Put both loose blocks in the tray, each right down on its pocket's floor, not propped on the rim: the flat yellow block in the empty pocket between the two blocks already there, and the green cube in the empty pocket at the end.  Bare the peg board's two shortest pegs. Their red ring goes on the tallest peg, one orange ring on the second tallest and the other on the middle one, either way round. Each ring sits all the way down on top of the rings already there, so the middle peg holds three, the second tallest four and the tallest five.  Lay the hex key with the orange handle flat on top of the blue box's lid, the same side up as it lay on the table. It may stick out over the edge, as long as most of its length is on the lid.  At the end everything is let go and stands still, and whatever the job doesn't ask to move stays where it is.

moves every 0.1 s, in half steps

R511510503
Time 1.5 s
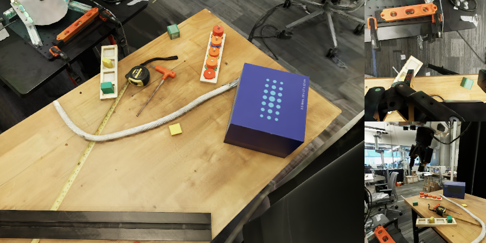C562 R434590407499594534571477566079e350498465

R523520506497502500500
R554546514494506500500
R579568522492512500500
R608594533487518501500
R625610536483524503500
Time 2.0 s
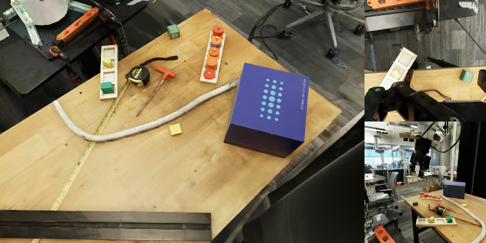C562 R446599409502596528574480564079e356496462

R633620539479530504500
R636624539476532504500
R639624539476534504500
R640624537477536506500
R636620536480534506500
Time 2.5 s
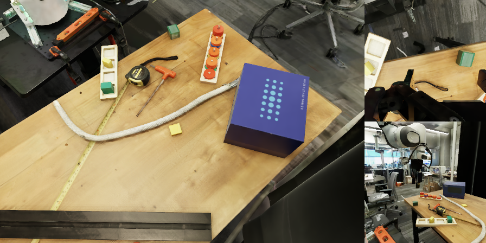C562 R467619416504599512585490552079e374492454

R635614529482530507500
R626600523486526506500
R617590521490522504500
R600576515494516503500
R586564512497512503500
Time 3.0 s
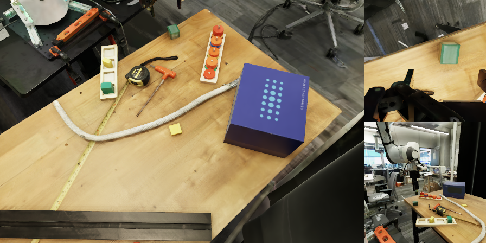C562 R488638422501600501592499539079e400496439

R567546510499510501500
R552532507499508501500
R535518501
R524508496
R516500493
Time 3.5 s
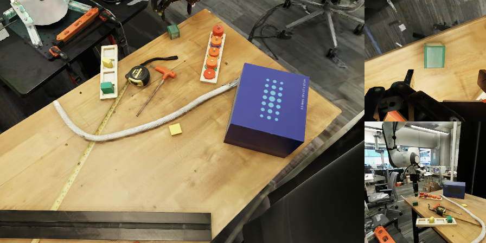C562 R495644423500600501593500536079e409500435

R511498494
R508498494
R507498496
R506500497
R504500499
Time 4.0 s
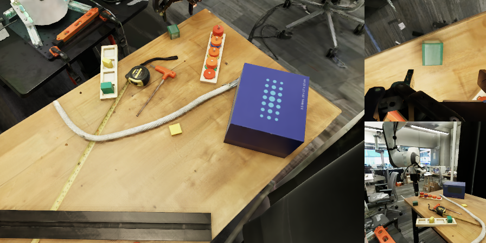C562 R496643423500600500593500536079e409500435

hold
hold
hold
hold
hold
R487508501500498500490
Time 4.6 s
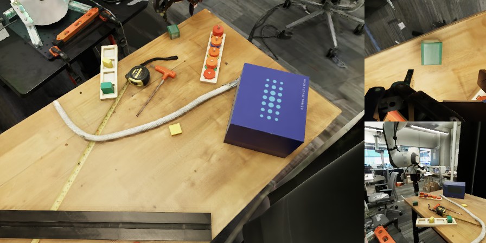C562 R496643423500600500594500535079e409500434

R477518506500498500490
R472536506500496500476
R470552507500496500484
R477558506500498497485
R484560507500498497495
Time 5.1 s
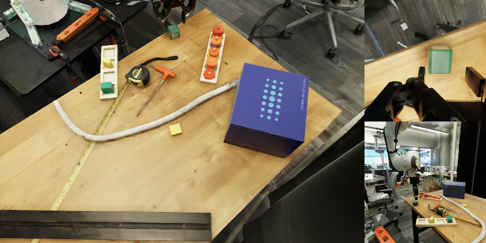C562 R493650423499600499593501537052e412502433

R492550506
R494542506
R496528504
R500518503
R500508503
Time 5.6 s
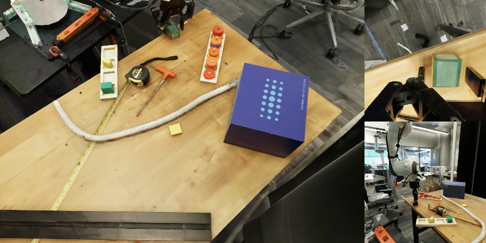C562 R491657423498600500593502538052e417505431

R501504501
hold
hold
hold
hold
hold
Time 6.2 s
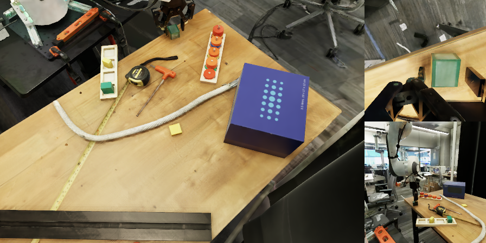C562 R492657423500600500593501538052e417505431

hold
R496500501
R494500503
R496498501
R496498501
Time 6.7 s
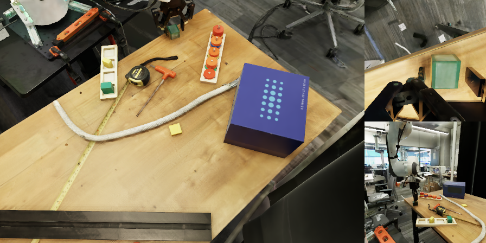C562 R492658424500600500593500538052e417505431

hold
R499496499
R500496500
R500496500500500500460
R500496500500500500460
R500496500500500500460
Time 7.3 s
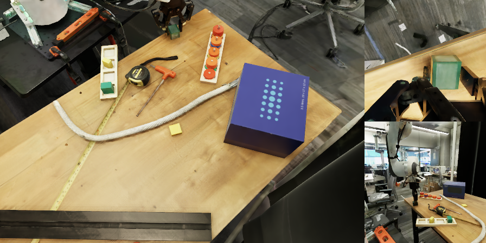C562 R492658424500600500593500538038e417505431

R500496500500500500460
R500496500500500500466
R499496499500500500466
R499496499500500500466
hold
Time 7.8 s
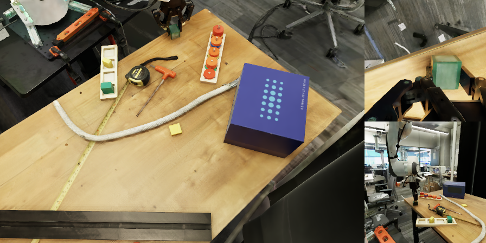C562 R492657424500600500593500538034e417505431

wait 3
R499486501
R499472501
R489434497501502501490
R479402493501504501490
R432398472501508501490
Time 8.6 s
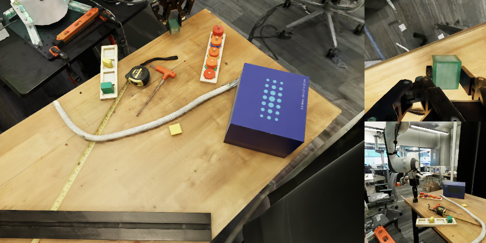C562 R492652424501600500594499535034e413502433

R387408453499512501490
R344440436499516501490
R324466430499520501490
R326482432499520501490
R338488436499518499490
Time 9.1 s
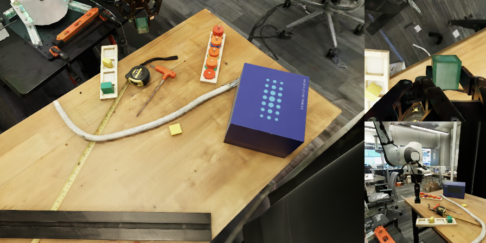C562 R465641412498600501598502522034e391494443

R364490444499514496490
R384492450499510496490
R409494458497506494490
R428498462497504494490
R450498471
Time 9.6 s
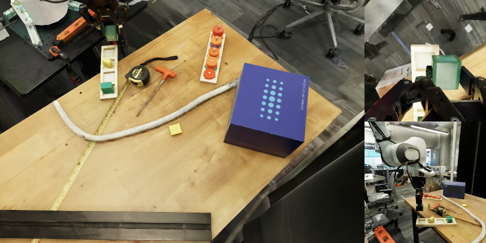C562 R444641404499600500599501514034e379492449

R466498478
R484496482
R497496486
R503496489
R506496489
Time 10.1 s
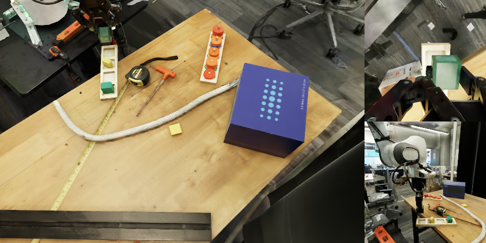C562 R440641403499600500599501513034e377492450

R506496489
R506496489
R504496490
R503498491
R503498494
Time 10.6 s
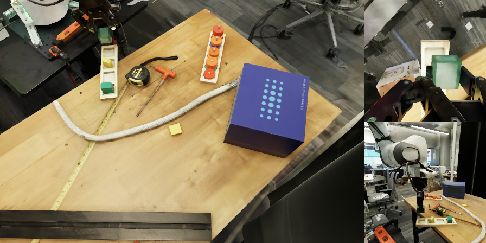C562 R440641401500600500599500515034e377492450

hold
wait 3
R500510497
R496520496
R491540494
R487560496
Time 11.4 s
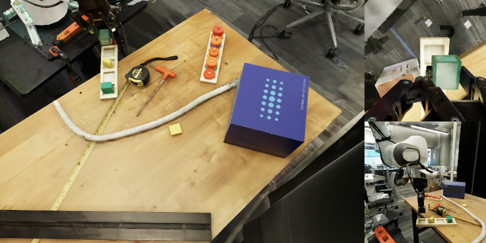C562 R441642400502600499599498514034e378492448

R487568499
R489568500
R493556501
R496544501
R500530503
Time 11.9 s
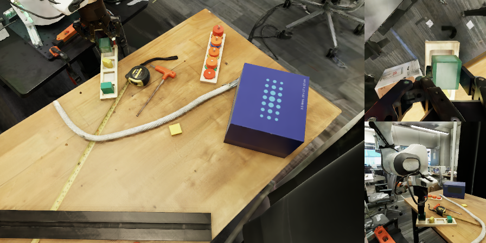C562 R439650400502600499599499514034e386493441

R501520501
R504514501
R504510501
R504510501
R504510501
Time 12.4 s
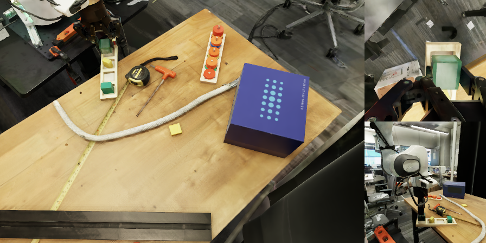C562 R439651400501600499599499515034e387493440

R503510500
R503508500
R503506500
hold
hold
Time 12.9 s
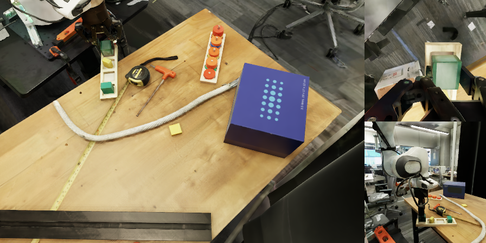C562 R439653400500600500599500515034e389494438

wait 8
R499500501
R500502500
R499504501
R499508501
R499510501
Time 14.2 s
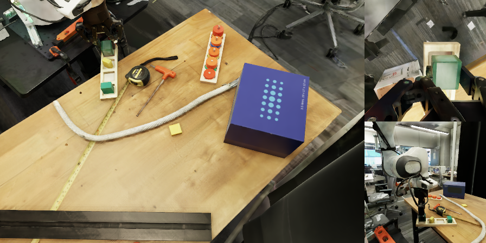C562 R440653400501600499599499515034e390494437

R496512501
R496514501
R496514501
R497516503
R497516503
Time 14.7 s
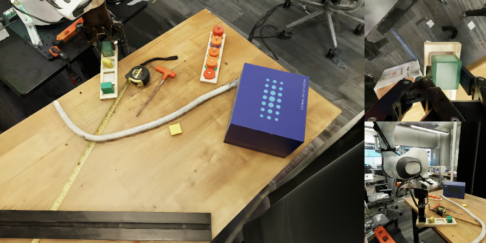C562 R439654400501600499599499515034e390494436

R497516503
R497518503
R497514503
R499512501
R497510500
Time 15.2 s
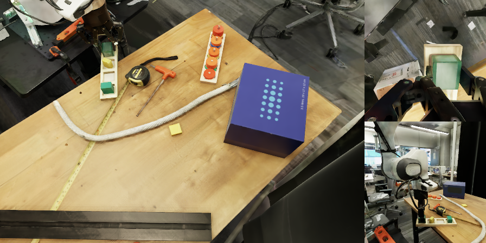C562 R439655400501600499599499515034e392494435

R497508500
R499508499
R500508500
R500506500
hold
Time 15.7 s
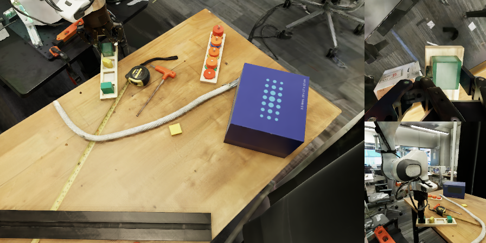C562 R439656400501600500599500515034e393495434

hold
hold
hold
hold
R499502499
R499504499
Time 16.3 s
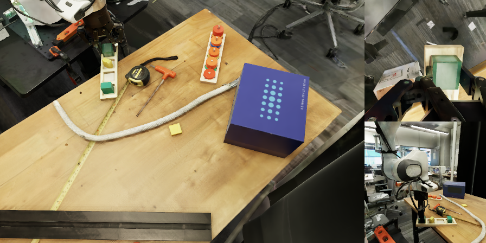C562 R439656400501600500599500515034e393495434

R500504500500498500514
R500504500500498500513
R500502500500500500513
R500502500500500500506
hold
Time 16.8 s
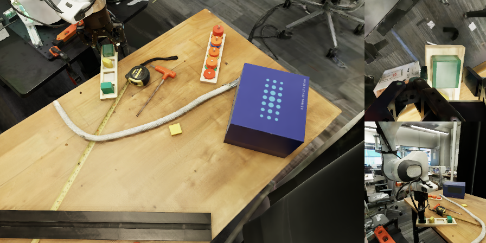C562 R439657400500600500599500515047e393495434

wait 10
R500484500
R500468500
R513436484
R525406472
R559408435500494500500
R586422405500490500500
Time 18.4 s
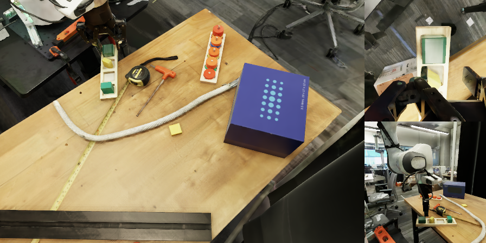C562 R445647393501600498599499514046e389494437

R601450381501488501500
R608478365503486503500
R612502358506486506500
R615518355507484504500
R621524355509484506500
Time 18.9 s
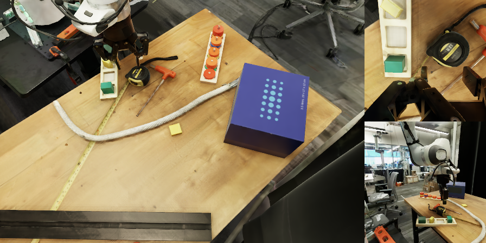C562 R465640369502600497598498519046e397498427

R624522355507482504500
R622518362506484506500
R618516369506484506500
R607514386506486503500
R597514399506488503500
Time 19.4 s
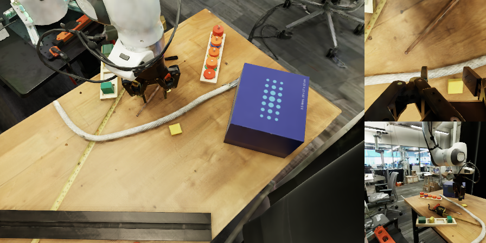C562 R483642346501600497597500525046e410508412

R582516418506490503500
R569516433506490503500
R553514452506490503500
R541510467504492501500
R527504484504492501500
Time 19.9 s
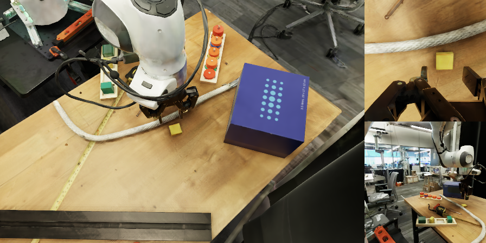C562 R494645332501600498596500527046e418519403

R517500497504494501500
R511496506504494501500
R509494508504494501500
R507494510504494501500
R506494511506494503500
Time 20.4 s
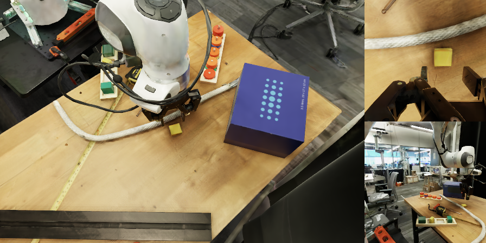C562 R495645331500600498596500527046e419520402

R507496510504494501500
R507498510
R507500507
R504502507
R503500503
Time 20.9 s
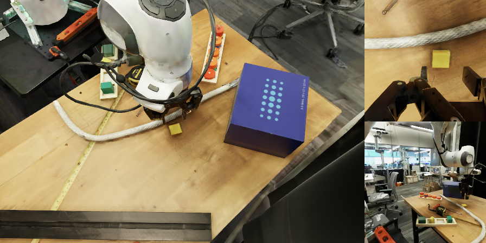C562 R496645332499600499595501530046e419521402

hold
hold
hold
R501514499
R501528496
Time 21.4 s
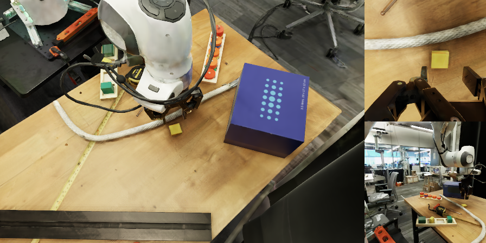C562 R496645332500600500595500530046e419521402

R503546494
R506560491
R508562489
R507560487
R507548487
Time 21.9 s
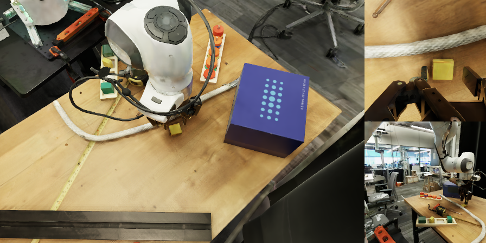C562 R496655333499600502595501530046e422526399

R507538487
R504526487
R504518487
R503510489
R503504489
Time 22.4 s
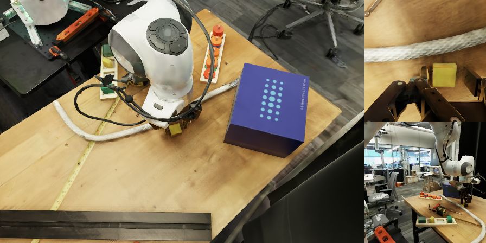C562 R496660332499600502595500530046e423529398

R503502489
R503500489
R501502490
R500502492
R500502497
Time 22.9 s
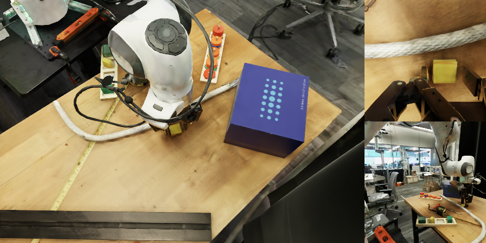C562 R497660331500600500595500530046e423529398

hold
hold
hold
hold
R496500501500498500460
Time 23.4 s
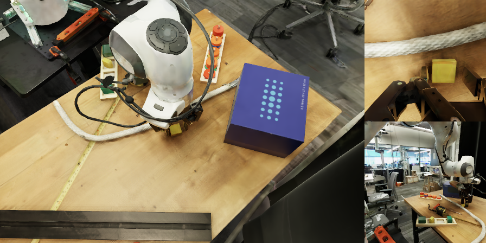C562 R497660331500600500595500530045e424529398

R496500501500498500460
R496500501500498500460
R496500501500500500466
R496500501500500500471
R496500501500500500471
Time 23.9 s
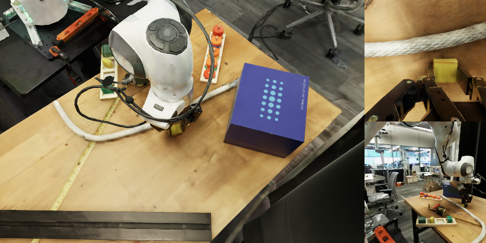C562 R497660331500600499595500530030e424529398

R496500501500500500471
R496500501
R496500501
R496500501
R496500501
R496484501
R496470501
R489432509
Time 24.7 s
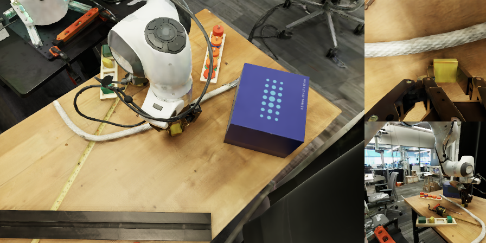C562 R497660331500600499595500530030e423529398

R482396516501502501490
R442388550501504501490
R404394583504508501490
R370426614504512501490
R352452629504516501490
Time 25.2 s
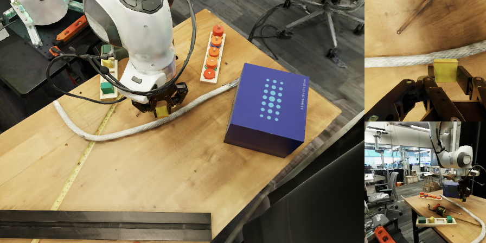C562 R485645339500600500596500528030e414514407

R347470635501518499490
R347478635501518499490
R358478627500518497490
R369474618497518497490
R387474602497516497490
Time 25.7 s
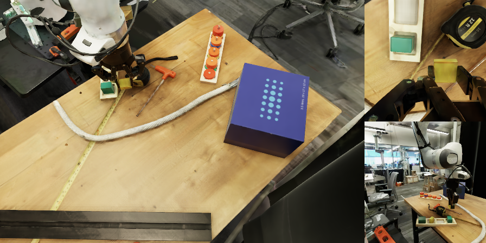C562 R460646360499600501598501522030e401501420

R401474588497514497490
R424476568499512496490
R441478554499512496490
R462480536497510494490
R476482521496508496490
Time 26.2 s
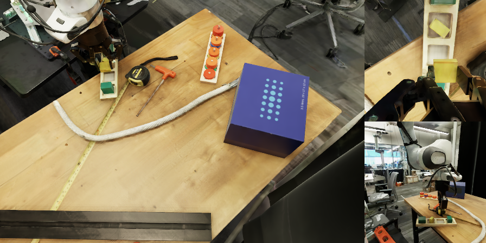C562 R443645375499600501598501518030e391495431

R490482507497506497490
R501482499497506497490
R510482490497506497490
R513482487497506497490
R513482487497506497490
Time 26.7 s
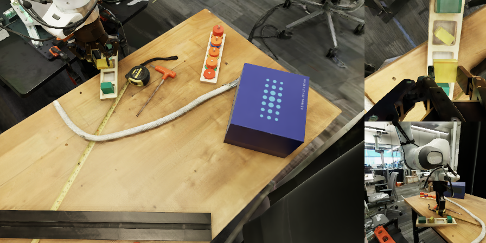C562 R441645377499600501598501517030e389494433

R513482487497506497490
R511484489
R510488490
R507494493
R504498496
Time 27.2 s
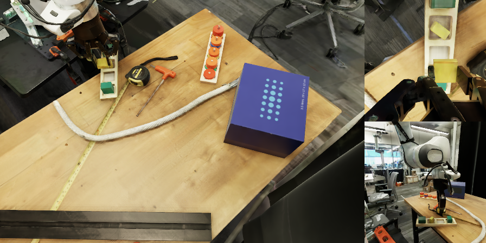C562 R443643375501600499599499515030e387494434

hold
hold
hold
R499504501
R499504501
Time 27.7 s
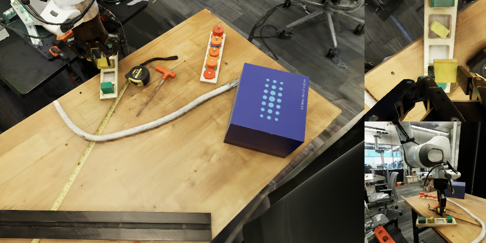C562 R443642375501600499599499515030e387494434

R500504500
hold
hold
R501504499
hold
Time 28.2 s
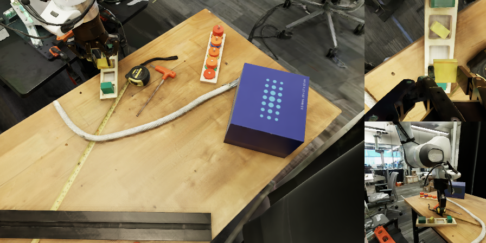C562 R443643375500600499599500515030e388494434

hold
hold
R500514500
R501526501
R501540501
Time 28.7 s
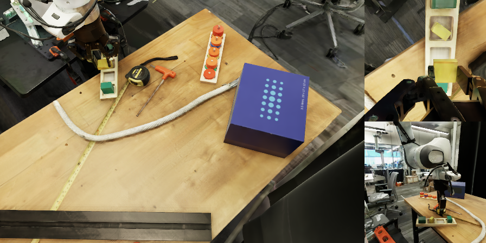C562 R442645375500600500599500515030e389494432

R503550500
R503552497
R504552496
R504544496
R506538494
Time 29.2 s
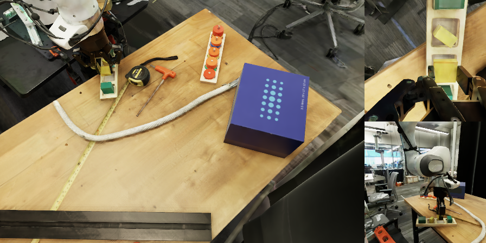C562 R442653376499600501599501515030e395497426

R506530494
R506524494
R506518494
R504512496
R504508496
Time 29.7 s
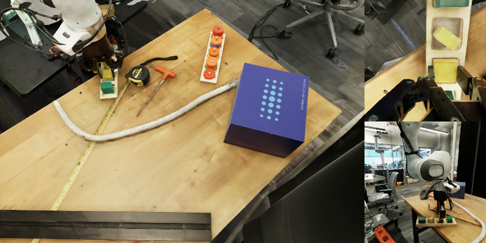C562 R442657376499600501599501515030e398499423

R504504496
R504500496
R503500497
R503500497
hold
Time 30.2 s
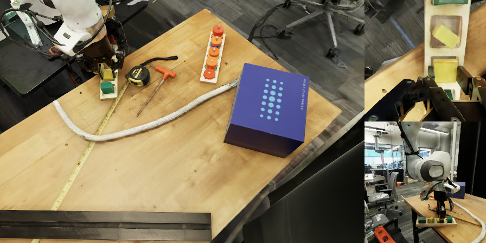C562 R443657375500600500599500515030e399499422

hold
hold
R497500503
R496500504
R496500504
R496500504
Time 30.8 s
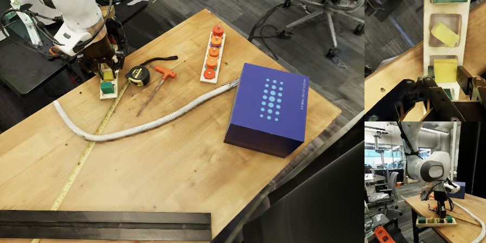C562 R443657375500600499599500515030e399499422

R496500504
R496500504501500501514
R496500504501500501512
R496500504501500501512
R497498503501500501505
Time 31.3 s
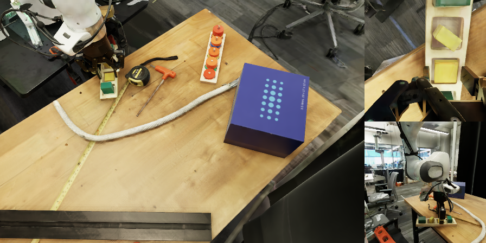C562 R443658376500600500599500515042e399499422

R501496499
R501496499
R501496499
R500496497
R500496497
R500496497
R501496499
R503496497
R504496496
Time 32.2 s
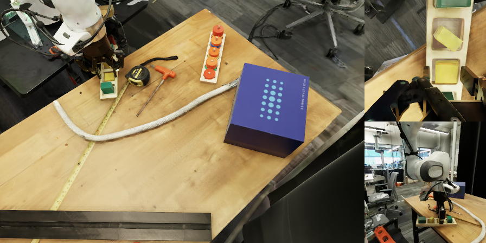C562 R442658376500600500599500515041e399499422

R504498496
R503498497
hold
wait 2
R500484500
R500468500
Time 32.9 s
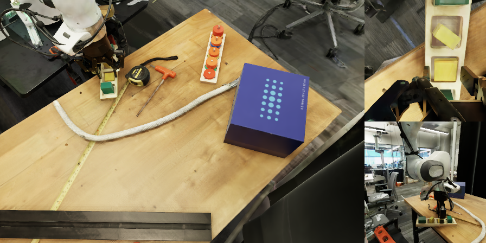C562 R443657375500600500599500515041e398499423

R523436500
R545408503499504499500
R598410504499510499500
R641424508499516499500
R673454510499522499505
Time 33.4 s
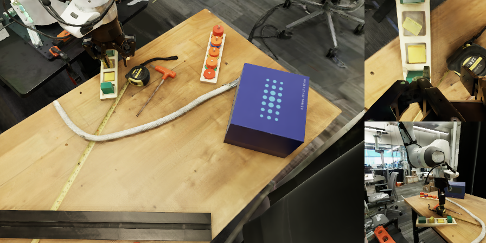C562 R453643375500600499599500511041e393496431

R688480509500526500505
R694500506501528501506
R697514500504530501500
R692522496504528501500
R685526495503528503500
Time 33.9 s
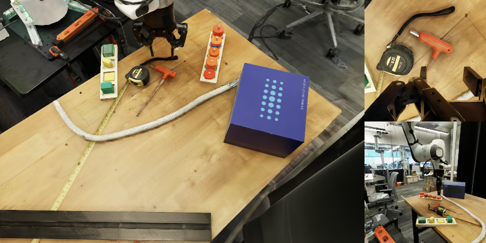C562 R490635378501600498600498493048e406501427

R667528493503522503500
R653526494503520503500
R627530494503514503500
R607534491503510503500
R582536491503508503500
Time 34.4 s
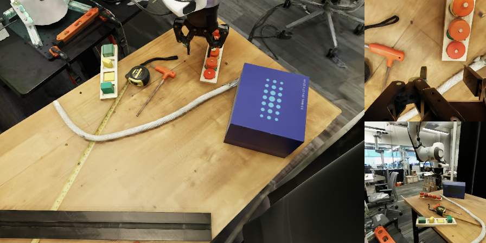C562 R514635378501600499599499483048e419509423

R561536493
R540534494
R525532494
R516528496
R511526497
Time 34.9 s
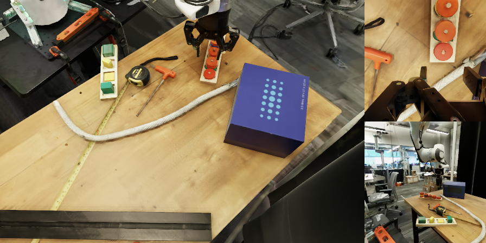C562 R519636378500600499598500481048e424513421

R508526500
R508526500
R506524500
R507518499
R506508500
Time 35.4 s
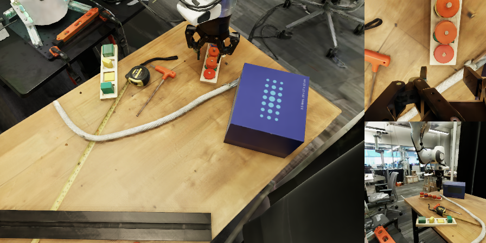C562 R519639378499600500598501481048e426515421

R504500499
R503496500
R500496500
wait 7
R500510503
R501522504
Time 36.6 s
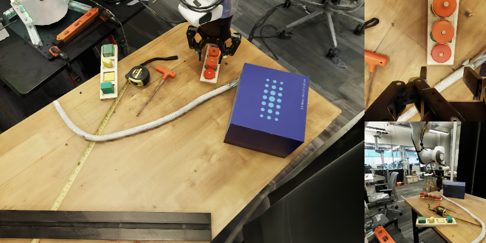C562 R520639377500600500598500481048e426515420

R503542506
R506562506
R507570504
R506572503
R506564500
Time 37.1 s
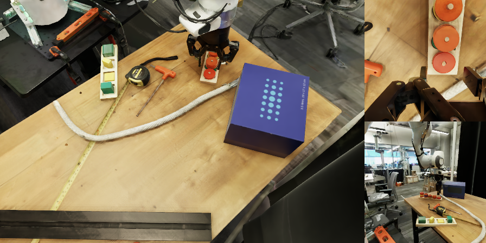C562 R521649379500600500598500481048e429519419

R506554497
R506542494
R507536493
R507526493
R507522493
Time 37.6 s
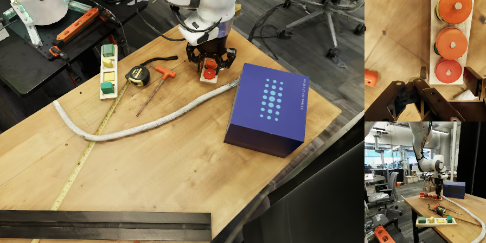C562 R520655379500600501598500481048e432522418

R507516493
R508512491
R508508491
R510508493
R508508494
R508508494
R507508493
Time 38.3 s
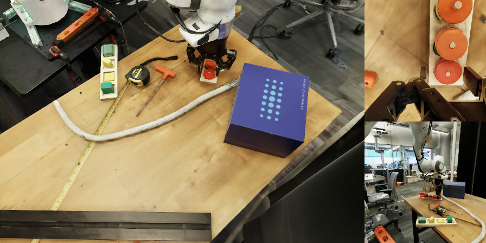C562 R521656379500600500598500481048e432522418

R506506494
R503504497
hold
hold
hold
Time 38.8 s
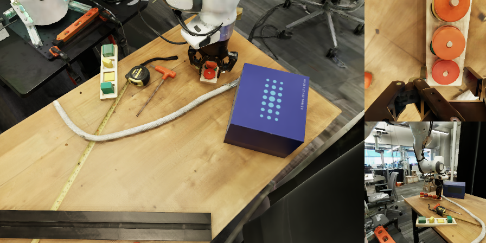C562 R522657378500600500598500481048e433524418

hold
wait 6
R497498500500500500460
R497498500500500500460
R497498500500500500460
R497498500500500500464
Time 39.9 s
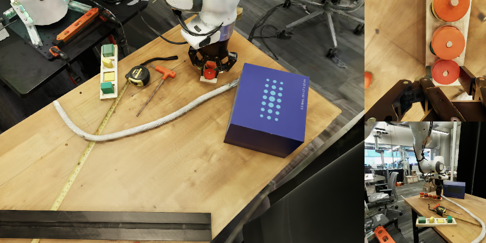C562 R522657378500600500598500481036e433523418

R497498500500500500465
R497498500500500500465
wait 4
R497492503
R497486503
R497480503
R497474503
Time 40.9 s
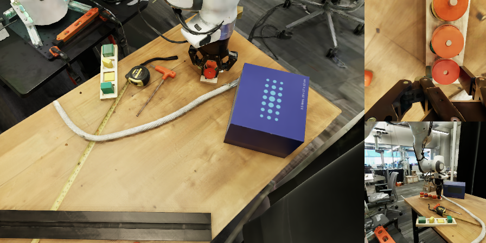C562 R522656378500600500598500481036e433523418

R497470503
R496470504
R496458504
R494448506
R499436524
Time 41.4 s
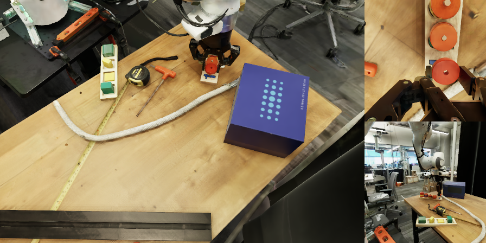C562 R522648377500600499598500481036e430520419

R500426542
R509434585
R515444619
R519454646
R519460654
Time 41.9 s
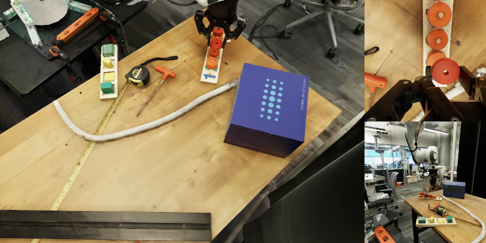C562 R526637393500600499598500481036e427513427

R515464639
R513466620
R509472593
R507476575
R503484554
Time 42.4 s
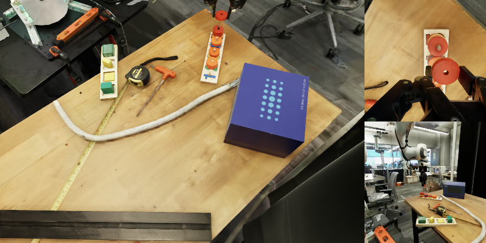C562 R529631414500600499598500481036e425510434

R502490538
R500496523
R499498513
R497500509
R497500506
R497500506
R499498507
R499498507
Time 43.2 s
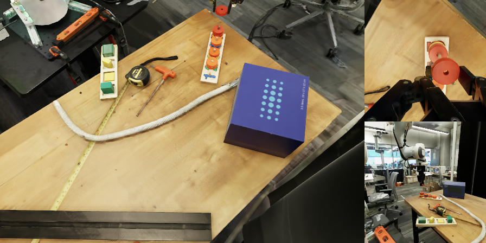C562 R529630417500600499598500481036e425510435

R499498504
hold
hold
hold
hold
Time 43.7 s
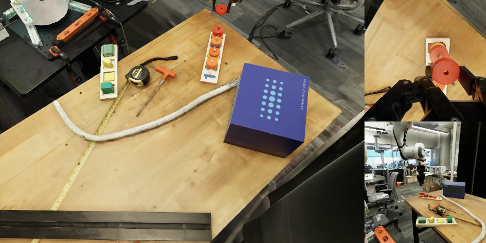C562 R529630418500600500598500481036e425509435

hold
R503512500
R503524500
R506540500
R507556499
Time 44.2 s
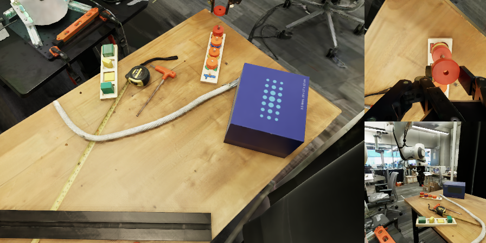C562 R528632418499600500598501481036e425510435

R511562497
R514564497
R516554496
R516544496
R514530494
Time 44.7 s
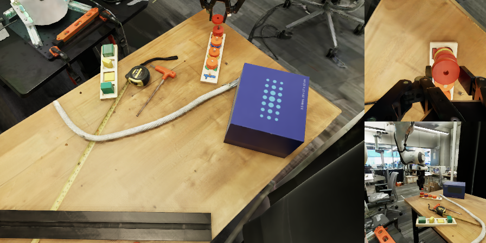C562 R527640419499600500598501481036e428512434

R516520493
R516514493
R516512493
R514512494
R514514494
R513512493
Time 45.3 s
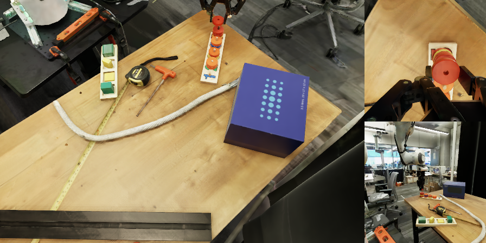C562 R528641418500600500598500481036e429513434

R511510494
R510506496
R510502499
R507498501
R503498503
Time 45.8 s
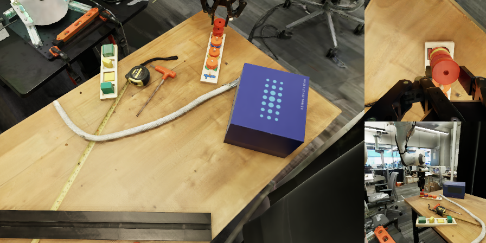C562 R529642417500600500598500481036e430514434

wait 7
R497502503
R500504506
R500506506
R499508504
R500510503
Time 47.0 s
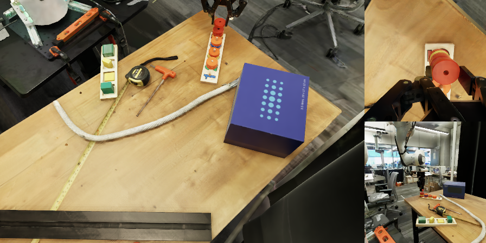C562 R529643418500600500598500481036e430514434

R500510500
R501508501
R503508500
R503508500
R504508499
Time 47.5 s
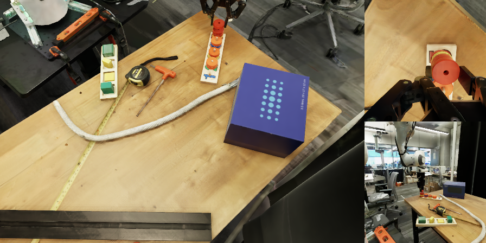C562 R529644418499600500598501481036e431515434

R504510499
R506510500
R506510500
R506510500
R506510500
R506510500
R506510500
R506510500
R504510499
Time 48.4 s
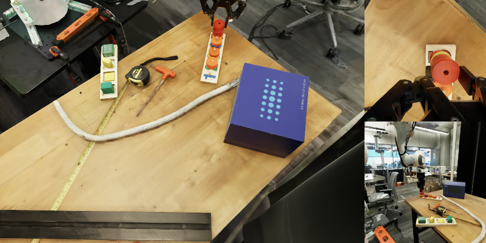C562 R529644418500600500598500481036e431515434

R503510500
R503510500
R503510500
R503510500
R501510499
R501510499
R501500499
R501490499
R501486499
R501482499
R501482499
R500482500
R500484500
R499484501
R497484500
R497484500
R497486500
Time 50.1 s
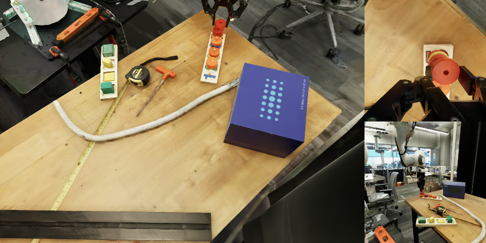C562 R530644418500600500598499481036e431515434

R494486500
R493488501
R492490500
R493492501
R493496501
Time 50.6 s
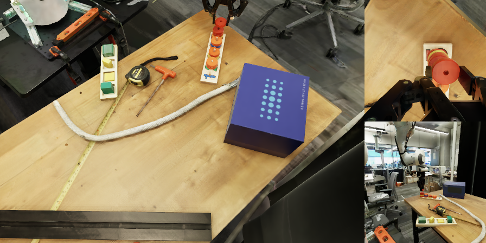C562 R530642418500600499598500481036e430514434

R496500501
R496502501
R496504501
R496504501
R496504501
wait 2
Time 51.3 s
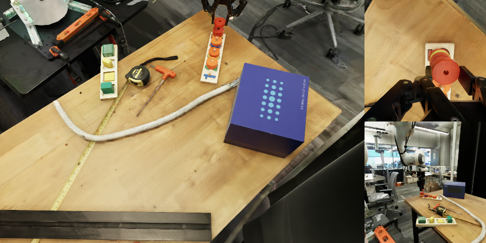C562 R529642418499600499598501481036e430514434

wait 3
R503500500
R501504501
R501506501
R501508501
R504510501
R504510501
R506510500
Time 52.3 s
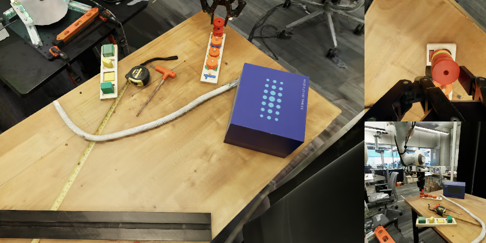C562 R529643418499600500598501481036e430514434

R506512500
R506514500
R506514500
R507516499
R508518500
R508518500
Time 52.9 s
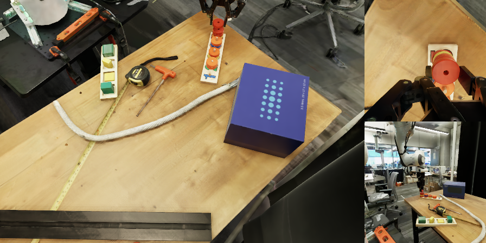C562 R528644419499600500598501481036e430514434

R510516499
R510516499
R510514499
R510514499
R510514499
R510512499
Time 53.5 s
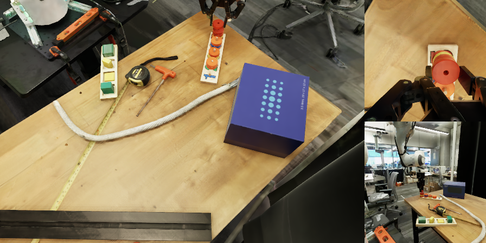C562 R528644419500600500598500481036e430514434

R510510499
R508510500
R508510500
R508510500
R507510499
R506510500
R506510500
R503510500
R503510500
R501510501
R501510501
R501510501
R501510501
R501510501
R501510501
R501510501
R501498501
R501488501
R501486501
R500482500
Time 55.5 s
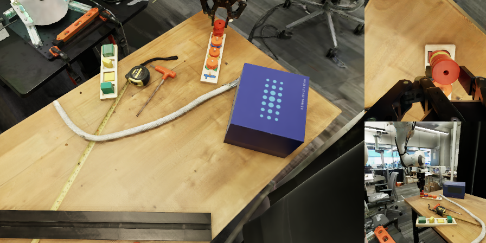C562 R530644418500600500598499481036e431515434

R500482500
R499482501
R497482500
R496482501
R496482501
R496482501
R494484500
R493486501
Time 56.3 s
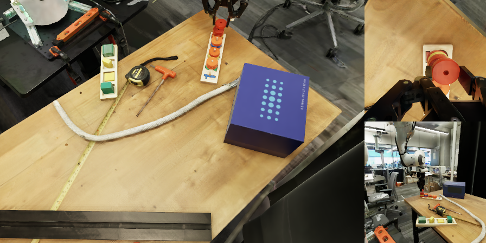C562 R530644418501600500598499481036e431515434

R493488501
R493490501
R493494501
R494498500
R494500500
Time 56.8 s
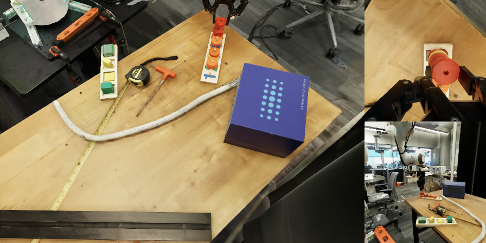C562 R530642418500600500598500481036e430514434

R494502500
R494502500
R494502500
hold
hold
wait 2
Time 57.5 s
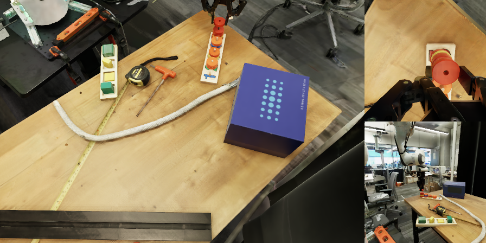C562 R529642418499600500598501481036e430514434

hold
hold
R503502497
R503502494
R503502494
R504502496
R504502499
R504502499
R503502500
R504502499
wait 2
R503504500
R501508499
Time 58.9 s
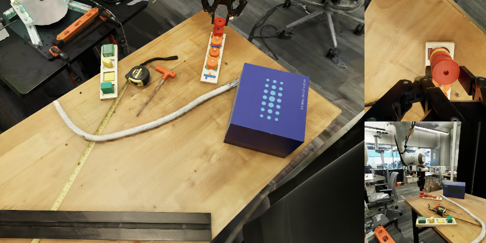C562 R529642418500600500598500481036e430514434

R501510499
R500512500
R503514500
R503514500
R504514501
R504514501
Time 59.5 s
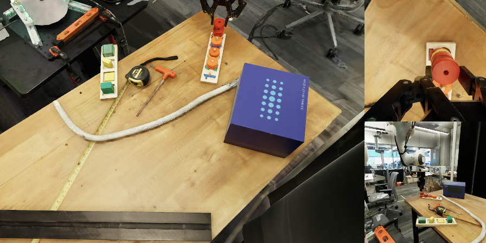C562 R529643418500600500598500481036e430514434

R506514500
R506516500
R504516499
R504518499
R504516499
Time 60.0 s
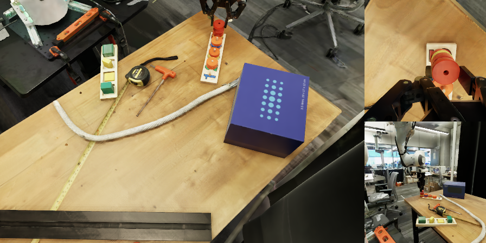C562 R529644418500600500598500481036e431514434

R504512499
R504510499
R504510499
R504510499
R504510499
R504510499
R504510499
R504510499
R504510499
R504510499
R504510499
R504510499
R504500499
R504490499
R504486499
R504482499
R503482500
R503482500
R503482500
R503482500
R503482500
R503482500
R499486501
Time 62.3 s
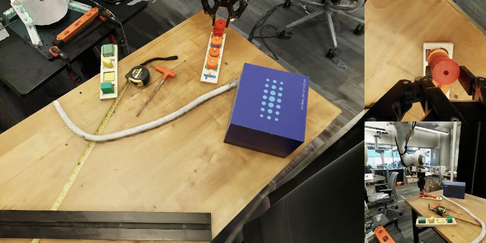C562 R530644418501600500598499481036e431515434

R496488501
R493492501
R494494503
R494496503
R496498501
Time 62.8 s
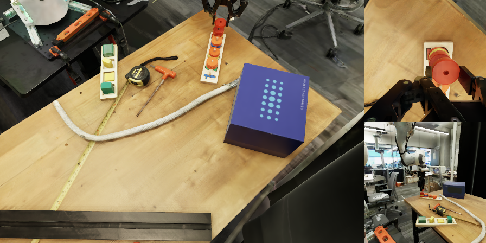C562 R530642417500600500598500481036e430514434

R497500503
R497500503
R497502503
R497502503
R497502503
R497502503
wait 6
R500500500
R500504500
R501506499
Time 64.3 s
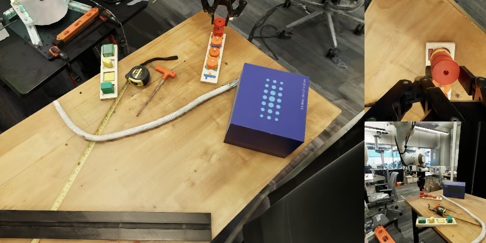C562 R529642418499600500598501481036e430514434

R501508499
R504510499
R504510499
R506512497
R507514499
R507514499
R508516497
R508516497
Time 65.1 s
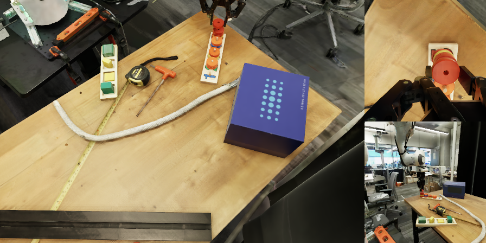C562 R528643418499600500598501481036e430514434

R510518499
R511518497
R511516497
R511516497
R513516496
R513516496
R513516496
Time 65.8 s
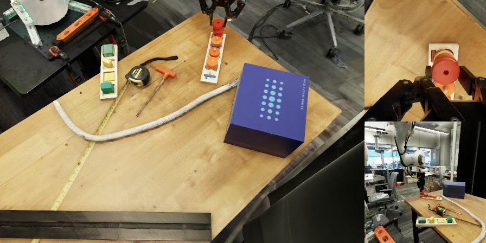C562 R528644418499600500598501481036e430514434

R511514497
R510510496
R508510497
R507510496
R507510496
R506510497
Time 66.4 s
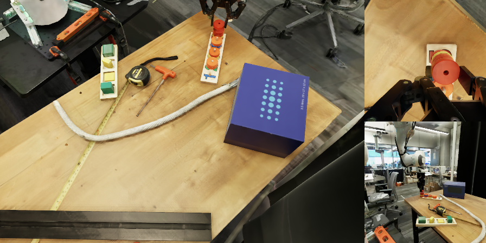C562 R529644418500600500598500481036e431515434

R506510497
R501510499
hold
R500490500
R499490501
R499490501
R499490501
R497490500
R497490500
R497490500
R497494500
R494498500
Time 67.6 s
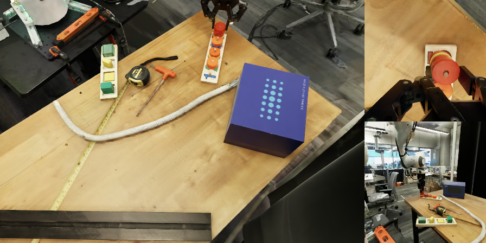C562 R530647418500600500598500481036e432516434

R494500500500500500516
R494498500500500500516
R494498500500500500516
R494500500500500500510
R494500500
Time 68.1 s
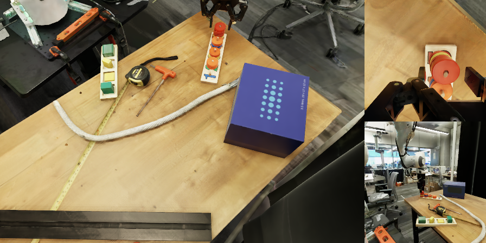C562 R530647418500600500598500481052e432516434

R494498500
R494500500
R494500500
R494498500
R494498500
R494498500
R496498499
R497498500
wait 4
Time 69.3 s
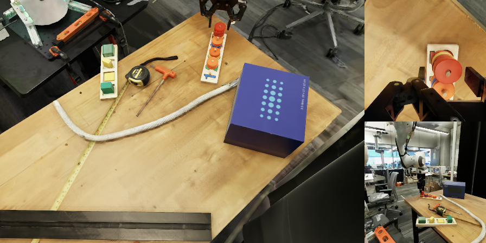C562 R529647418500600500598500481052e432516434

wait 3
R501486499
R501470499
R494458466
R486450438
R475464408
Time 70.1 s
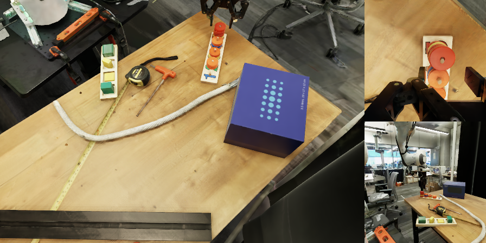C562 R530641413502600499598498481052e430514433

R470480394
R468496396503500506500
R473504405504500504500
R480516421504500504500
R487528434504498504500
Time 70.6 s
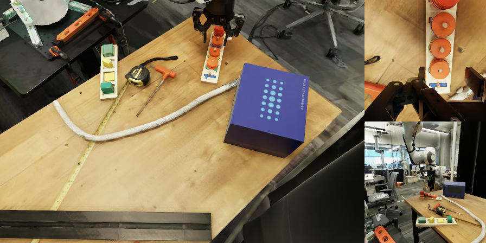C562 R525639394502600498598498479052e427513428

R496546456504498504500
R503562472504498504500
R513568487
R520566491
R523558494
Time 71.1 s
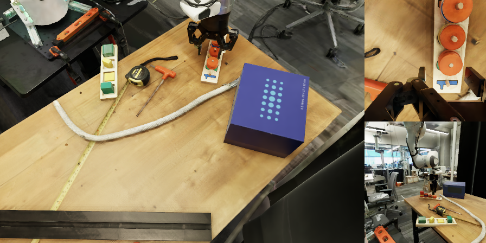C562 R521648389499600499598500479052e429516425

R524548493
R524538493
R524530493
R523522494
R521516493
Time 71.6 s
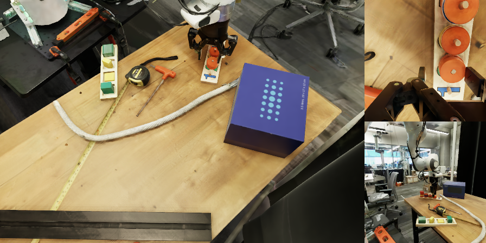C562 R521652389499600499598501479052e432519424

R521514493
R521512493
R520512494
R517512494
R511510497
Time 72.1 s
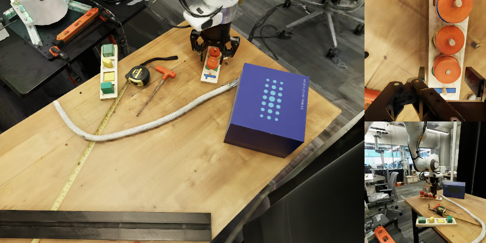C562 R523653388500600499598500480052e433520424

R507506499
hold
hold
R494496503
R494496503
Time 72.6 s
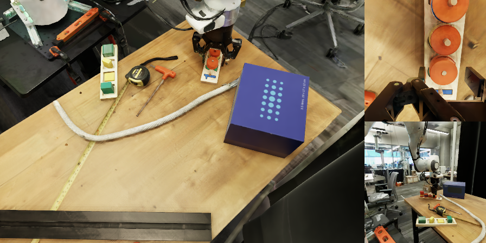C562 R524654387500600500598500480052e434522423

R494496503
R494496503
R496496501
R497496503
R497496503
R497496503
R496496501500500500460
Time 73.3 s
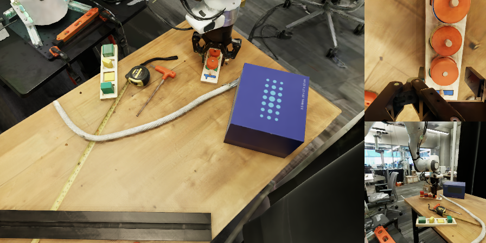C562 R524654388499600500598500480050e434521423

R496496501500500500460
R496496501500500500460
R496498501500500500461
R496500501500500500465
R496500501500500500465
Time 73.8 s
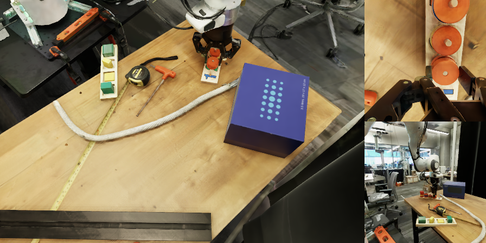C562 R524654388499600500598500480036e434521423

R496500501500500500465
hold
hold
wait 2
R500494500
R501490499
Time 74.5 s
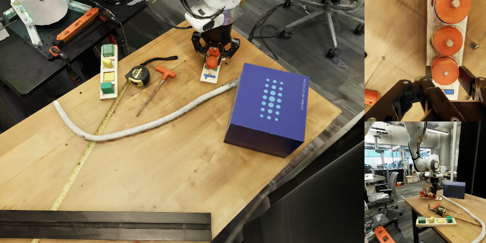C562 R524654388499600500598501480036e433521423

R501482499
R501478499
R500472500
R499470501
R499456501
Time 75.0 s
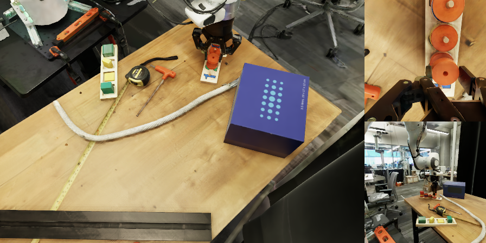C562 R524650388500600500598500480036e432519424

R499446501
R503434523
R506426542
R513436572
R515450593
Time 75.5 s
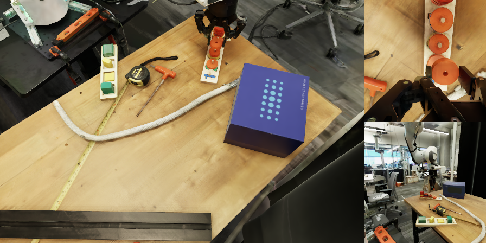C562 R526637394500600500598500482036e428514428

R513466592
R512478582
R509486557
R506490537
R504494516
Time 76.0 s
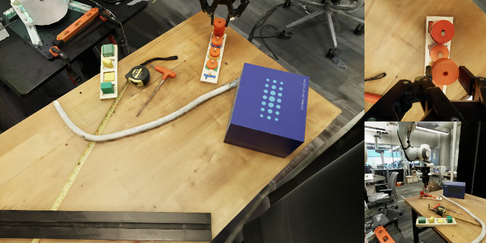C562 R528633407500600500598500482036e426511433

R503498506
hold
hold
hold
R503510500
R503522500
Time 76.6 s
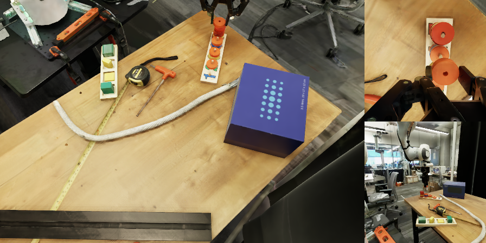C562 R527633408500600500598500481036e426511433

R504540499
R506554497
R510562496
R514564494
R516554493
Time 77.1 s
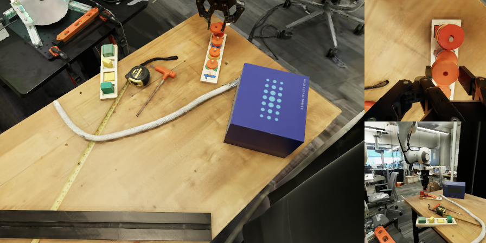C562 R526640409498600501598502480036e428513433

R518544493
R518530493
R518520493
R518516493
R518514493
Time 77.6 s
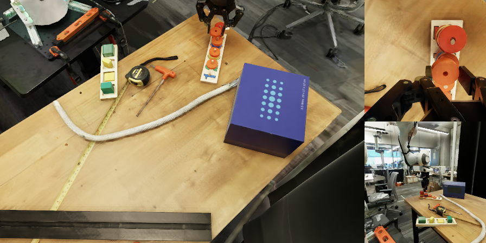C562 R526643408499600501598502480036e430514432

R516512493
R513510493
R511506494
R510500496
R506498497
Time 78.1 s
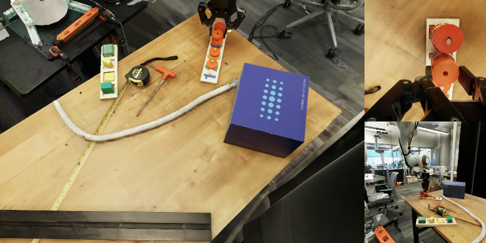C562 R528645408500600500598500480036e431515432

hold
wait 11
R500502500
R500504500
R500506500
R500508500
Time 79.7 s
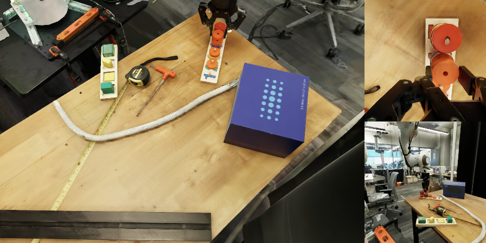C562 R528645408499600500598501480036e431516432

R500510500
R501510499
R503510500
R503510500
R504510499
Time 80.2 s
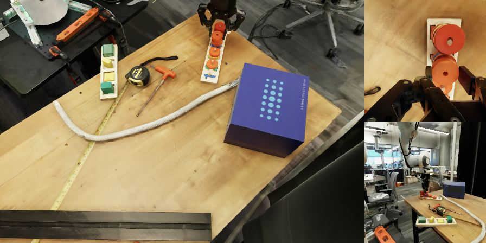C562 R527646408499600500598501480036e432516432

R504510499
R506512497
R507512499
R507510499
R507510499
R507510499
R507510499
R507510499
R507510499
R507510499
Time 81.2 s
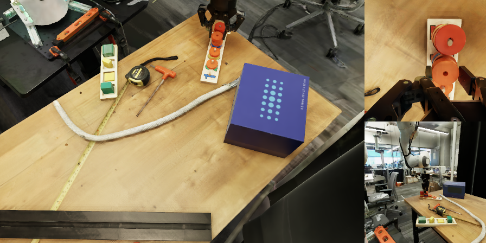C562 R528647408499600500598501480036e432516431

R504510499
R501510499
hold
R501492499
R501492499
R501492499
R501492499
R499494499
R499494499
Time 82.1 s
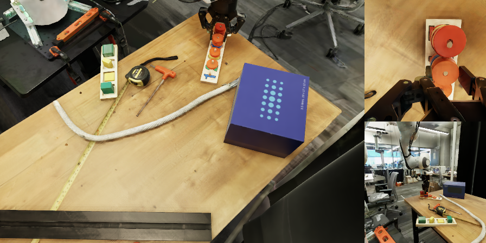C562 R528649408500600500598500480036e433517431

R497494500
R497496500
R497496500
R497496500
R496500501
R496504501
R496504501500500500516
R496504501500500500516
R496504501500500500516
R496504501500500500510
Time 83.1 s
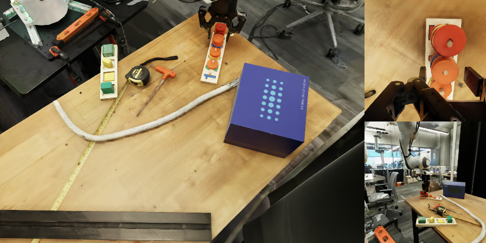C562 R529649407500600500598500480050e433517431

R496504501
R496504501
R496504501
R496504501
R497504503
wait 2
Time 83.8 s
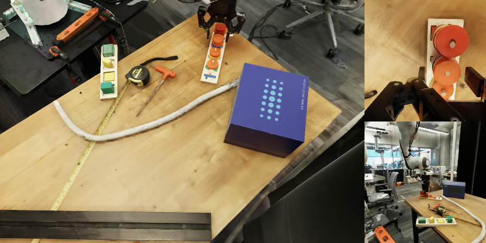C562 R528649408500600500598500480052e433517431

hold
hold
hold
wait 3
R500484500
R499470499
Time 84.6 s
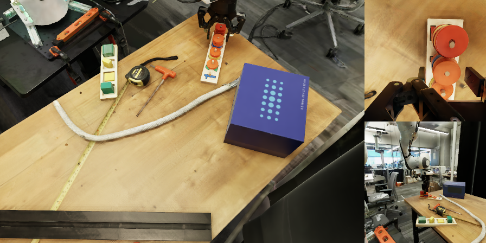C562 R528649408500600500598500480052e433517431

R494458472
R486446446
R478456422
R473470411
R474496418504500504500
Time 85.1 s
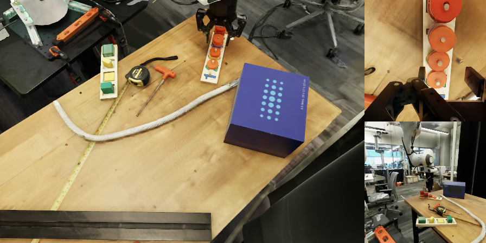C562 R526643396502600497598498479052e430515429

R477516429504500504500
R487536456506498503500
R496552476506496503500
R506556489504496501500
R511556494
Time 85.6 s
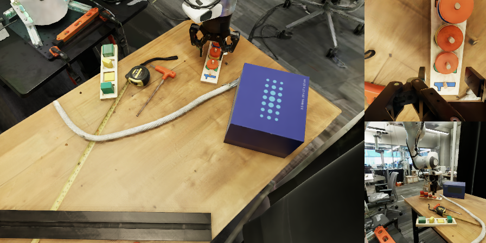C562 R522650388500600498597500478052e431518426

R514548494
R516538496
R517528494
R517520494
R517512494
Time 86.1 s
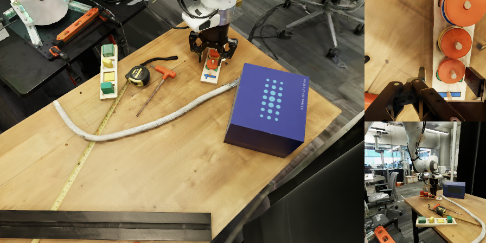C562 R522656389500600498597500478052e434520425

R517508494
R516506493
R514506494
R514506494
R514506494
R513506496
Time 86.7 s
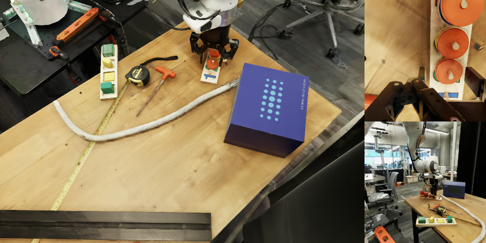C562 R523656388500600498598500479052e434521424

R508504497
R504502499
hold
R497496500
R496496501
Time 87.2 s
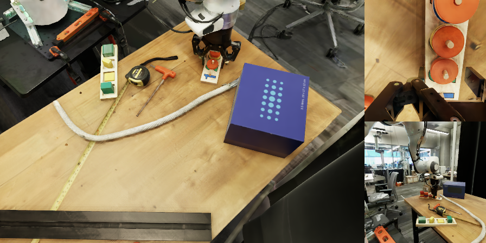C562 R524657387501600499598499479052e435523424

R496496504
R496496504
R497498506
R499496504
R499496504
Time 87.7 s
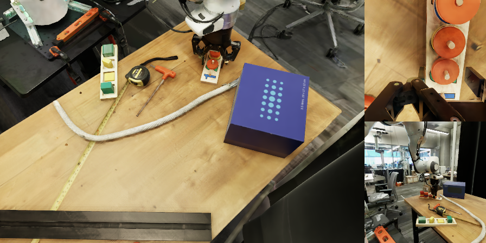C562 R524657388500600499598500479052e435523424

R499496501
R497496500
R497496500500500500460
R497496500500500500460
R499496501500500500460
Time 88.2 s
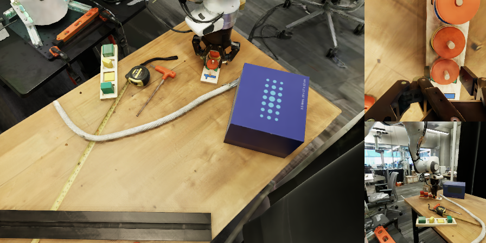C562 R524657388500600499598500479037e435522424

R499496501500500500461
R499498501500500500465
R497500500500500500465
R497500500500500500465
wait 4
R499494501
R499488501
R499482501
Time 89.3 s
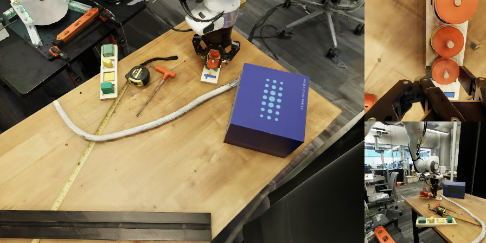C562 R524656388500600499598500479036e435522424

R497476503
R497472503
R496472501
R496472501
R494472503
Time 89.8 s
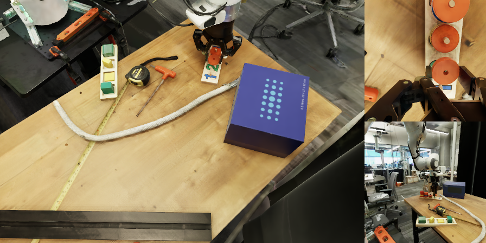C562 R525651387500600499598500479036e433520425

R494462503
R494452503
R499436516
R502426530
R504436547
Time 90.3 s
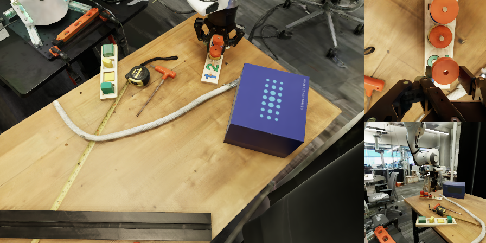C562 R525641389500600500598500480036e429516426

R507450561
R505470555
R503486545
R500496525
R497502511499506501490
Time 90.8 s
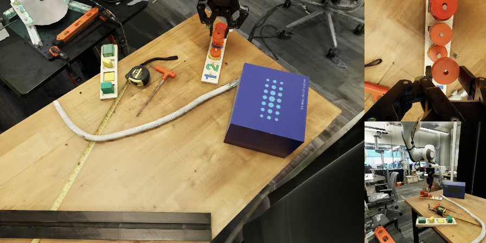C562 R527635397500600500598500482036e427512430

R497502503499506501490
hold
hold
hold
hold
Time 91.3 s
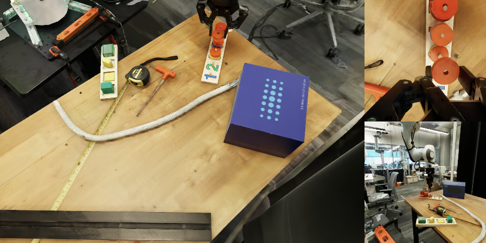C562 R526635398500600500598500480036e427512430

R501512499
R503524497
R501540496
R506554494
R510562493
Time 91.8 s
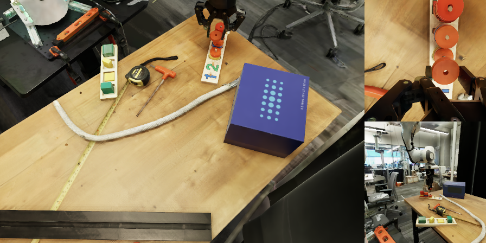C562 R525638398498600501598502479036e428513430

R513564493
R516554493
R516544493
R517530491
R517520491
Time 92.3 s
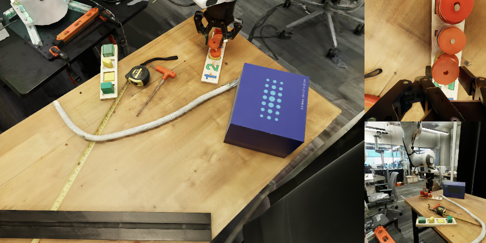C562 R524645398498600501598502479036e430516429

R517514491
R517512491
R517512491
R514512494
R511510494
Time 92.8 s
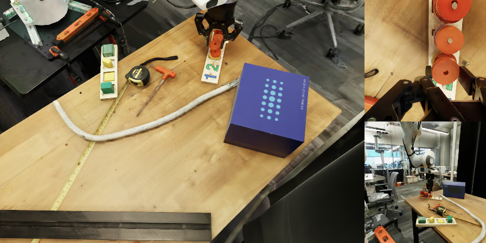C562 R525646398499600500598501479036e431516429

R510506496
R507502496
R506498497
hold
hold
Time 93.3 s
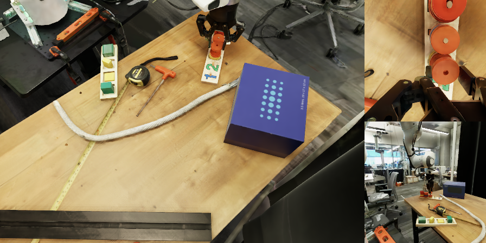C562 R527647397500600500598500479036e432517429

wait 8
R497502500
R500504500
R500506500
R500508500
R501508499
R501508499
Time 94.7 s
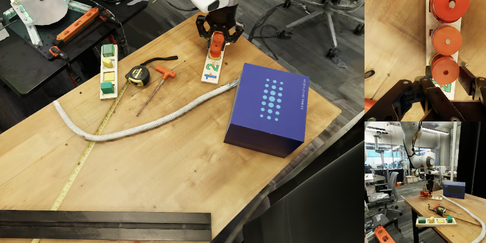C562 R526648398499600500598501479036e432518429

R503508497
R504508499
R504508499
R506508497
R506508497
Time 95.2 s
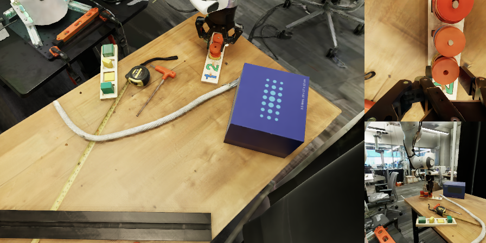C562 R526649398498600500598502479036e433518429

R508510497
R508508497
R508508497
R508508497
R508508497
R508508497
R508508497
R507508496
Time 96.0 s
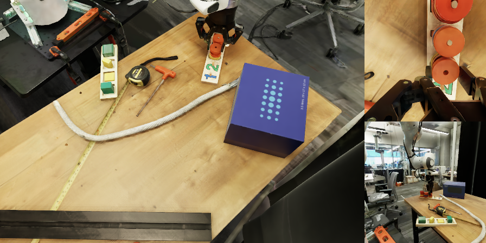C562 R526649398499600500598501479036e433518429

R506508497
R501506499
hold
R501490499
R499490499
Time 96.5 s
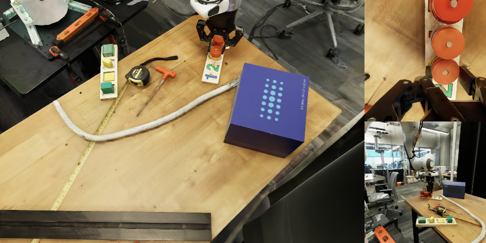C562 R527651397500600500598500479036e434520428

R497490500
R497492500
R496492501
R496494501
R496494501
R494498503
R494502503
R493502501500500500516
R493502501500500500516
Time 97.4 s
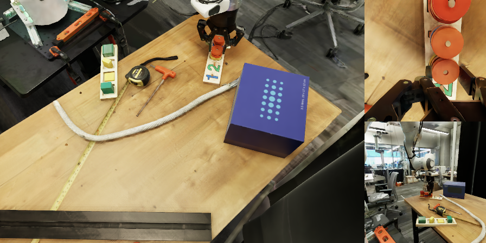C562 R527651397500600499598500479038e434520428

R493502501500500500516
R494502503500500500510
R494502503
R494502503
R494502503
R494502503
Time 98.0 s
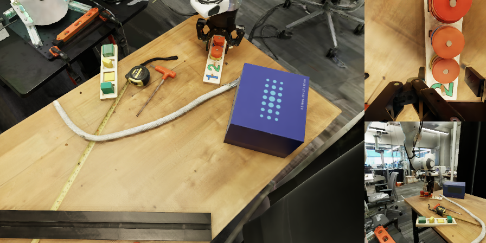C562 R527651397500600499598500479052e434520428

R496500501
hold
hold
hold
hold
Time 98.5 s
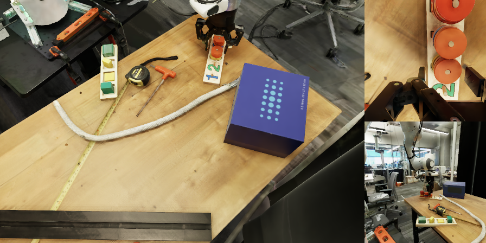C562 R527651397500600499598500479052e434519428

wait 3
R500486500
R500472500
R482440490499502501500
R462414482497504503500
R411426457490516507494
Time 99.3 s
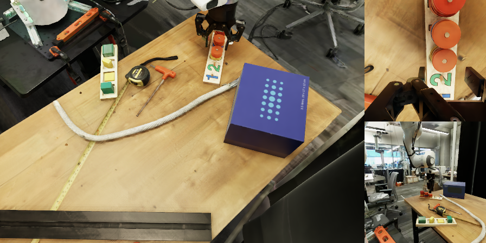C562 R525644395501600498597498478051e430515429

R368446437482526510494
R344480430476534513490
R340504434473538513495
R361518447476534510493
R381522455479530507500
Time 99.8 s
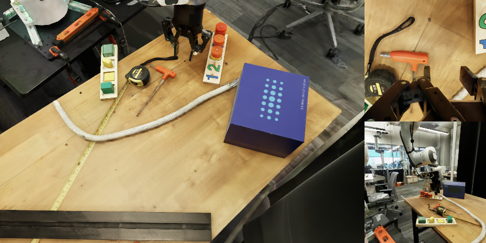C562 R499641380491598483591501460038e420507432

R408520465484522504495
R428514468489518503500
R452508478493512501500
R469502483494508500500
R487498490496504499500
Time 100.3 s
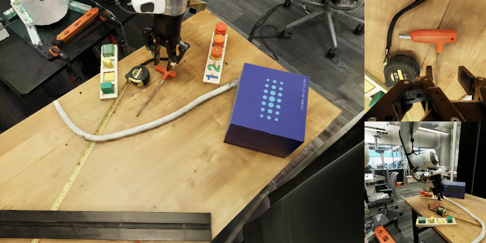C562 R486645375487597478588501452034e417505432

R499496496
R504494499
R506494497
R506494497
R504496496
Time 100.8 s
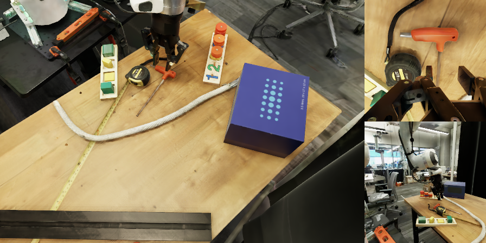C562 R486644375487597478587500451034e417504432

R504496496
R503498497
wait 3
R501514499
R500526500
R500544500
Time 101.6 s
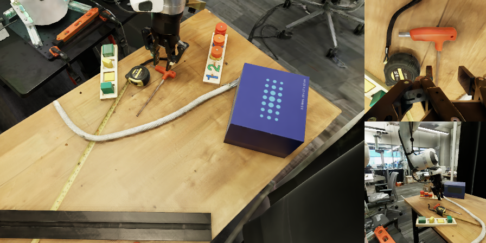C562 R486645375488597477587499451034e417505432

R497560500
R497566500
R499566499
R500558497
R501552496
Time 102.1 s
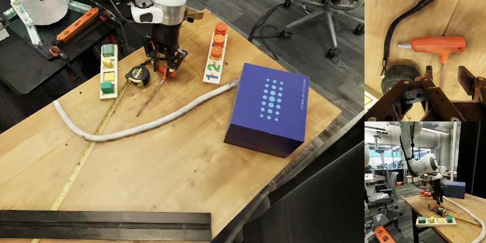C562 R485652375488597477587500451034e421508431

R503544494
R504538493
R504530493
R506526491
R506520491
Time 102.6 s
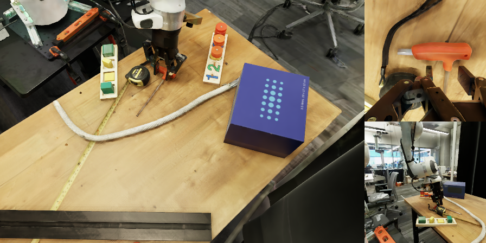C562 R485657376488597478587500451034e424510431

R507516490
R508514491
R508514491
R507514493
R507514493
R506512494
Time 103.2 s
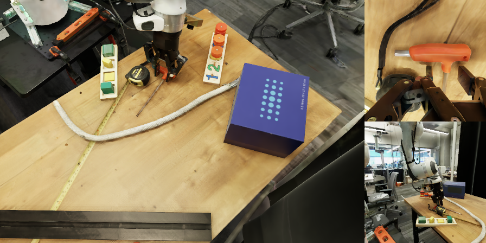C562 R485659375487597477587500451034e425511431

R504506496
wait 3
R496498501
R496498501
R496498501
R497498503
R497498503
R499498504
R499498504
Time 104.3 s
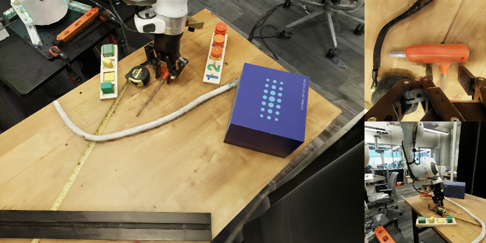C562 R486659374487596477587500451034e427512430

R499498504500500500466
R499498504500500500466
R499498504500500500469
R499498504500500500478
R499498504500500500485
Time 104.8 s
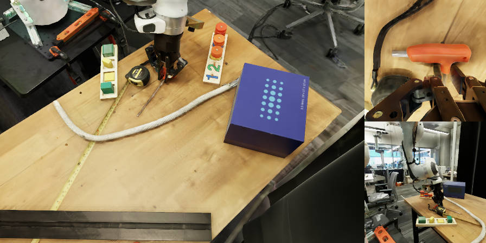C562 R486659374487596477587500451016e427512430

R497498503500500500485
R497498503500500500485
R497498503
R497498503
R499498504
hold
R500482503
R500466500
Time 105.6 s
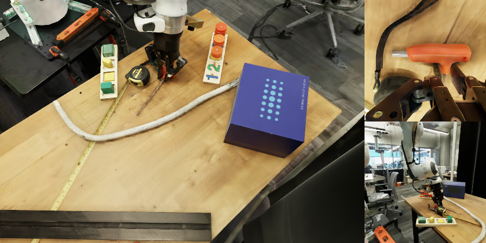C562 R486659375488597477587500451015e425511431

R508426494
R513390490500498503490
R539362480500480503490
R566344470500462503490
R589350461501444504490
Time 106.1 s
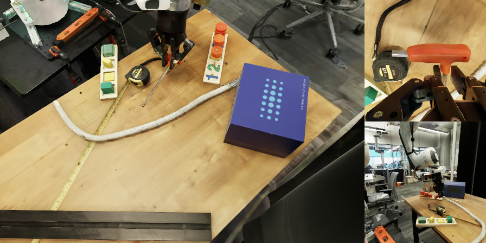C562 R491642373490596476590498456015e417505433

R602362457501434504490
R616402448503428506490
R627438443503424506490
R633470440501426507490
R638492437501428507490
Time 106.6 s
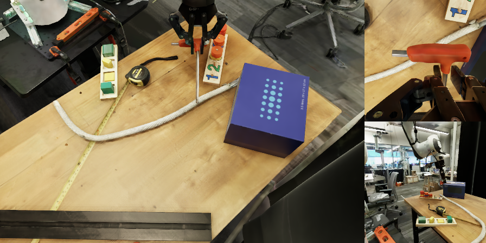C562 R512619366504596473600497503015e415504431

R638506437500432508490
R638510437501436507490
R631510438501446507490
R626508441503452506490
R619508446503460506490
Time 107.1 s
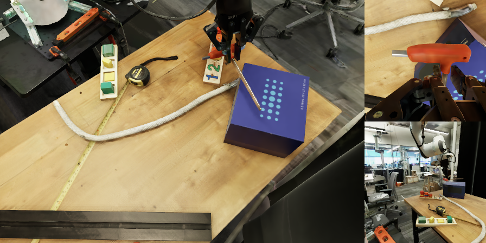C562 R531617358511596474594499535015e424512425

R613510448501466504490
R603522453503474503490
R596534457503480503490
R579550463504486504490
R565562469504490504490
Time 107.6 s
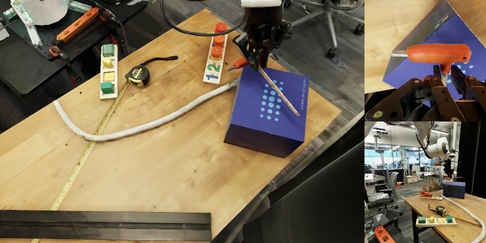C562 R547617352514596476587500549015e434523419

R547568476504494504490
R534568480504496501490
R524560484504496501490
R518550487
R518540487
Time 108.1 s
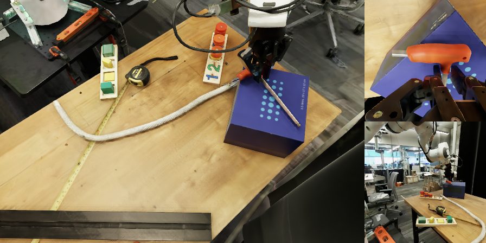C562 R550625351512596476587501549015e438530417

R518534487
R517528489
R515524487
R515522487
R515520487
R517520489
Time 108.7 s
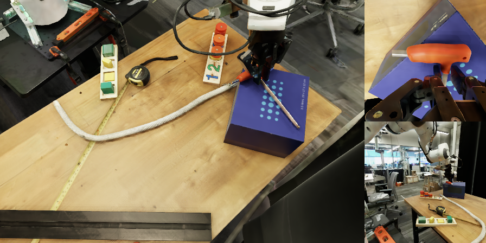C562 R550627351512596477587501549015e439531417

R517520489
R516520490
R511514491
R507508496
hold
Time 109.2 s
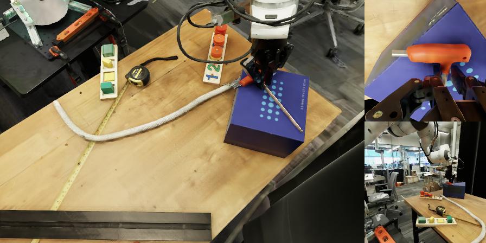C562 R552629349514596478586500551015e440534415

hold
R497502503
R496502504
R496502504
R496502504
R496502504
R497502503
R497502503
R497502503
R497502503501500501520
R497502503501500501520
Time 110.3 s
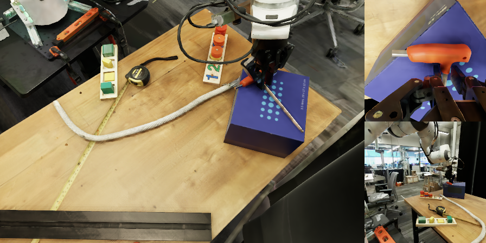C562 R552629349514597478586499551019e440534415

R497502503501500501520
R496498501499500501511
R494496497
R494496497
R494496497
R494496497
R494496497
R494496497
R494496497
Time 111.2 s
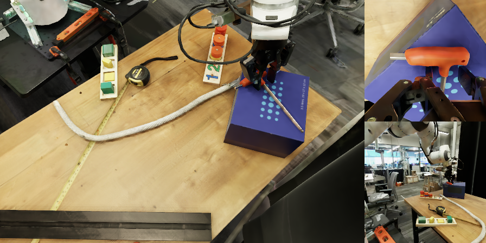C562 R552630350514597478586499551035e440534415

R496496499
R497482500
R499470501
R490438507500500500511
R483410511500500500511
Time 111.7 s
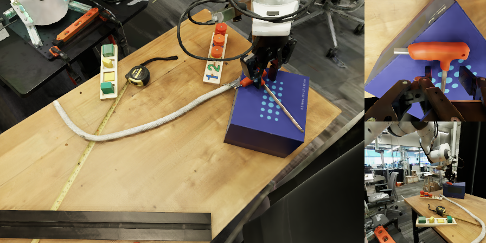C562 R552627349513597478586500551037e439533415

R465402521500500500530
R448404533500498500522
R441424537501498501531
R437442539500498503523
R448464533500498503516
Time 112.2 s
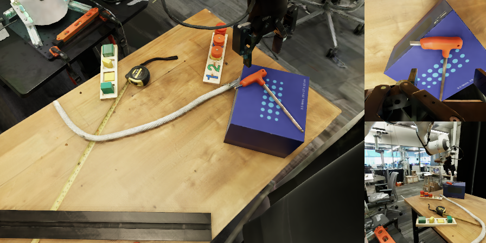C562 R545610353514597478586499550075e432521419

R459476524500498503508
R475488517
R486494509
R494498506
R499498504
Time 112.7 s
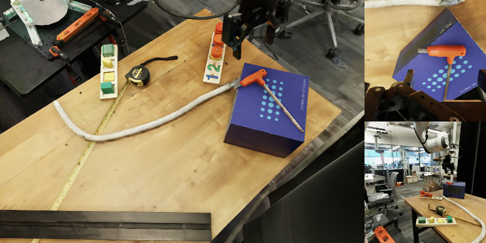C562 R541609355512597478586500550079e428517421

R501496501
R503494500
R503494500
R503496500
hold
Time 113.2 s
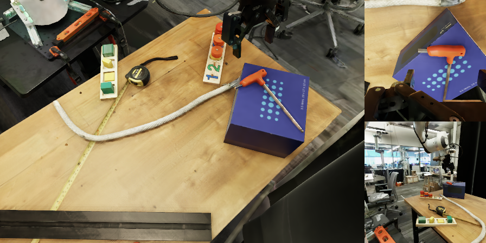C562 R541608356512597478586501551079e428516422

hold
hold
hold
hold
hold
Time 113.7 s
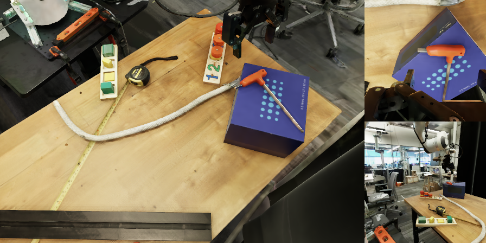C562 R541608356513597478586500551079e428516422

hold
hold
hold
hold
hold
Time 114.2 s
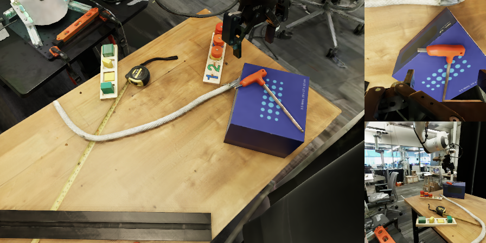C562 R541608356513597478586500551079e428516422

hold
hold
hold
hold
hold
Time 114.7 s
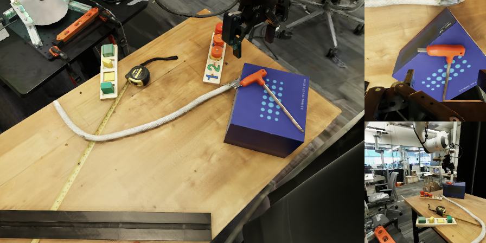C562 R541608356513597478586500551079e428516422

done
